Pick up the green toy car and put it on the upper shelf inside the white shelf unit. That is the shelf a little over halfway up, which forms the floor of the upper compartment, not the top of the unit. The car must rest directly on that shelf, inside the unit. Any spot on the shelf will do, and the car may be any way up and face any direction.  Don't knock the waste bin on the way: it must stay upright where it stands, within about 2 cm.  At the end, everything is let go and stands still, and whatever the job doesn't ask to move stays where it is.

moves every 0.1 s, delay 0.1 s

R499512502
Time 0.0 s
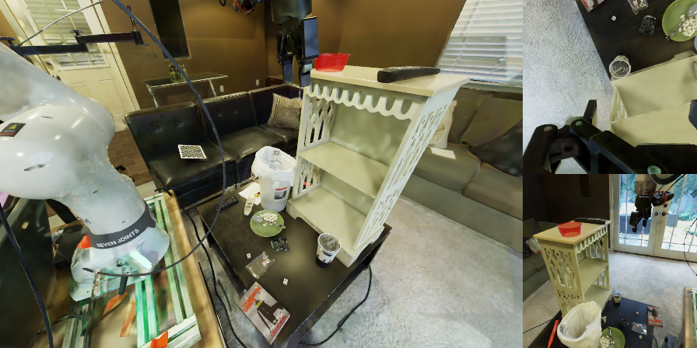C536 R517522360513599493476510597083e399451315

R498525504501501501500
R498538507
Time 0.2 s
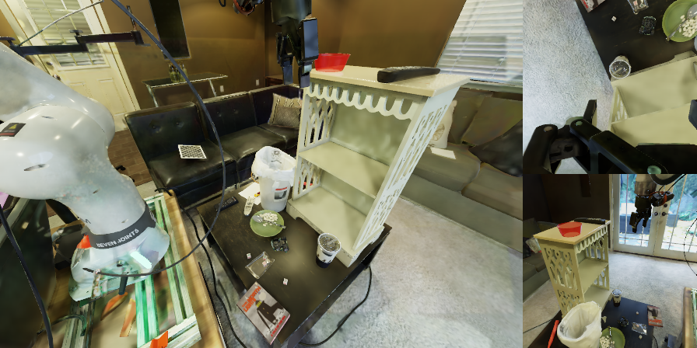C536 R517523360513599493476510597083e399451315

R498546509503502501500
R497549511503502501500
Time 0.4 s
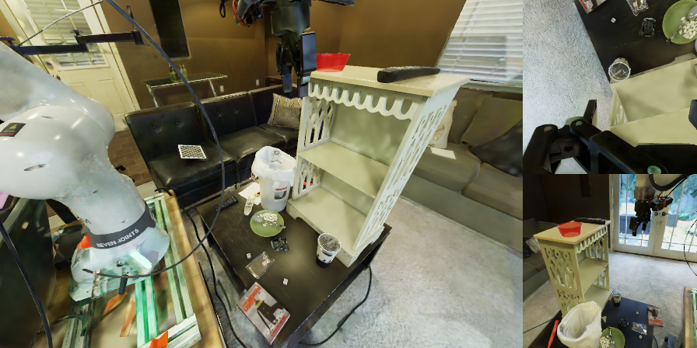C536 R517527360512599493476510597083e399451316

R497535509503502500500
R496534510503502500500
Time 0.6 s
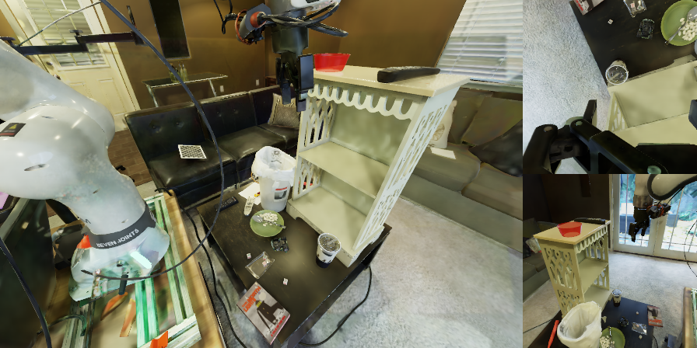C536 R516537362511599494476508597083e401451316

R496536511503502500500
R495542512504503500500
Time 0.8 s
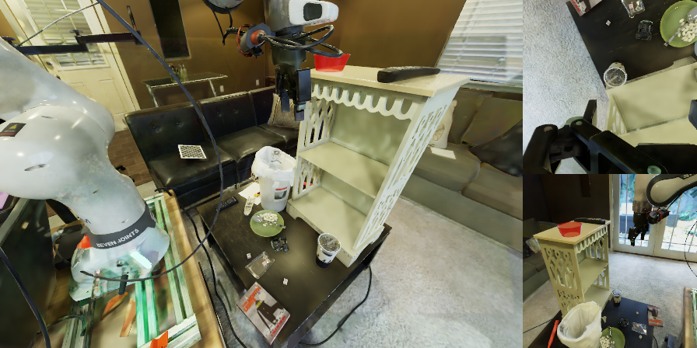C536 R516542362511599495477508597083e402451317

R496533510503502500500
R496535510503502501500
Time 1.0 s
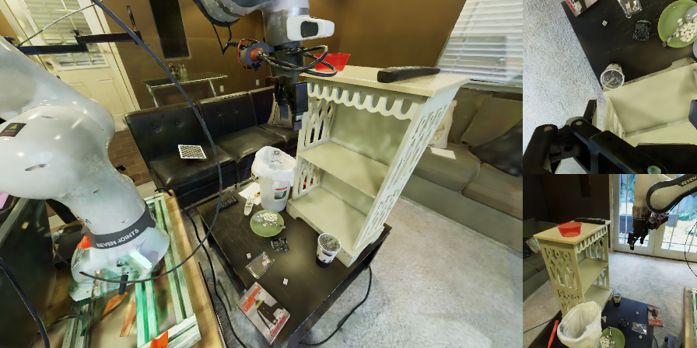C536 R515548363511599496477506597083e403450317

R497536510503503501500
R497542512503503501500
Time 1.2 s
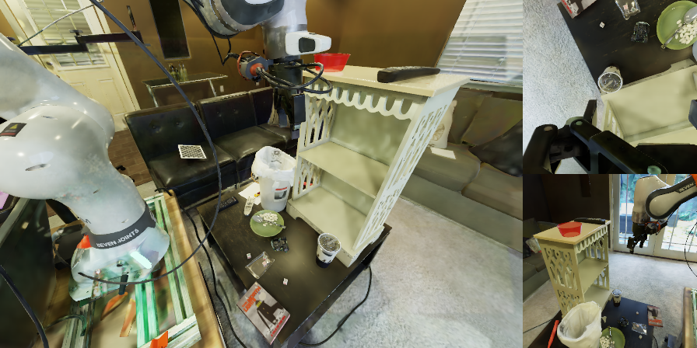C536 R515553364510599497477505597083e405450318

R497533510502502500500
R497535510502502501500
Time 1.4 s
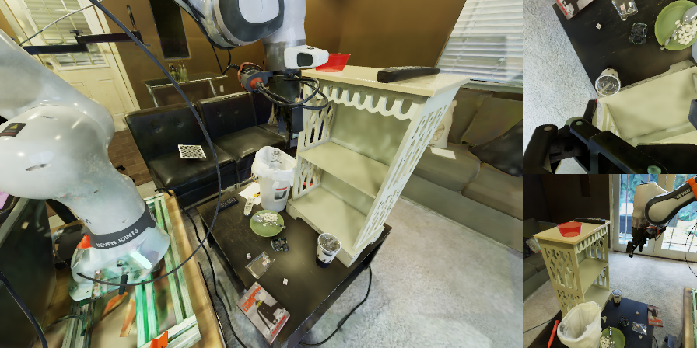C536 R515557365510600498478504597083e407450319

R497537511502503500500
R497543512503503500500
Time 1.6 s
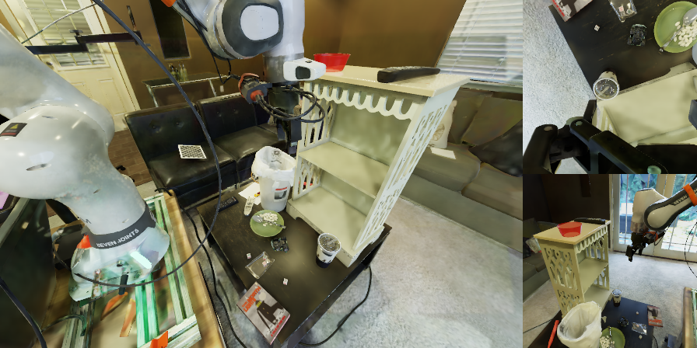C536 R514564366509600498478504598083e410450320

R497533510502502501500
R497535510502502501500
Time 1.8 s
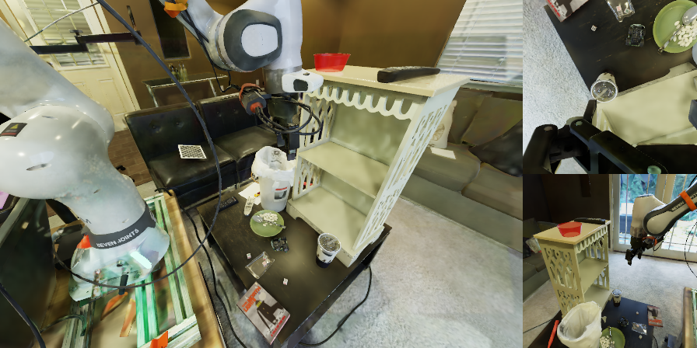C536 R514570367509600499479503598083e413450321

R498537511502503501500
R497543513503503500500
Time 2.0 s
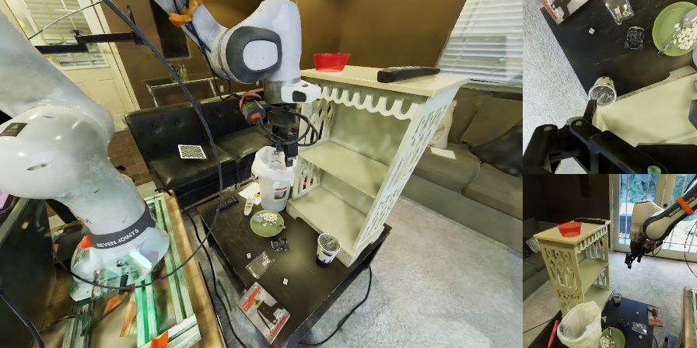C536 R513575368508600499479502598083e417450323

R497534511502503501500
R497536511502502501500
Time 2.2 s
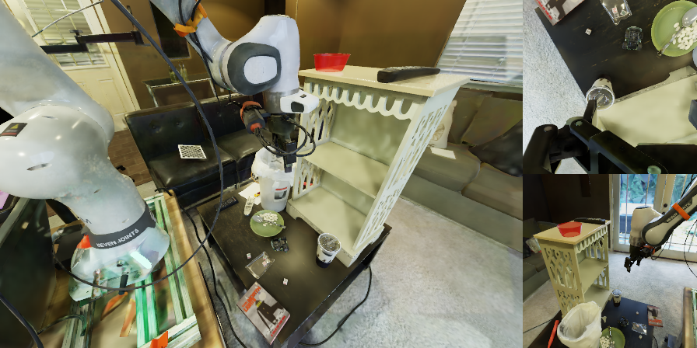C536 R513581369508600500480502598083e420450325

R498538511502503501500
R498543512502503500500
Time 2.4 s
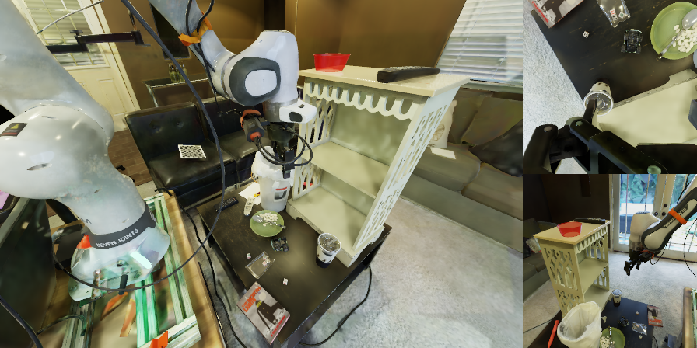C536 R513586370507600500481501598083e425450327

R498534510502502501500
R498536511
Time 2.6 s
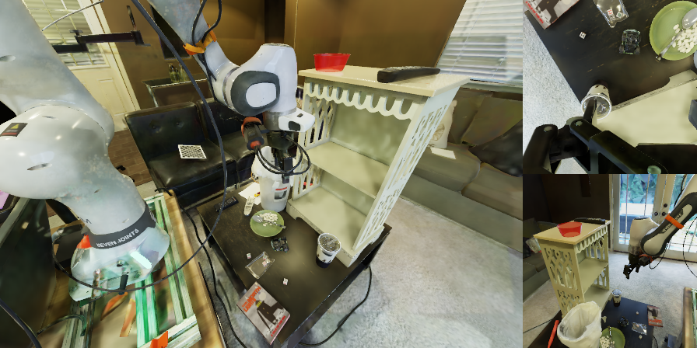C536 R512592371507600501481500598083e429451329

R500538511502503501500
R500544512502503500500
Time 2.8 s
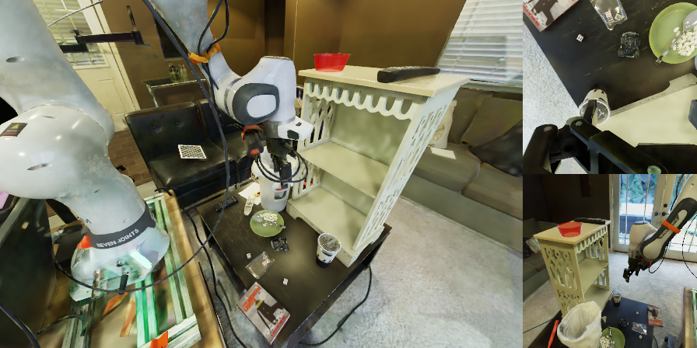C536 R512597371507600501481500598083e434452331

R500534510501503500500
R500537510
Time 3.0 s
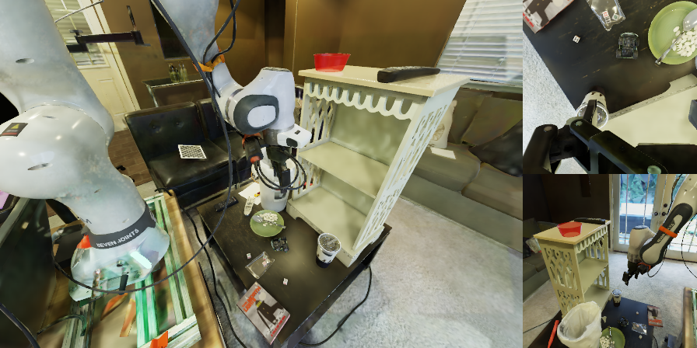C536 R511603372506600502483499598083e438454333

R502539511501502499500
R504544512
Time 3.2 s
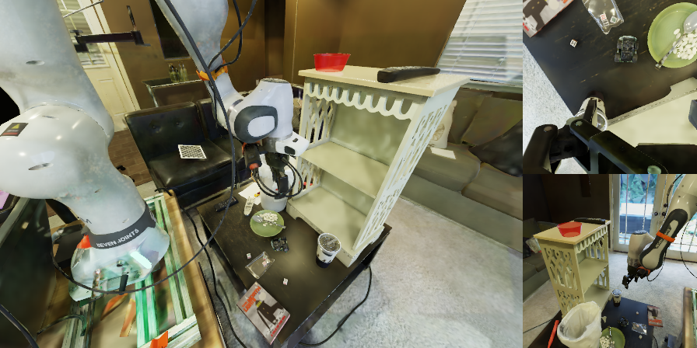C536 R510608373506600503483498599083e443456335

R505535509
R506538508500502499500
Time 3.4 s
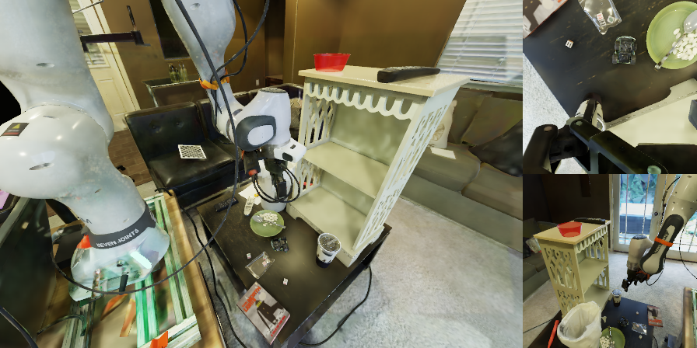C536 R510614374507600503484498599083e448458338

R508540508500502498500
R509545509501502497500
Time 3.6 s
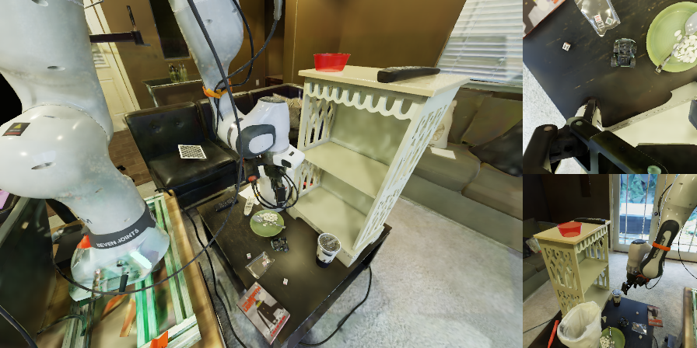C536 R510619375507600504484497599083e452461340

R508536508500502497500
R508539508500502497500
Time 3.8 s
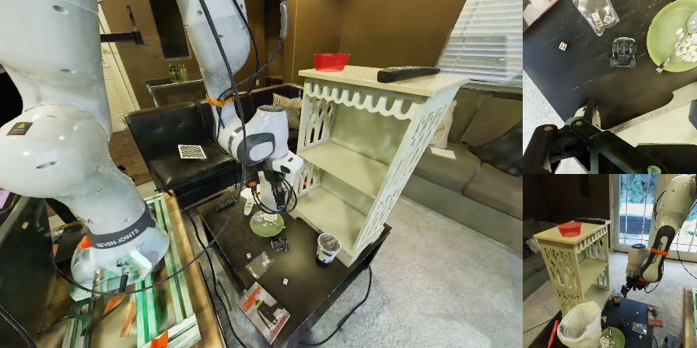C536 R510625376508600504485497599083e457465344

R509541508500502496500
R509546509500502496500
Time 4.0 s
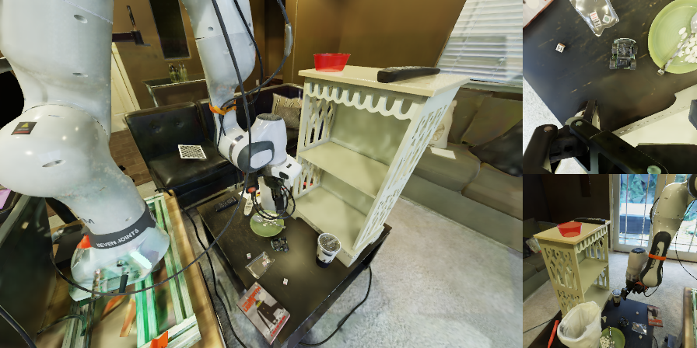C536 R510630377509600504486497599083e460469347

R508537507500501497500
R509540507500501497500
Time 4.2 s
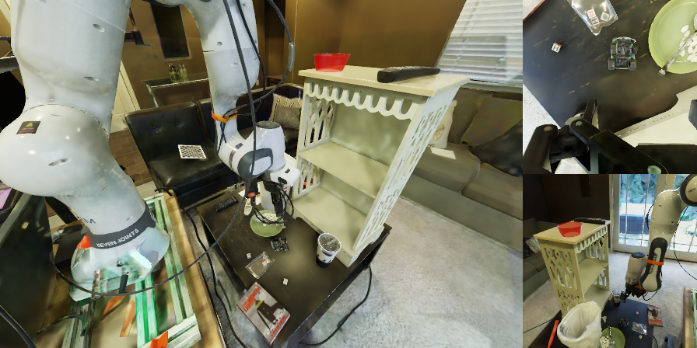C536 R510636378510599504486497599083e464473351

R511542507500502496500
R512547507500502495500
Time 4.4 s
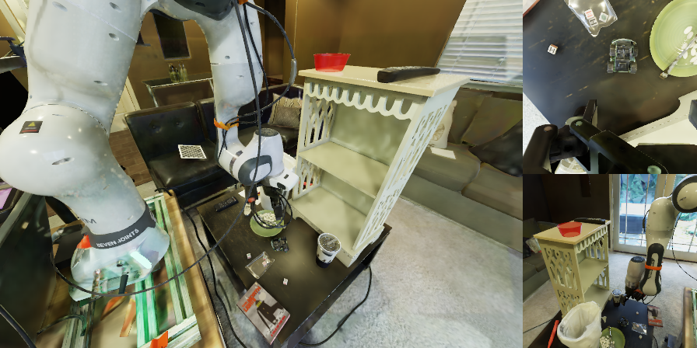C536 R510641378511599505486497599083e467478355

R510537506500502496500
R510540506500502495500
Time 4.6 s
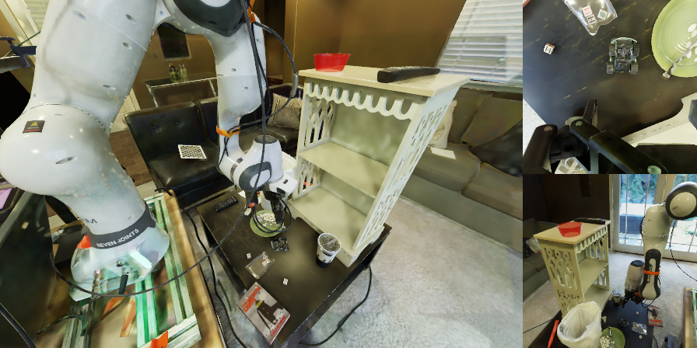C536 R510647379513599505486497599083e470483358

R512542506500502495500
R513547507499502494500
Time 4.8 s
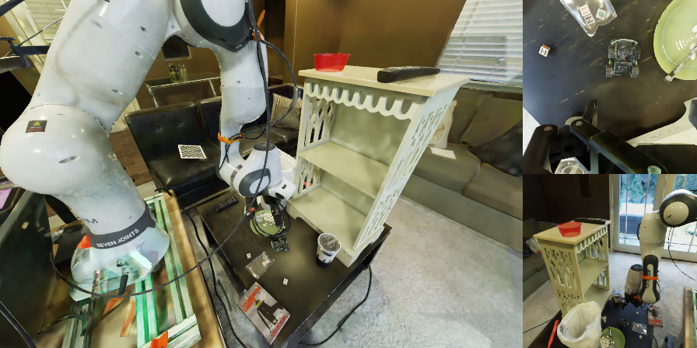C536 R511653379514599505487497599083e472489362

R512538506499501495500
R513540506499501495500
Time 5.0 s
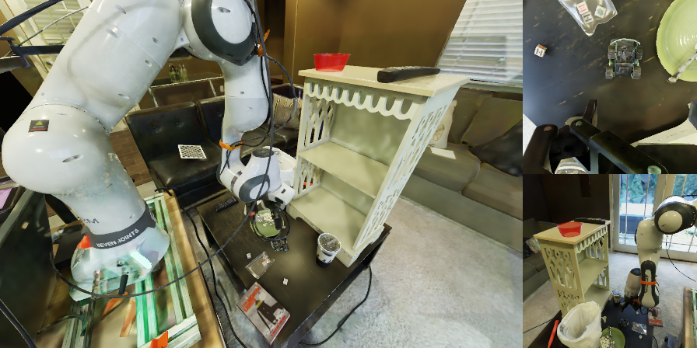C536 R511658380516599505487498599083e473495365

R514541506499501495500
R515541505499502495500
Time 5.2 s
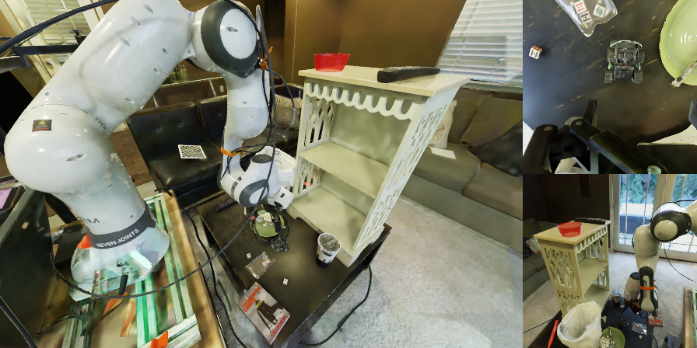C536 R511664381517598504487498599083e474501368

R514537504500501495500
R514533504500501495500
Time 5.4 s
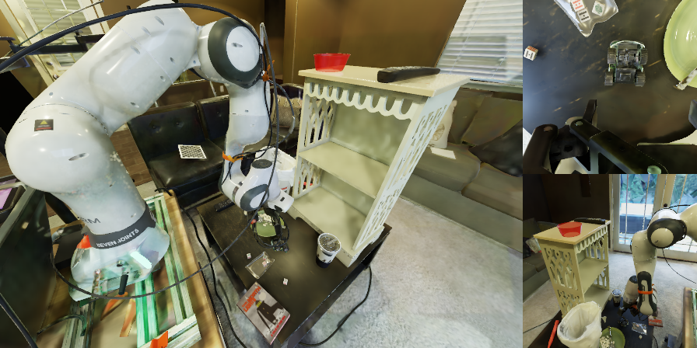C536 R512669381519598504487499599083e475506370

R513528503500501496500
R513523503499501496500
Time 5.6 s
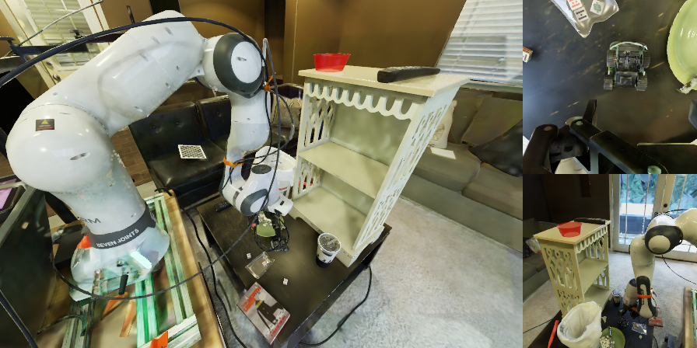C536 R513674381520598504487499599083e476511372

R513519503499501497500
R512515503500501497500
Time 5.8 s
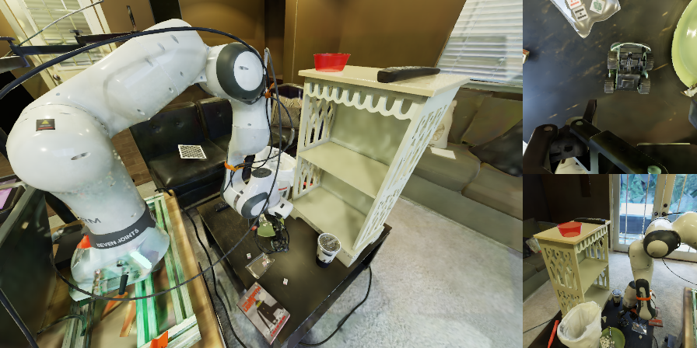C536 R514677381521598503487499599083e476515373

R510513503500502497500
R510512502500502497500
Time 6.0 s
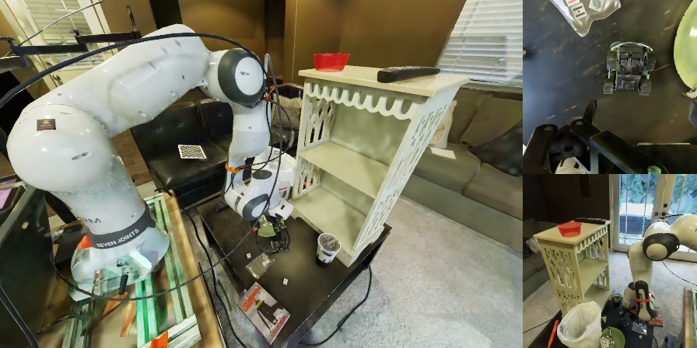C536 R515679382521598503486500599083e476517373

R509511502500502497500
R509511502500501497500
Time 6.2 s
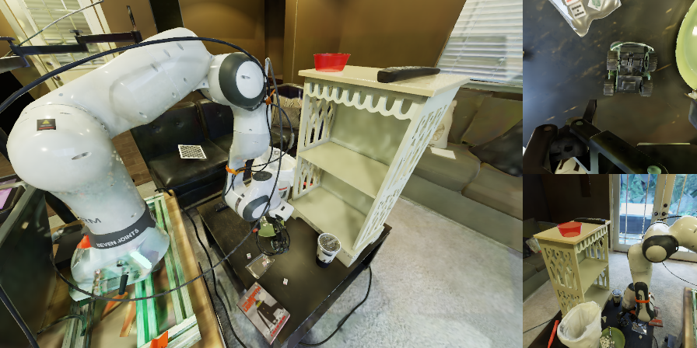C536 R515681382522598503487500599083e476519374

R508508502
R507505501
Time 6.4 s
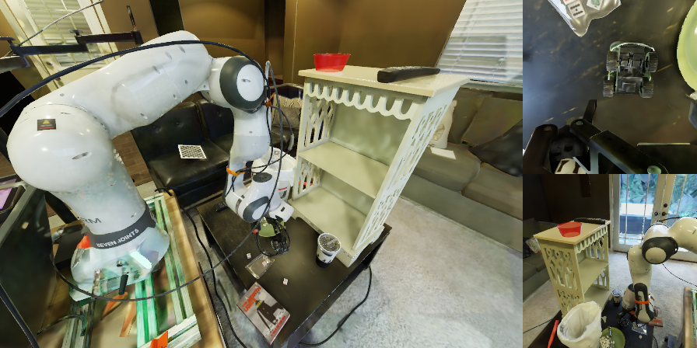C536 R515682382522598503487500599083e476520374

R507503501
R507501501
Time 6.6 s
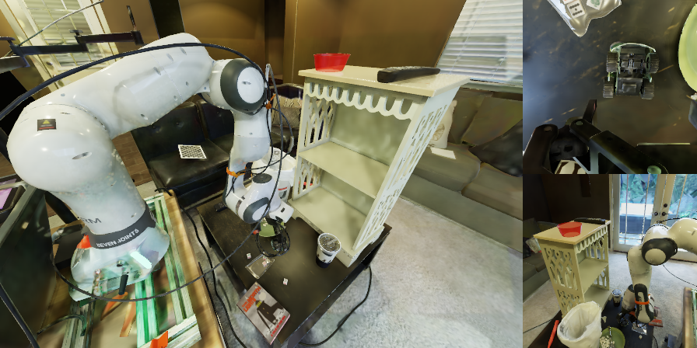C536 R516683382522597503487500599083e476521374

R506501501
R506500501
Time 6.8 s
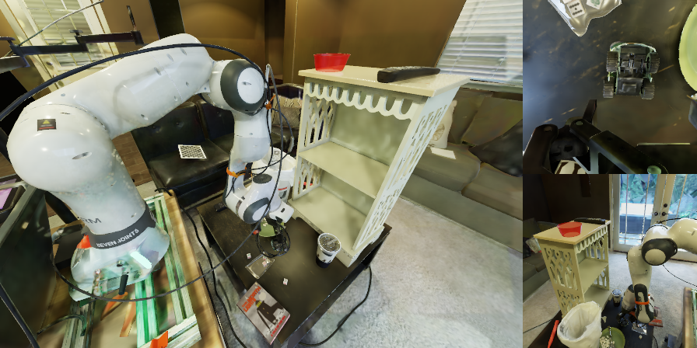C536 R516683382522597503487500599083e476522374

R504501501
R503501501
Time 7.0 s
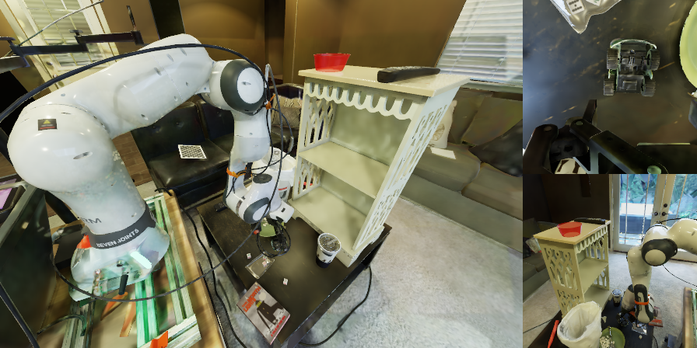C536 R517683382523597503487500599083e476522375

hold
hold
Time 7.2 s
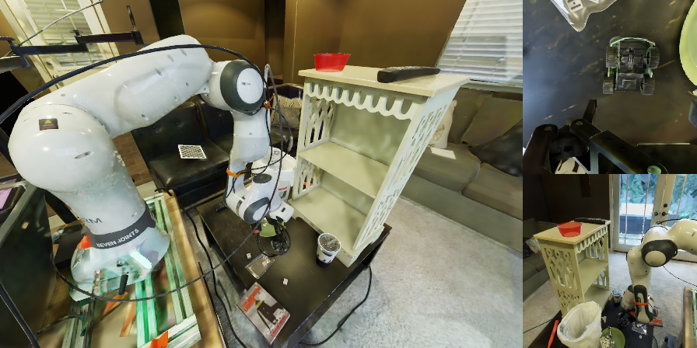C536 R517683382524597503488500599083e476522375

hold
hold
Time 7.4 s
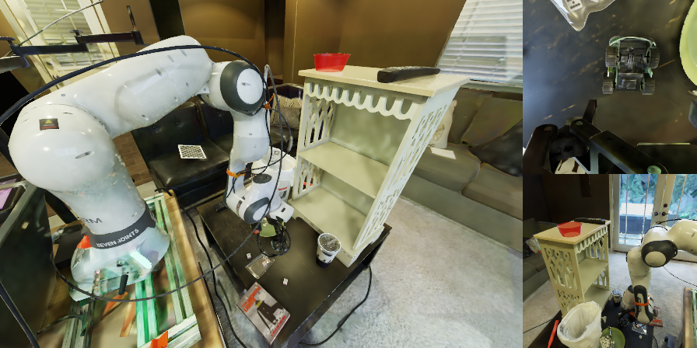C536 R517683382524597503488500599083e475522375

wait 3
R503509499
R506518499
R510531498500501501500
R513538498
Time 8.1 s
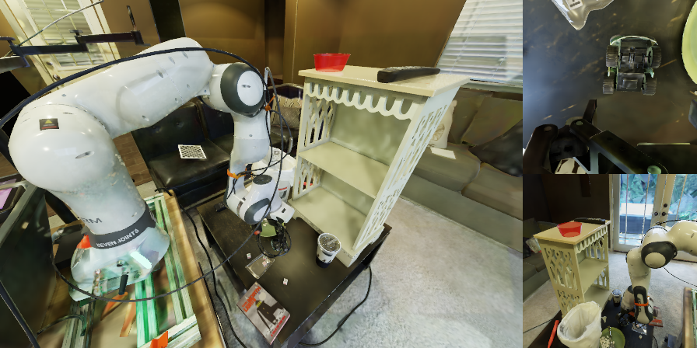C536 R518685382525597503488500599083e476524375

R511535498
R510533499
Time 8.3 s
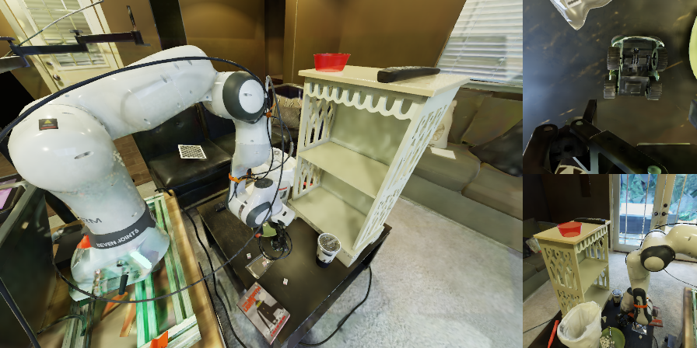C536 R519690382525597503488500599083e476529375

R508530500
R507527501
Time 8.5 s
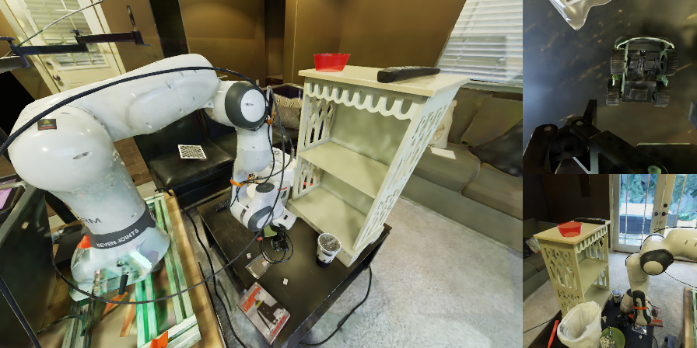C536 R521694381525597503488500599083e477533374

R506523502
R505520502
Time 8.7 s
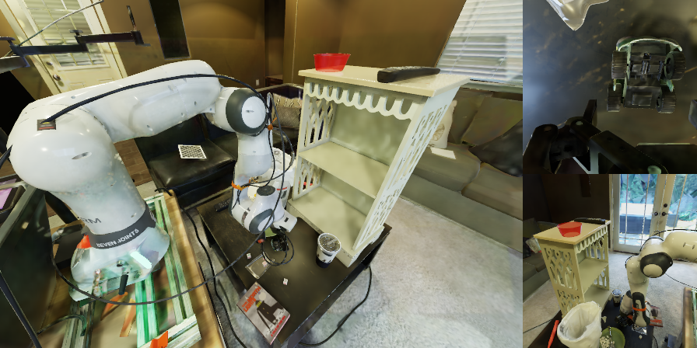C536 R522697381525597503488501599083e477537374

R504517502
R503515501
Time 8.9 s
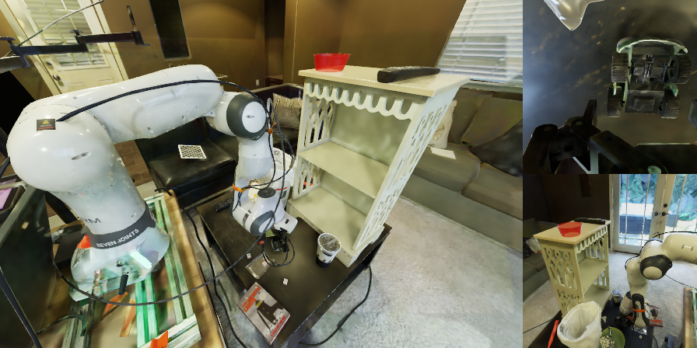C536 R522700381525597503488501599083e477539374

R503514501
R502514501
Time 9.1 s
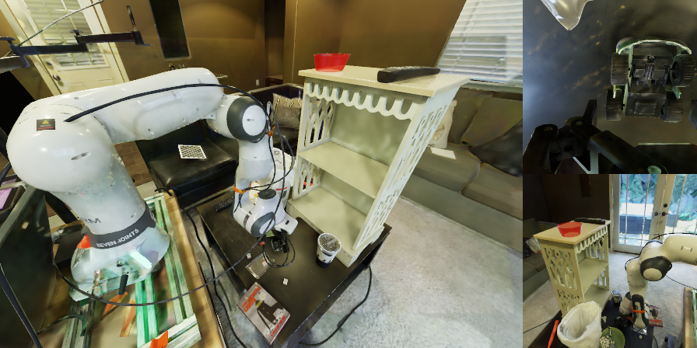C536 R523701382526597503488500599083e477541373

R502513501
R501510500
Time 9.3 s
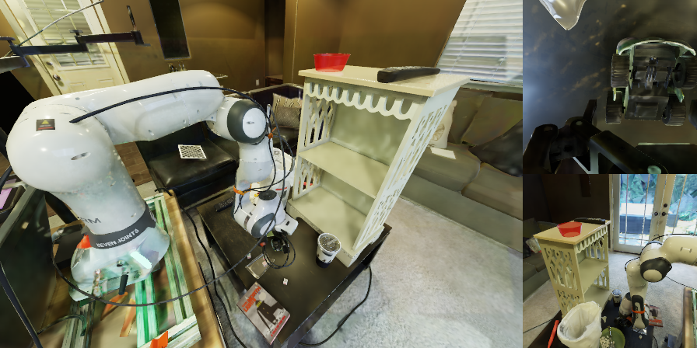C536 R523703382526597503488501599083e477542373

R500507500500502502500
R500505500500502503500
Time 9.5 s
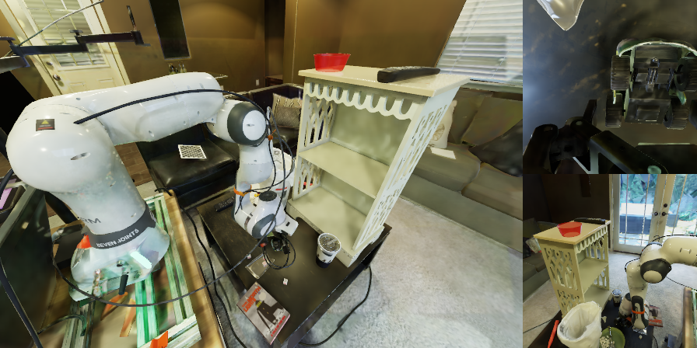C536 R524704382526597503488500599083e477544373

R500504500500502503500
R499503500
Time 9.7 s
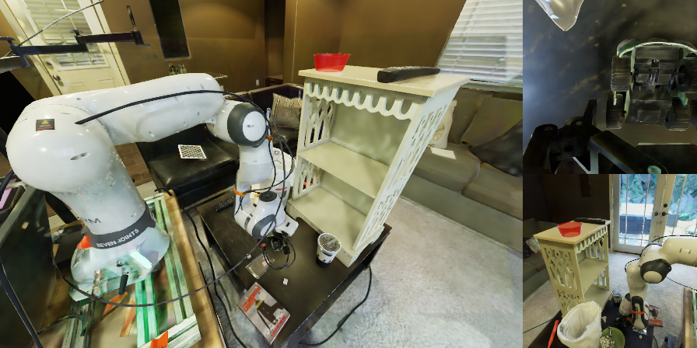C536 R524704382526597503488500599083e477544373

R499503500
R499502500
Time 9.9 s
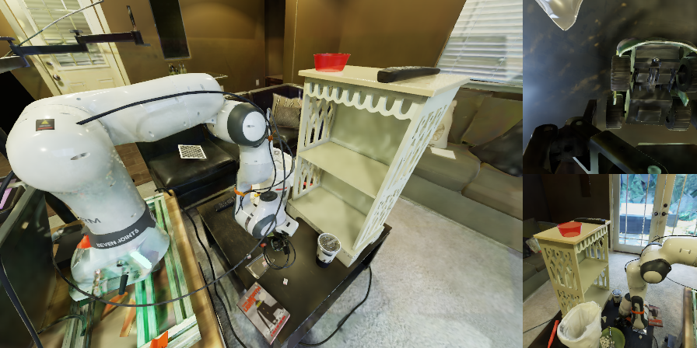C536 R524704382525597502489501599083e477544373

R499502501
hold
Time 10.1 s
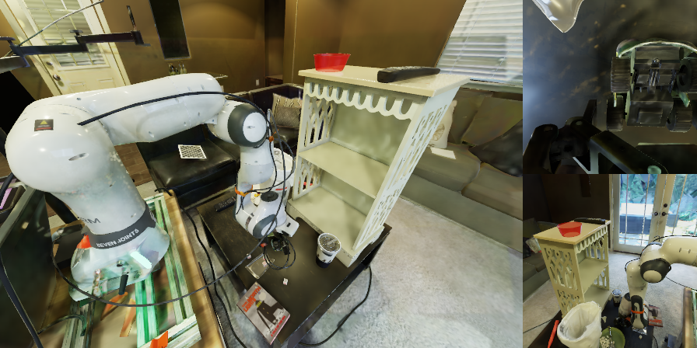C536 R524705382524597502490500599083e477544372

hold
hold
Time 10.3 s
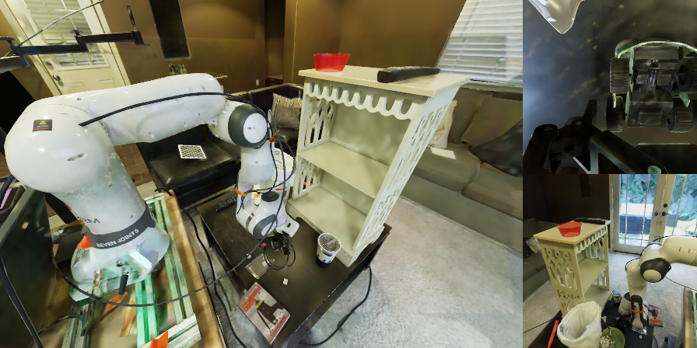C536 R524705382523597502491500600083e478544372

hold
hold
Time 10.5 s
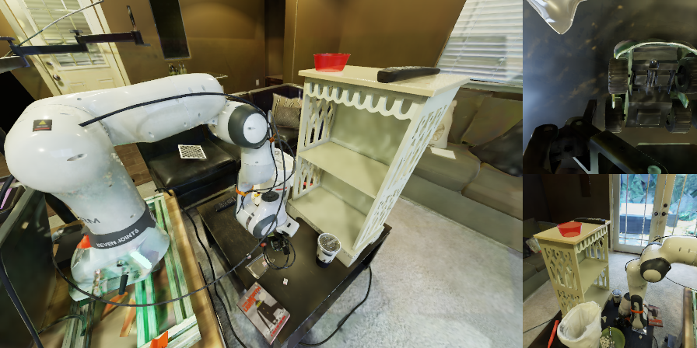C536 R524705382523597502491500600083e478544372

hold
hold
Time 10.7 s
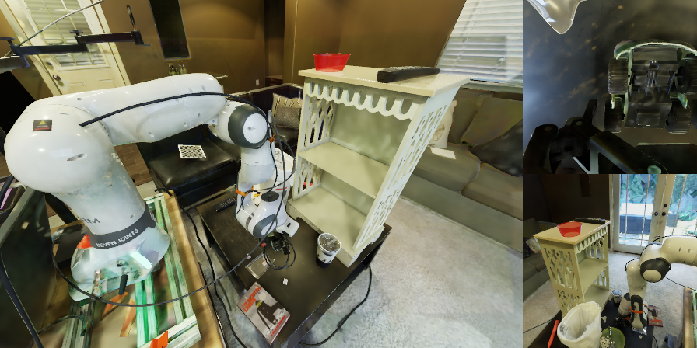C536 R524705382523597502490500599083e478544372

R500499499500499500460
R500499499500499500460
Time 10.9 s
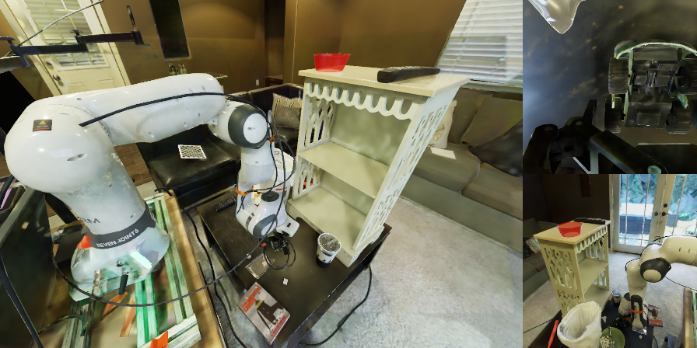C536 R524705382523597502489500599082e478544372

R500499499500500500460
R499499500500500500460
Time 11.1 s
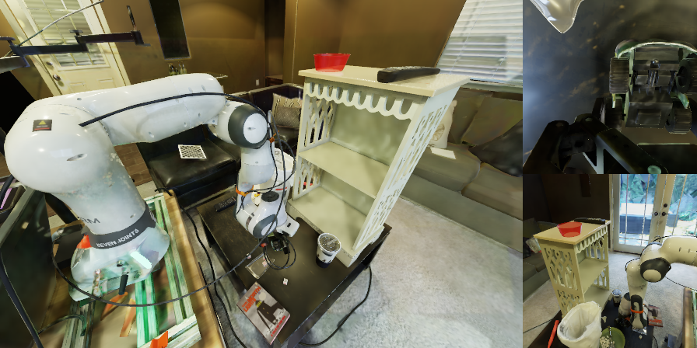C536 R524705382523597502489500599068e478544371

R499499500500500500460
R499499500500500500460
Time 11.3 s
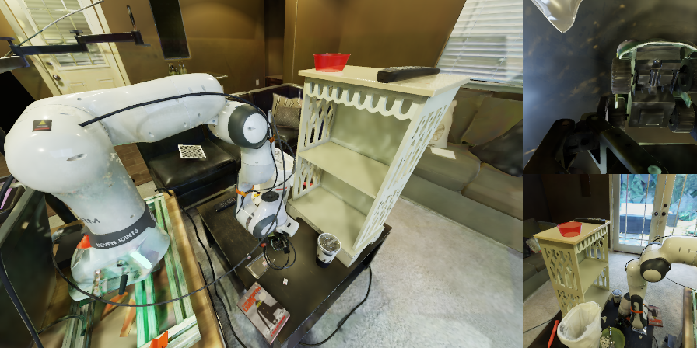C536 R524705382523597502489500599064e478544371

R499499500500500500460
hold
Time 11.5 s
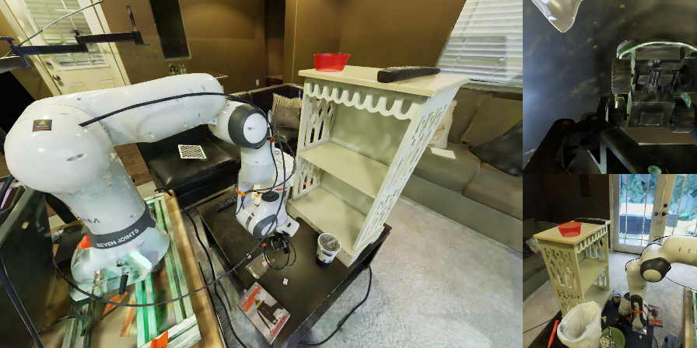C536 R524705382523597502489500599064e478544371

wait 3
R497488500500499499490
R495478499500498499490
R492456499
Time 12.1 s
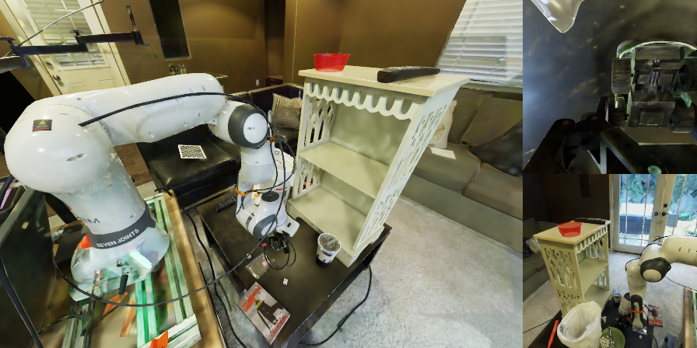C536 R523705382523597503489500599064e478543372

R489437499500497499490
R489422499499495500490
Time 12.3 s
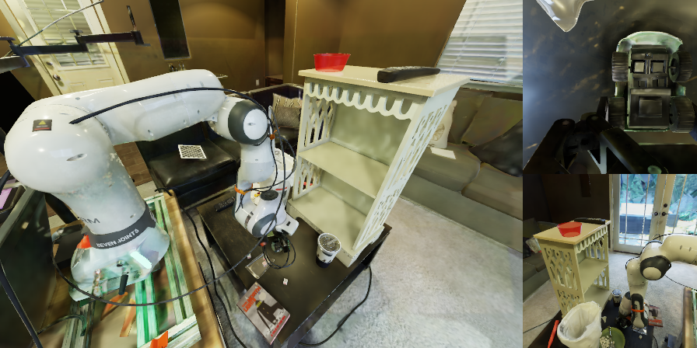C536 R523701382524597503488499599064e478540372

R488414499499494500490
R491411499499493498490
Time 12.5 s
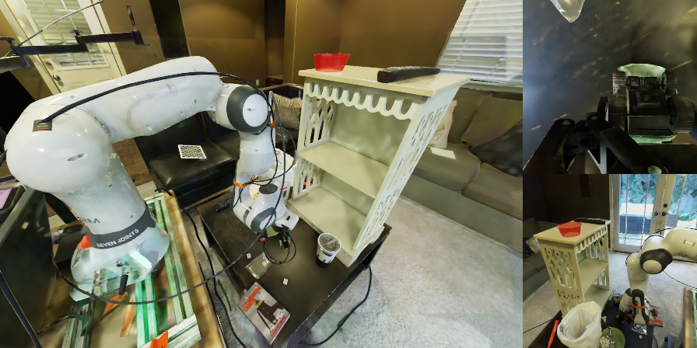C536 R522692383524597505485499599064e479531372

R494410499499492496490
R498412499500491492490
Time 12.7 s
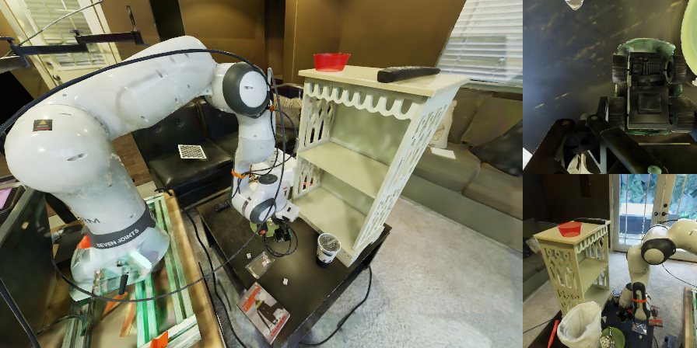C536 R522680384524597506482499598064e478520372

R502414500500490489490
R507416502501489487490
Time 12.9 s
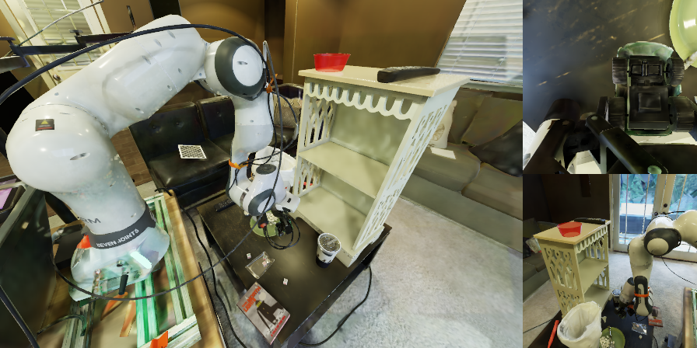C536 R523669385528596508477499597064e476510372

R511418504502489485490
R515419507504489484490
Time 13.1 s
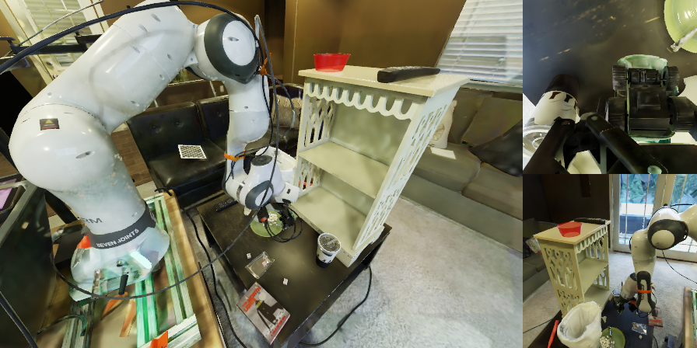C536 R525658386533594511472499596064e472502372

R518419508505489483490
R519420508505489483490
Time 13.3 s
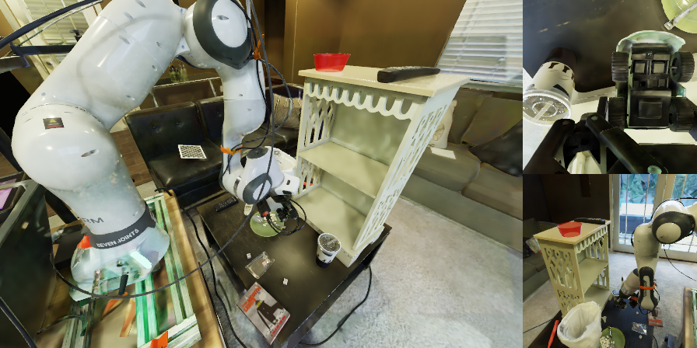C536 R527647387540590515466499594064e469496371

R520420508506489483490
R519420509506489483490
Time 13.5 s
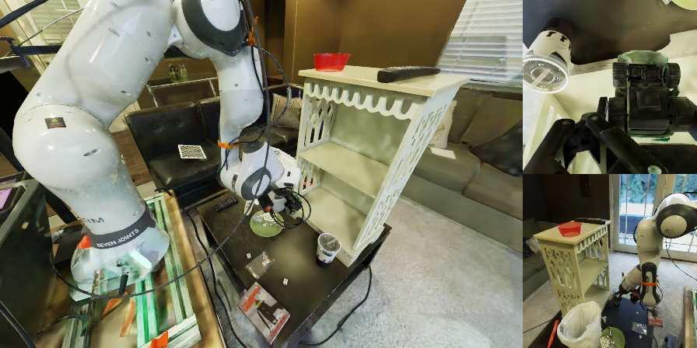C536 R531637389546586520461499592064e467490369

R518419510507489483490
R517419510507490484490
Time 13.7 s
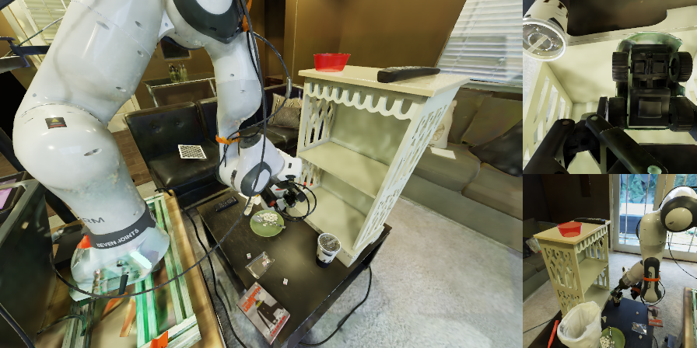C536 R534626391552581526456499590064e465486367

R517419510508490484490
R516418510508491485490
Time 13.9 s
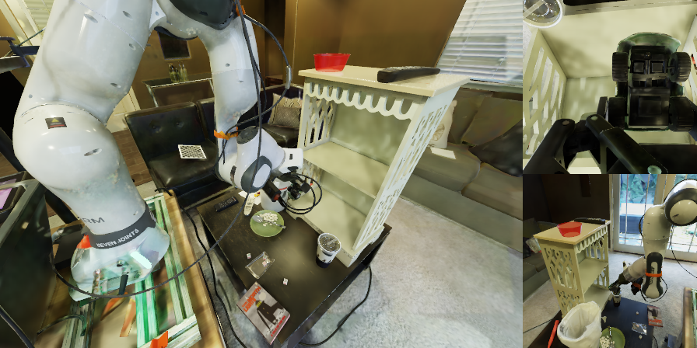C536 R537616393557576532451500587064e463481364

R517418509508491486490
R515424507506493489490
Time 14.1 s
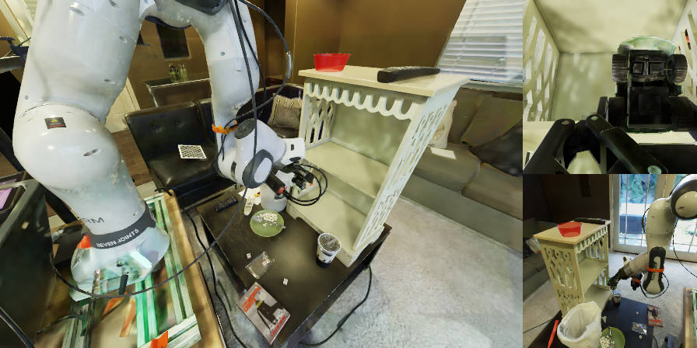C536 R539605395560570538447499585064e461476360

R514430505505494490490
R509450502503497493490
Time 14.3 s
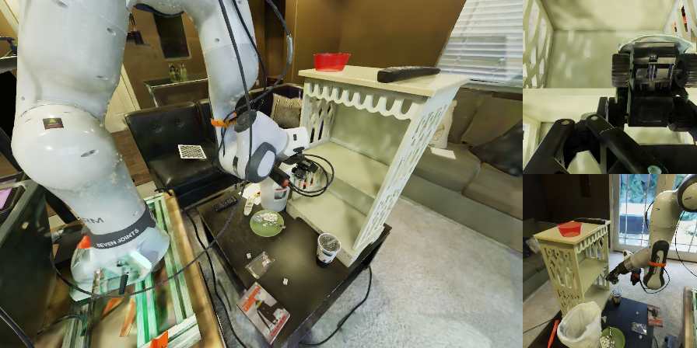C536 R542595397562566543443499582064e459472356

R504469499502498496490
R500485497e494490487
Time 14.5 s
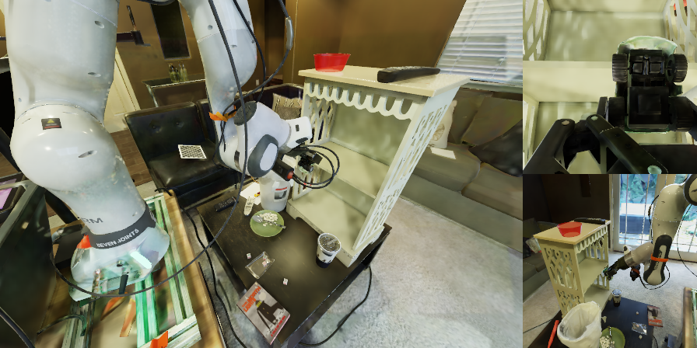C536 R543588398563562546442500581064e457469352

R500493497
R501494497
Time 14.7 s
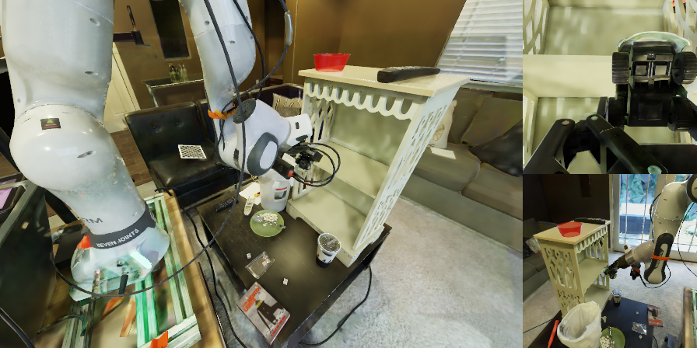C536 R543586397563562546441500581064e456468351

R501493499
R501493500
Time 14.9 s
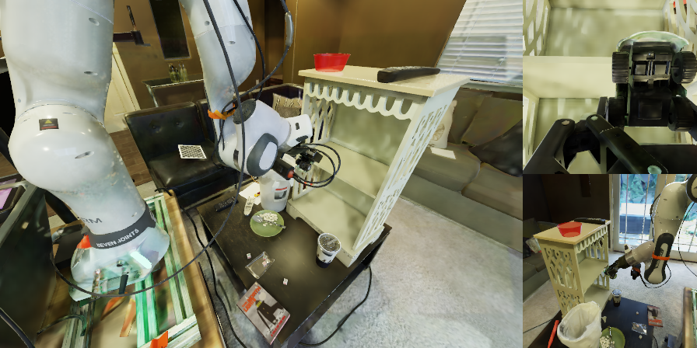C536 R543586397563562546441500581064e457468351

R501495500
R500497500
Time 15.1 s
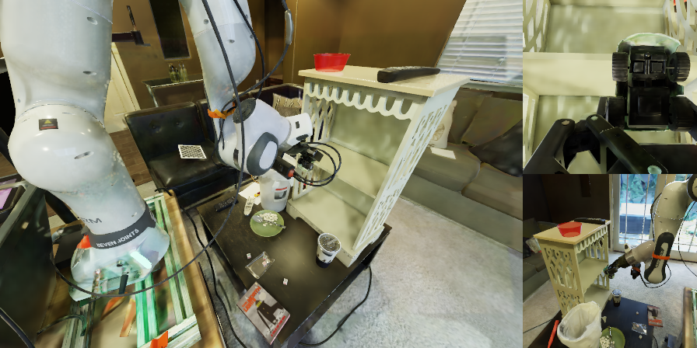C536 R543585397564561547441500581064e456467350

hold
hold
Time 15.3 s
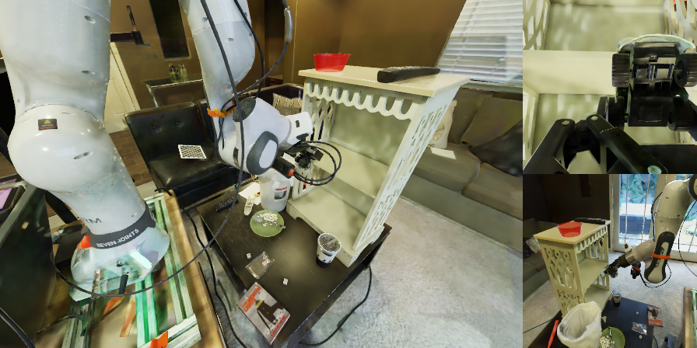C536 R543585397564561547441500581064e456467350

hold
hold
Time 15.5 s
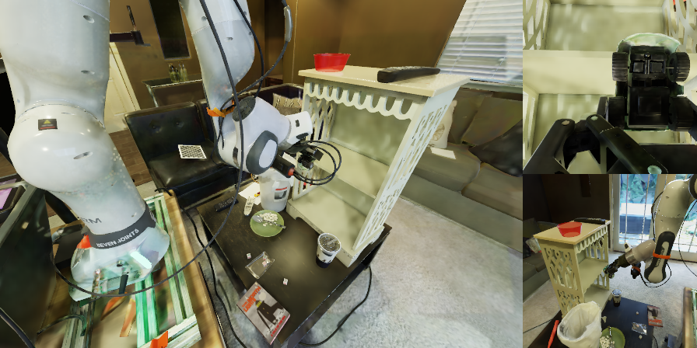C536 R543584397564561547441500581064e456466349

hold
hold
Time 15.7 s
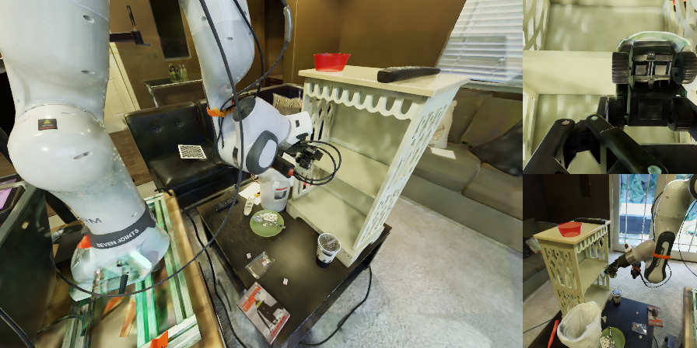C536 R543585397564562547441500581064e456466349

hold
hold
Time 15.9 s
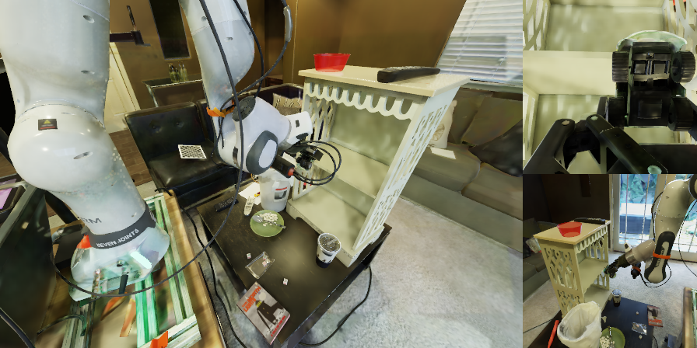C536 R543585397564562547441500581064e456466349

hold
hold
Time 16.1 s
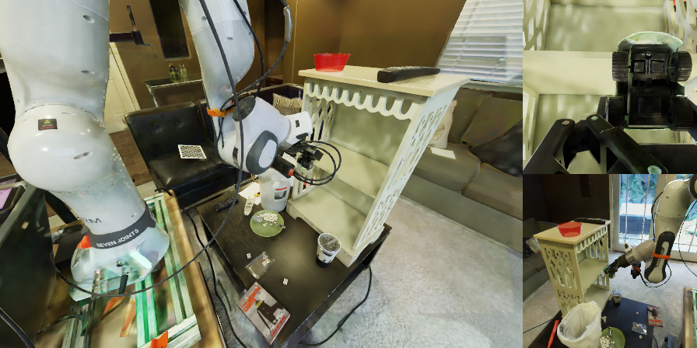C536 R543585397564562546441500581064e456466349

hold
hold
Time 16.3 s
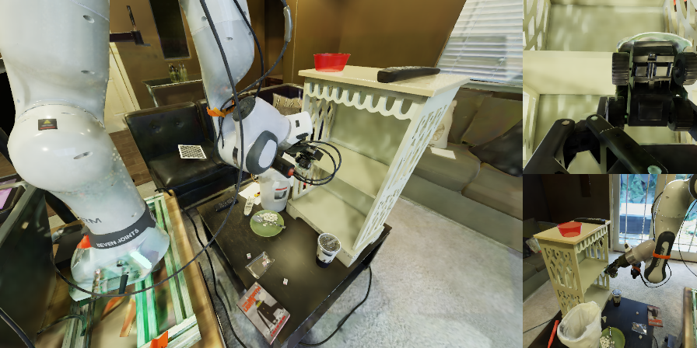C536 R543585397564561546441500581064e456466349

hold
hold
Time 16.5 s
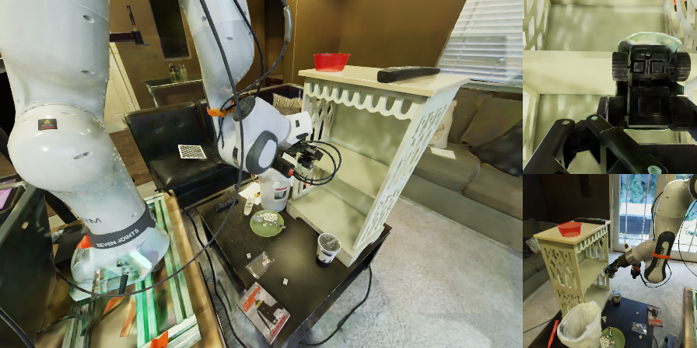C536 R543585397564561546441500581064e456466349

hold
hold
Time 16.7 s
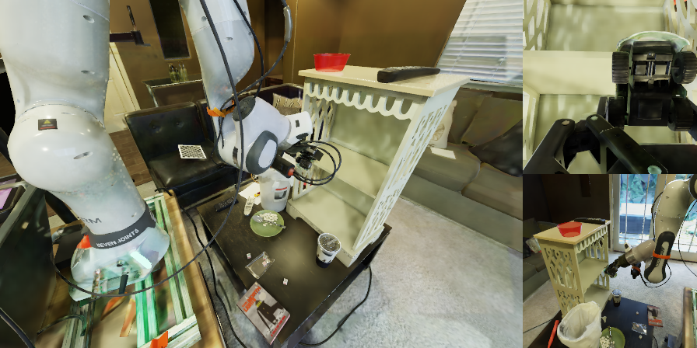C536 R543585397564561546441500581064e456466349

hold
hold
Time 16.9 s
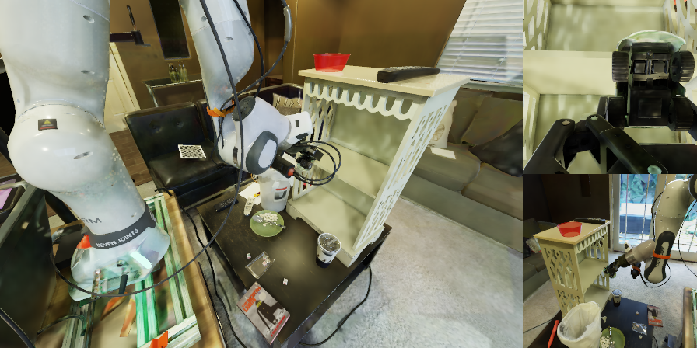C536 R543585397564561546441500581064e456466349

hold
hold
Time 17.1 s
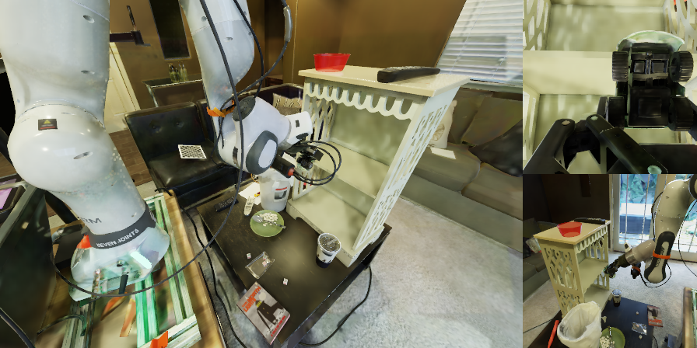C536 R543585397564561546441500581064e456466349

hold
hold
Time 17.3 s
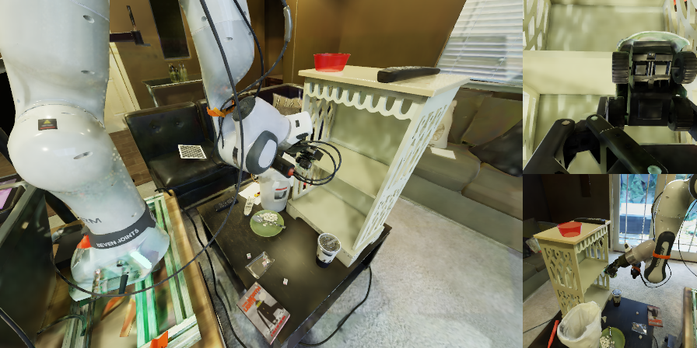C536 R543585397564561546441500581064e456466349

hold
hold
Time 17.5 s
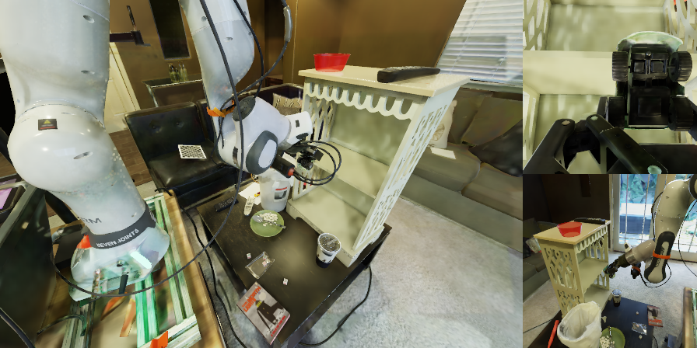C536 R543585397564561546441500581064e456466349

hold
hold
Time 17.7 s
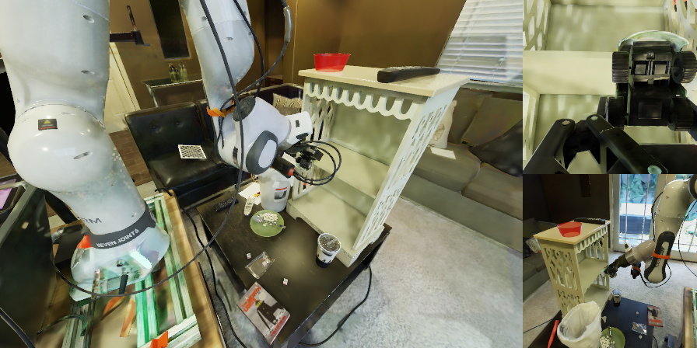C536 R543585397564561546441500581064e456466349

hold
hold
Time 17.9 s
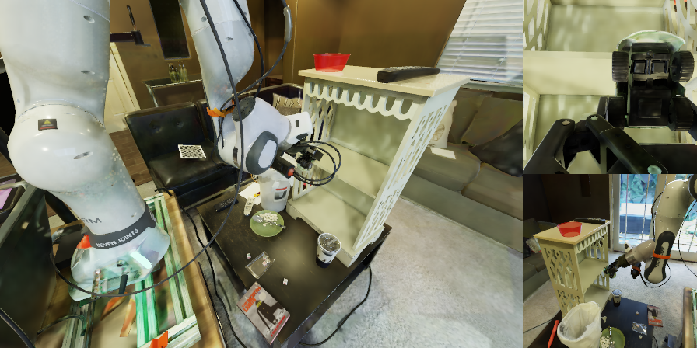C536 R543585397564562546441500581064e456466349

hold
hold
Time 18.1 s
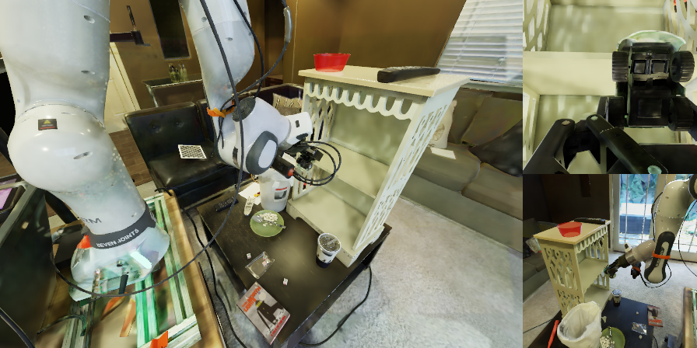C536 R543585397564562546441500581064e456467350

hold
hold
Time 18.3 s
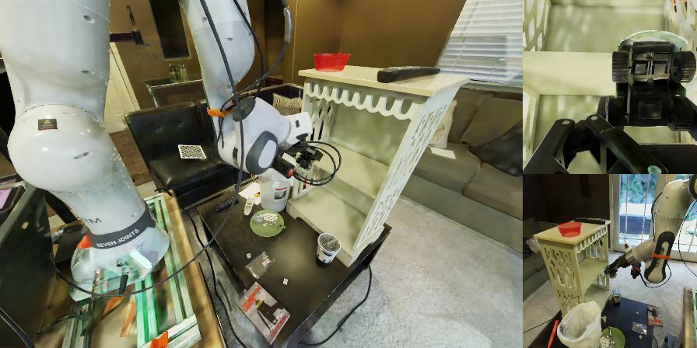C536 R543585397564562546441500581064e456467350

hold
hold
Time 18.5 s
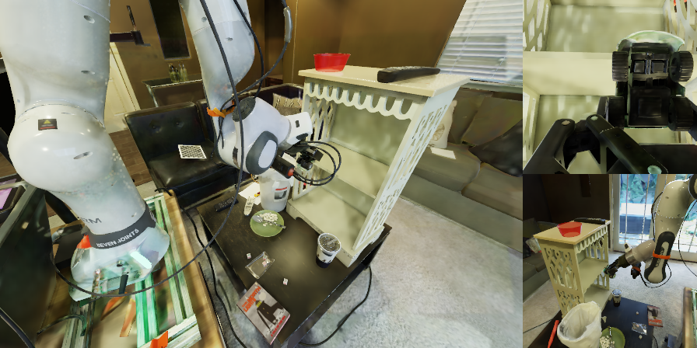C536 R543585397564562546441500581064e456467350

hold
hold
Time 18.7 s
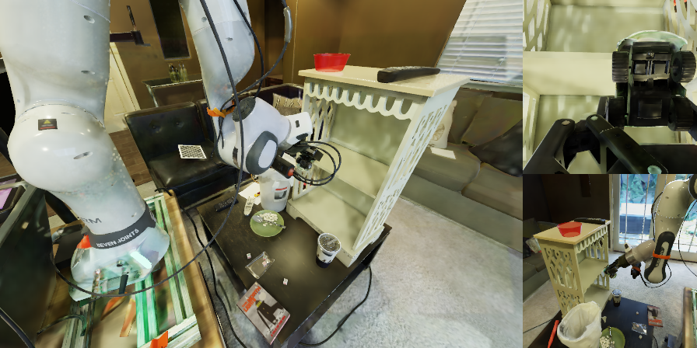C536 R543585397564562546441500581064e456467350

hold
hold
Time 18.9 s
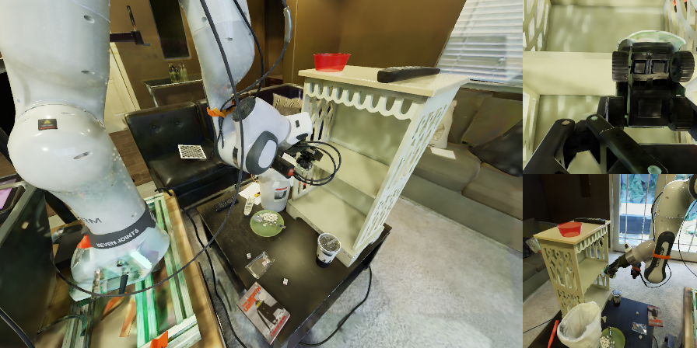C536 R543585397564562546441500581064e456467350

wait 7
R511503507501501498490
R522506515502501497490
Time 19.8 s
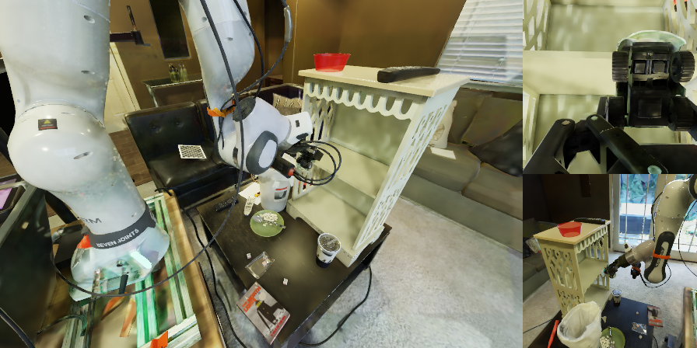C536 R543585397564561546441500581064e456467350

R533508523503501495490
R539511528504501494490
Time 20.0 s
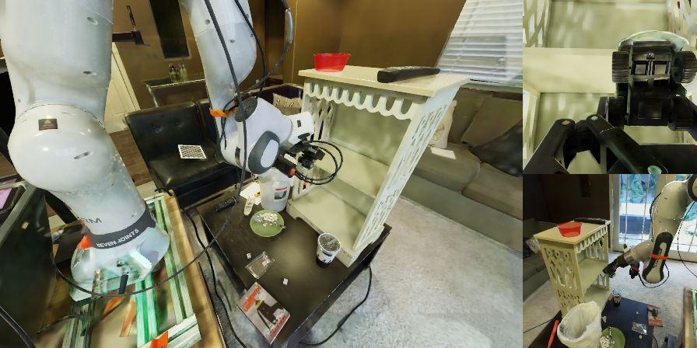C536 R546585399565560546442501581064e457468351

R543513530505501493490
R544514531506501494490
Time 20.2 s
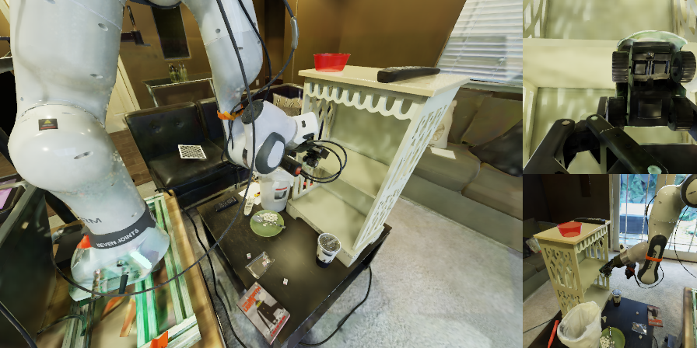C536 R551586402567558546442501582064e460472354

R545514531506501495490e530538516
R544513529506501495490e528537512
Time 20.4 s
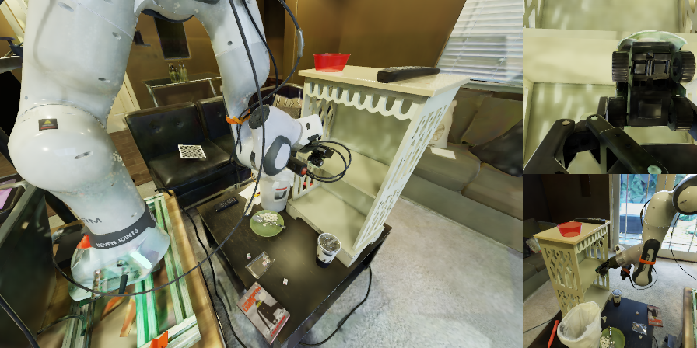C536 R557588407569555547442502582064e463477358

R545512528505501497490
R547512526503501498490
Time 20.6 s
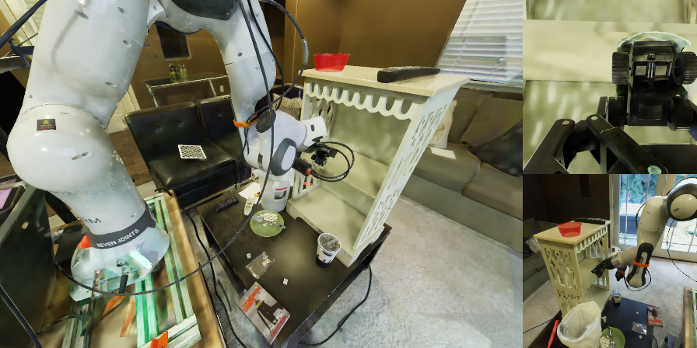C536 R562589412570553548443501582064e466481360

R538510518
R536511516
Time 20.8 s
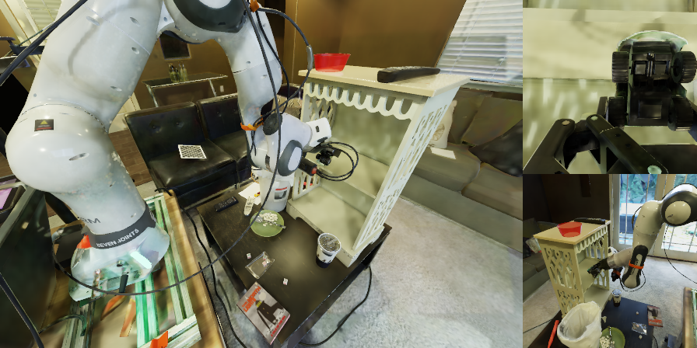C536 R568591416571551549443502582064e469485362

R532513515
R526511511
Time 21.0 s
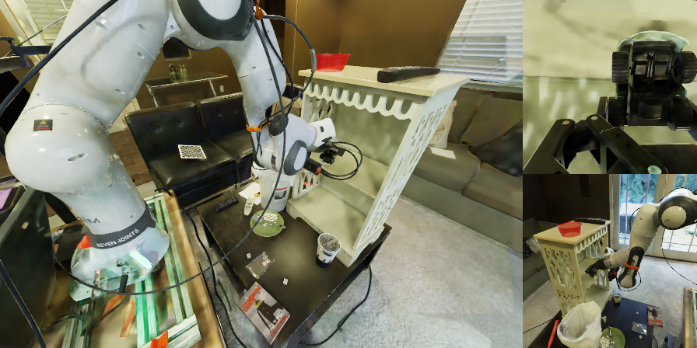C536 R572592418571551549442502582064e471489363

R524512509
R521513508
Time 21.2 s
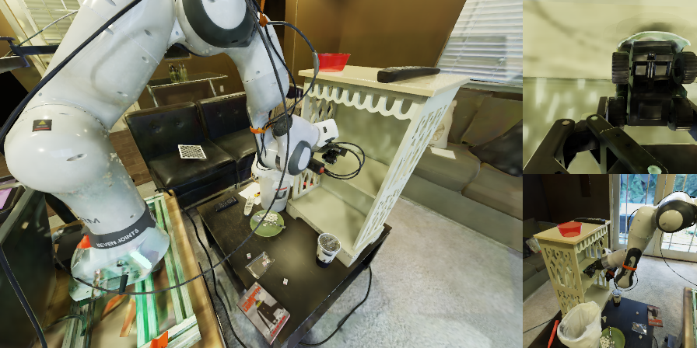C536 R575594420571551549442502582064e472491363

R520513506e515517494
R518512505e514516493
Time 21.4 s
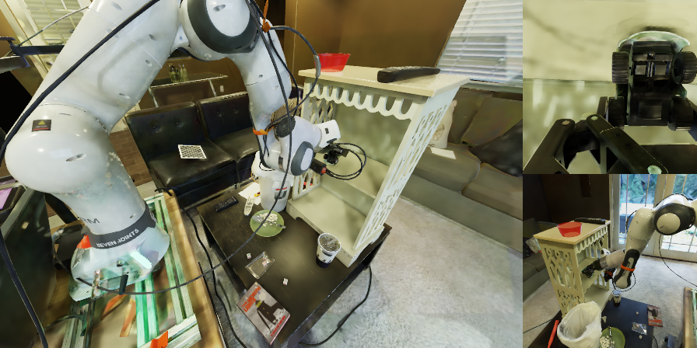C536 R577595422571550549443502582064e474493364

R515509502
R513507501
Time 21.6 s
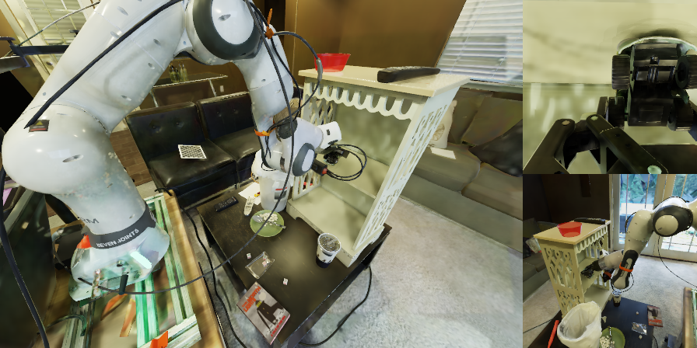C536 R579597423571550549443501582064e475495363

R513507500
R512507501
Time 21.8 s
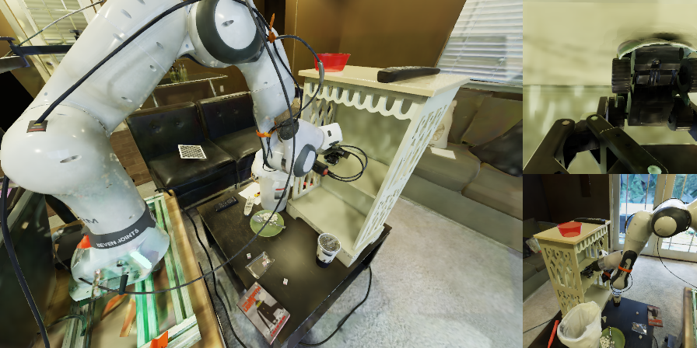C536 R580597424571550549443500582064e476497363

R512507501
R512508501
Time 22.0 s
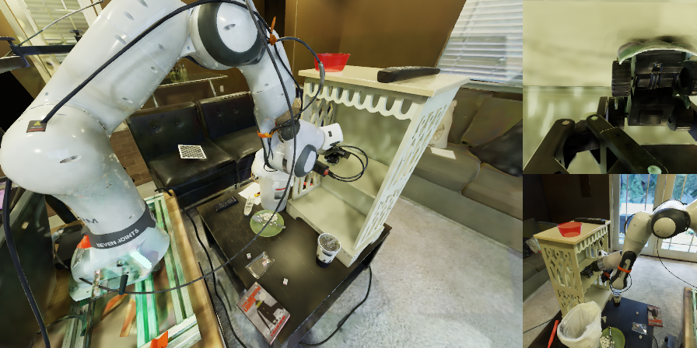C536 R581598424571550549443500582064e476498363

R511506500
R509505498
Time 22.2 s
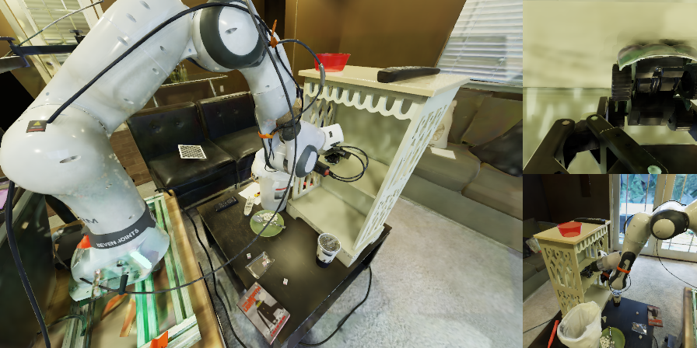C536 R582599425571550549443500582064e477499364

R507504497
R506504496
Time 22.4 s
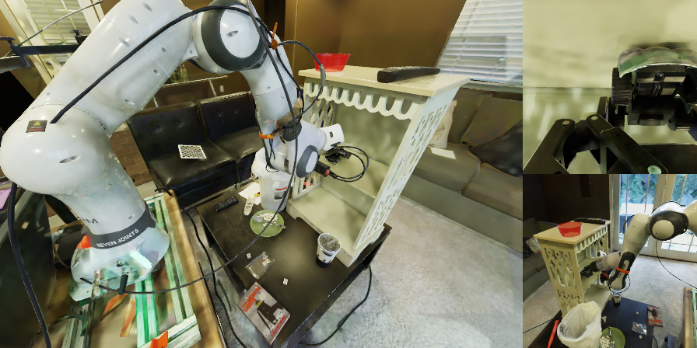C536 R582599426571550549443500582064e477500364

R505503496
R505503495
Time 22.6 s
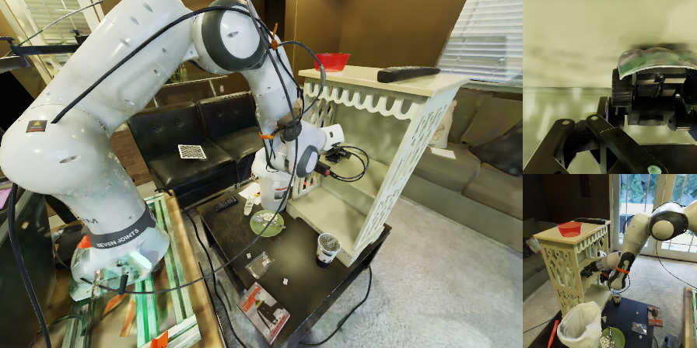C536 R583599426571550549443500582064e477500364

R504503495
R503503496
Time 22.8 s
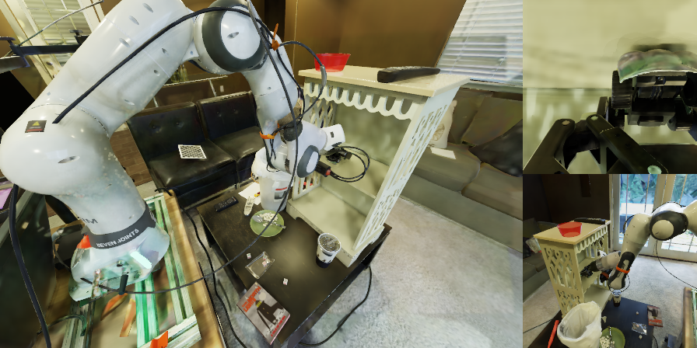C536 R583599425571550549444500583064e477500363

R501502499
hold
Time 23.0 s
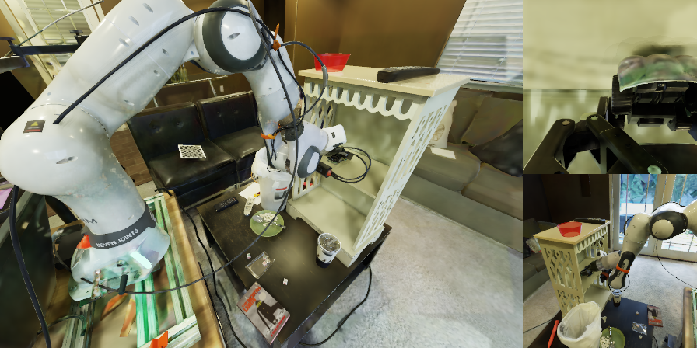C536 R584600424571551548444500583064e478500363

R498501502
R498501502
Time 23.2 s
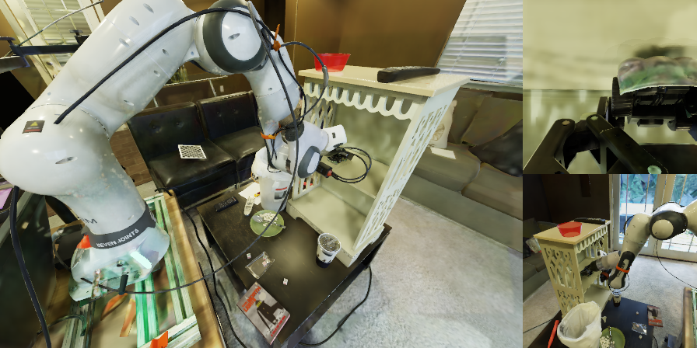C536 R584600424571551548444500583064e478500362

R498501501
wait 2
R499500500500499500519
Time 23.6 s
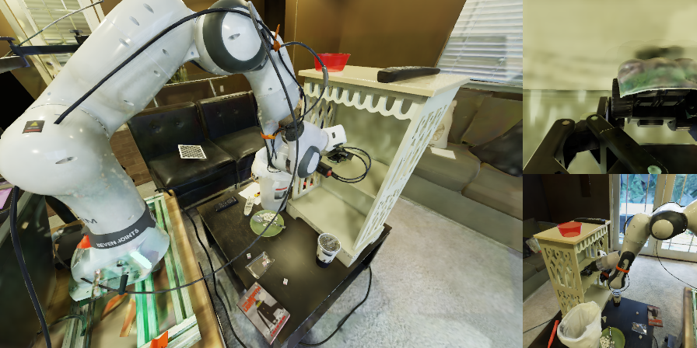C536 R584600425571551548444500583064e478500362

R499500500500500500519
R500500499500500500519
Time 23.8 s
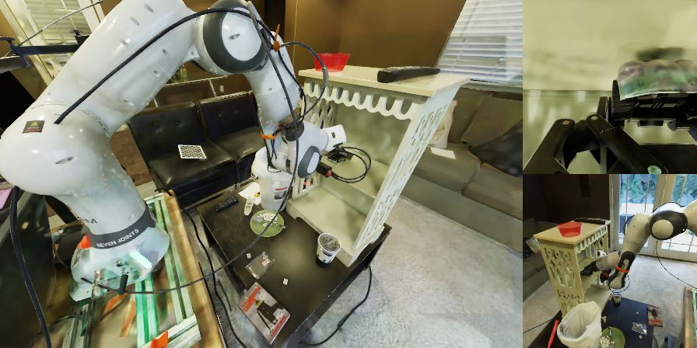C536 R584600425571551549443501582067e478500362

R500499499501500500514
R501498499501500500505
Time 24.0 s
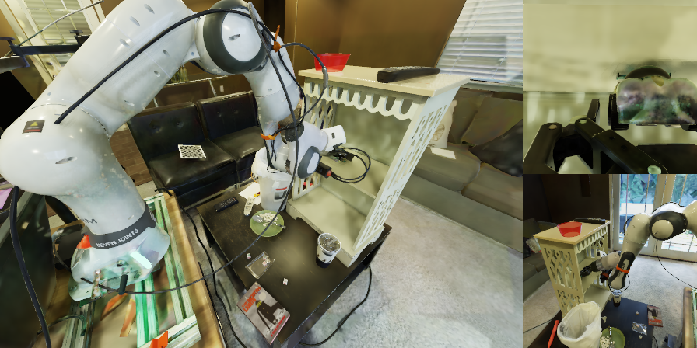C536 R584601425571551549443501582081e478500362

R501497499
R501497499
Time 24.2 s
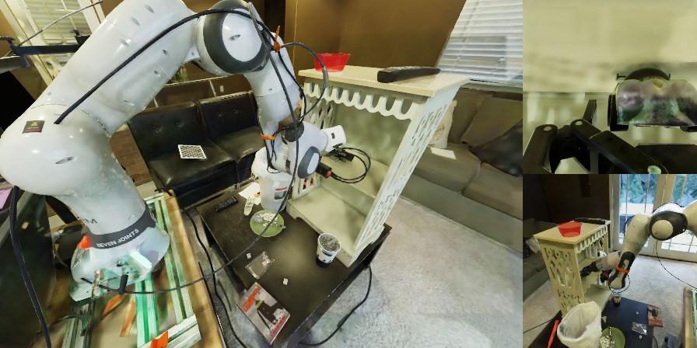C536 R584601425571551549443501582083e478500362

R501497500
R500497501
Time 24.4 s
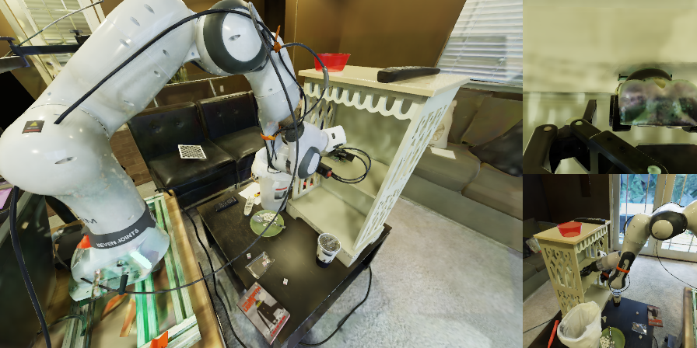C536 R584601424571551549443501582083e478500362

R500497501
R500497501
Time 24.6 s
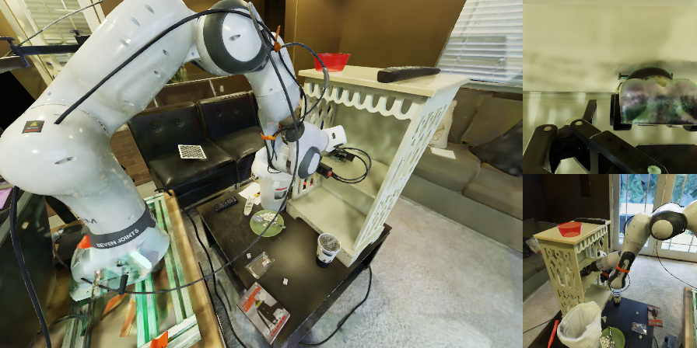C536 R584601424571551549443501582083e478500362

R499498501
R490494494
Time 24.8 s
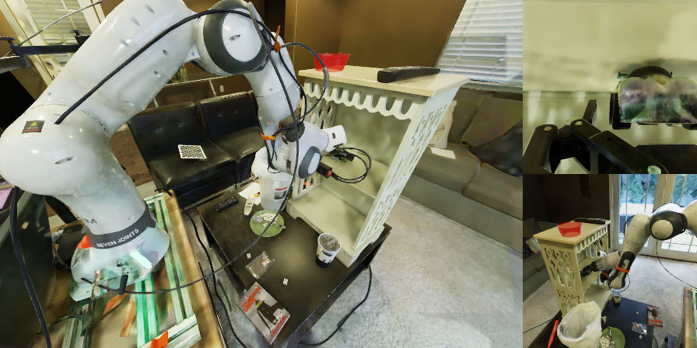C536 R584600425571551549443500582083e478500362

R481491487
R469487478
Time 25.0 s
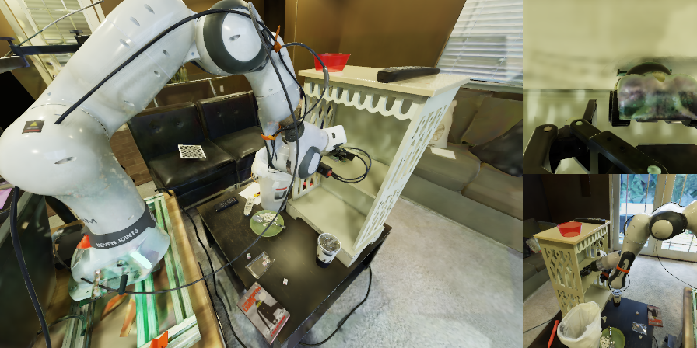C536 R584600425571550550443500582083e478500362

R460485471
R456482467
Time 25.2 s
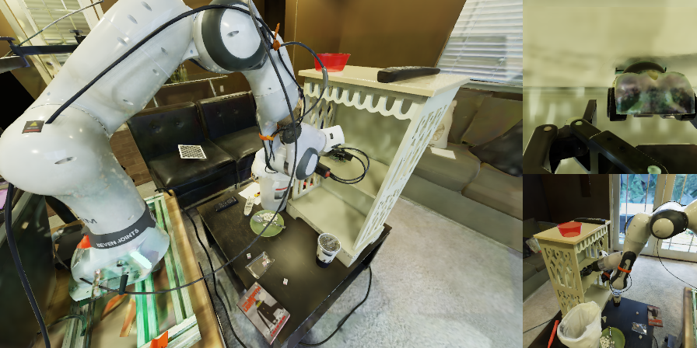C536 R581598423571548550443499582083e478498362

R454480465497501501500
R454480465496500501500
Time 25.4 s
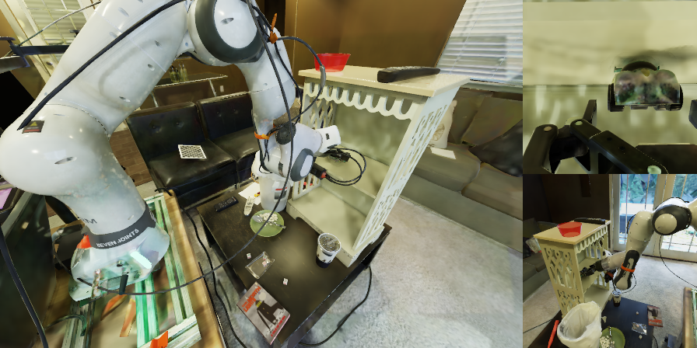C536 R576596419572548551443498582083e476494361

R456482468495500501500e479460486
R462485473495500501500
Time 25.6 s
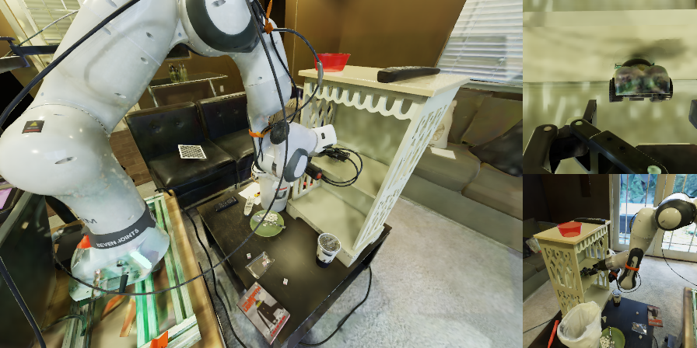C536 R571594415572548551443497582083e474490359

R467487477496500501500
R471488479496500501500
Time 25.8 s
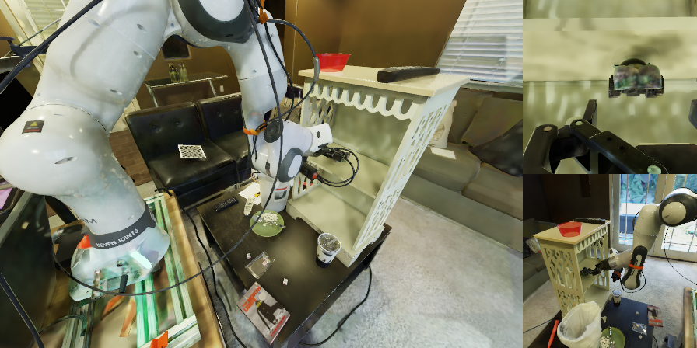C536 R567592413571549551443498582083e473487358

R475490481496500500500
R479491483496500500500
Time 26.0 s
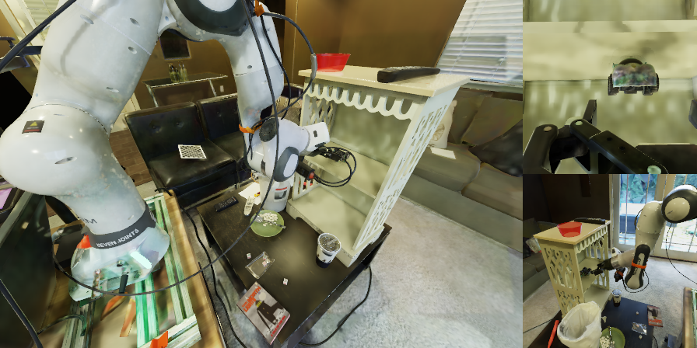C536 R563591411571549550443498582083e471484357

R482492485497500500500
R484493486497500500500
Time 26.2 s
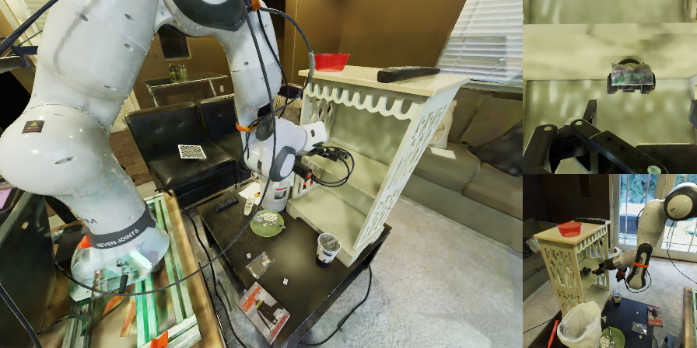C536 R561590409571549550443498582083e470482356

R485493486497500499500
R486493486497500499500
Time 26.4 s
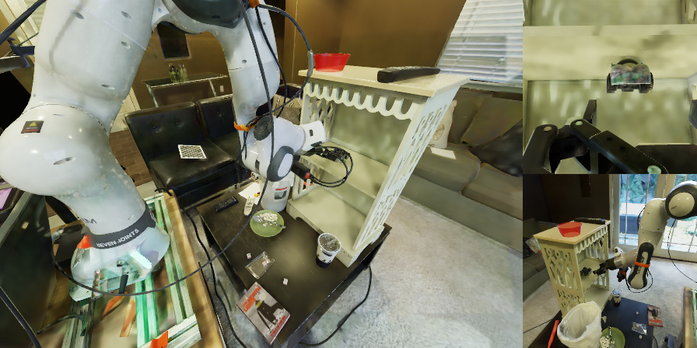C536 R560589409570550551443497582083e470481355

R487493486497501499500
R490494487497501499500
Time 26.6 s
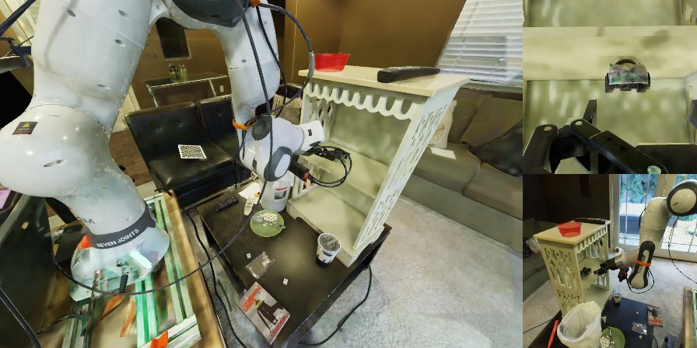C536 R558589408570550551442497582083e471480351

R492496489497501499500
R493498490496501499500
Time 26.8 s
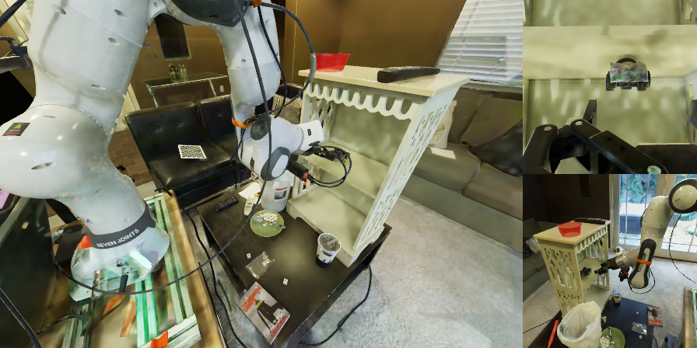C536 R558588407570550551442497582083e472479348

R494499491496501499500e494493499
R494499492496501499500e492493503
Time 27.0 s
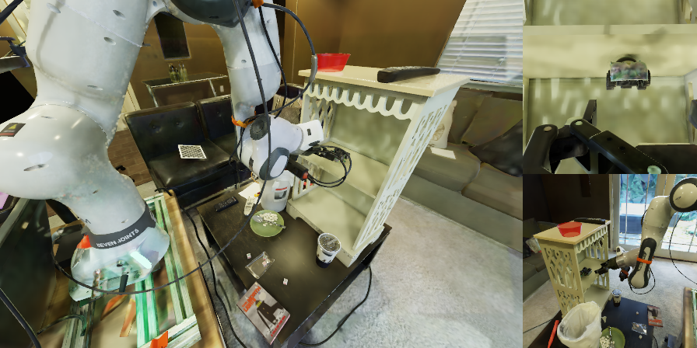C536 R558588407570549551442497582083e472479347

R494499492497501499500
R494499494497501499500
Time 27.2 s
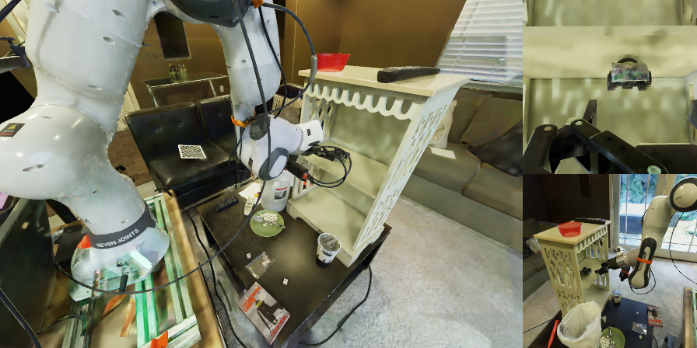C536 R557588406571550550443498582083e472479347

R495499497e493495504
R498499498e494496505
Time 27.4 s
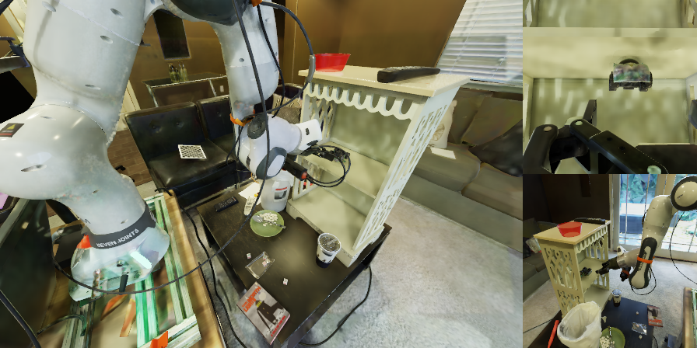C536 R556588406571550549443500582083e471478346

R500500498e495498507
R502501498
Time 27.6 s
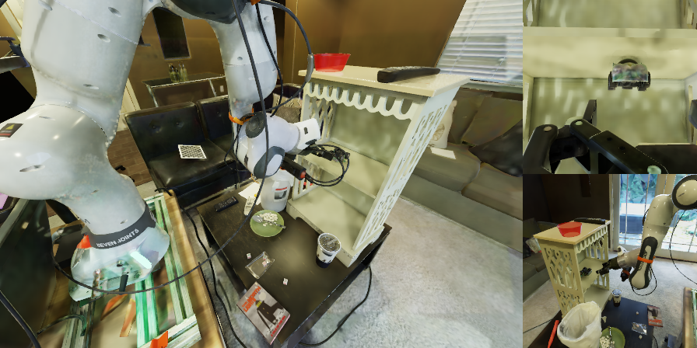C536 R556587405571550549443501582083e471478346

hold
R501501502e497500507
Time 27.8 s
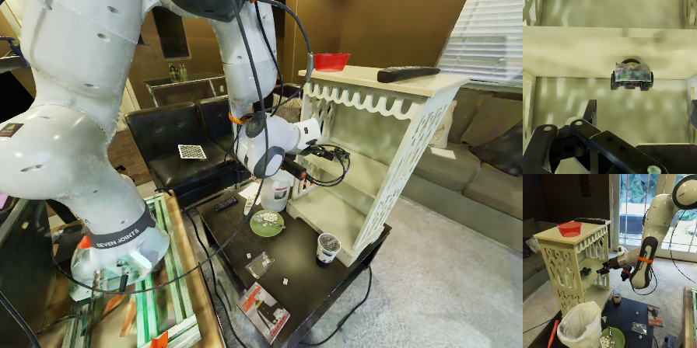C536 R556587404571550548443501582083e471477346

R501501502e497500507
R501502502
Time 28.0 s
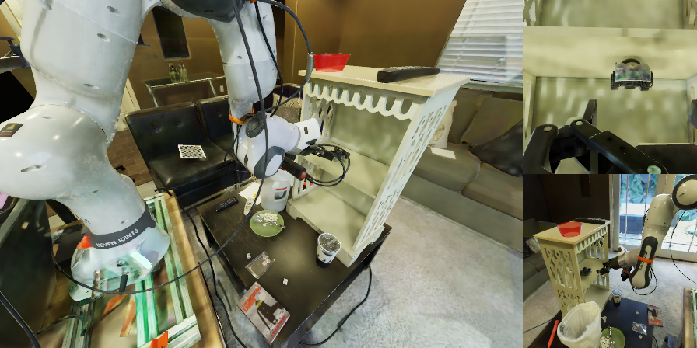C536 R556587405571550548443501582083e471477346

R500501503
R500501503e498500505
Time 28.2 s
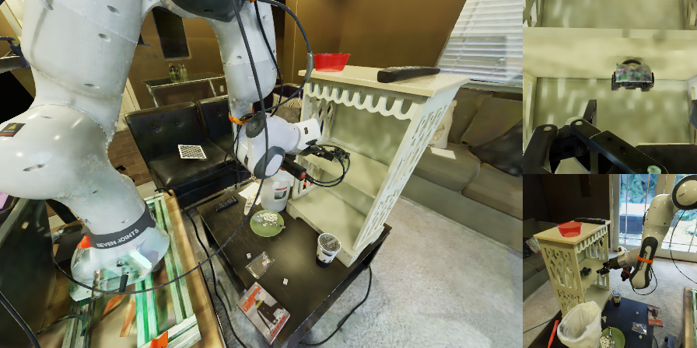C536 R556587404571551548443501582083e471477346

R501500502e498500505
Re498500505
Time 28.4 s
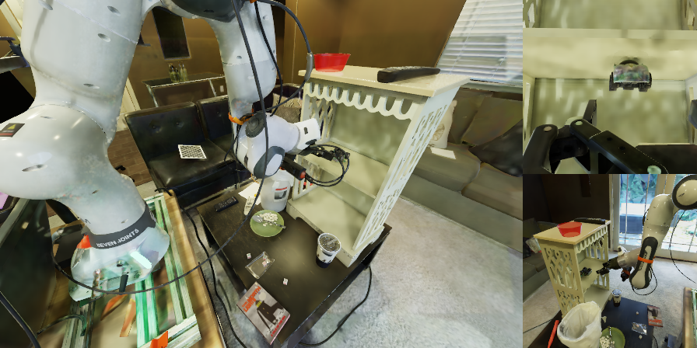C536 R556587405571551549443501582083e471477346

R502500499e498500506
R502500500e497500507
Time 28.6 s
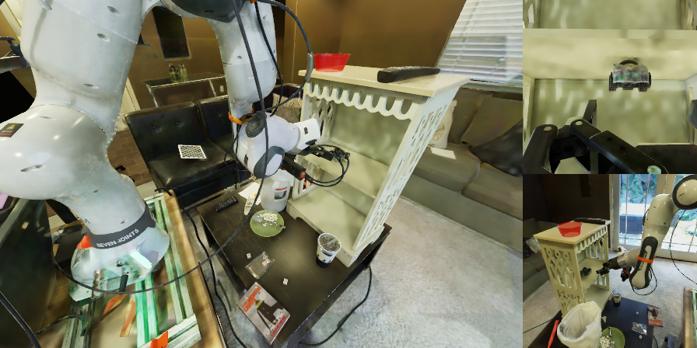C536 R556587405571551549443500582083e471477346

Re497500508
Re496500509
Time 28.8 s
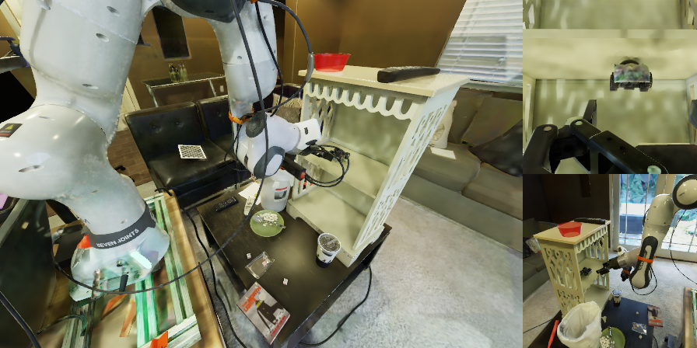C536 R556587405571551549444500583083e471477345

Re496500510
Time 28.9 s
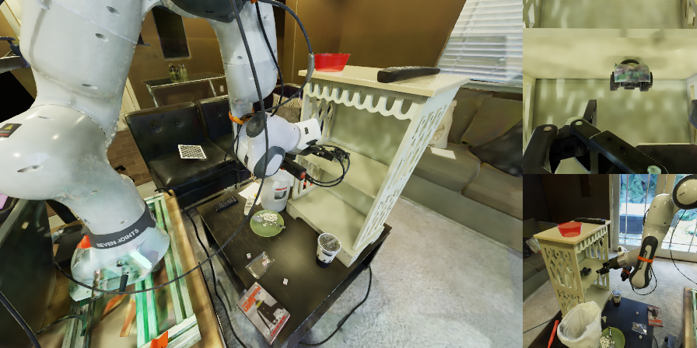C536 R556587405571551549444500583083e471477345

done
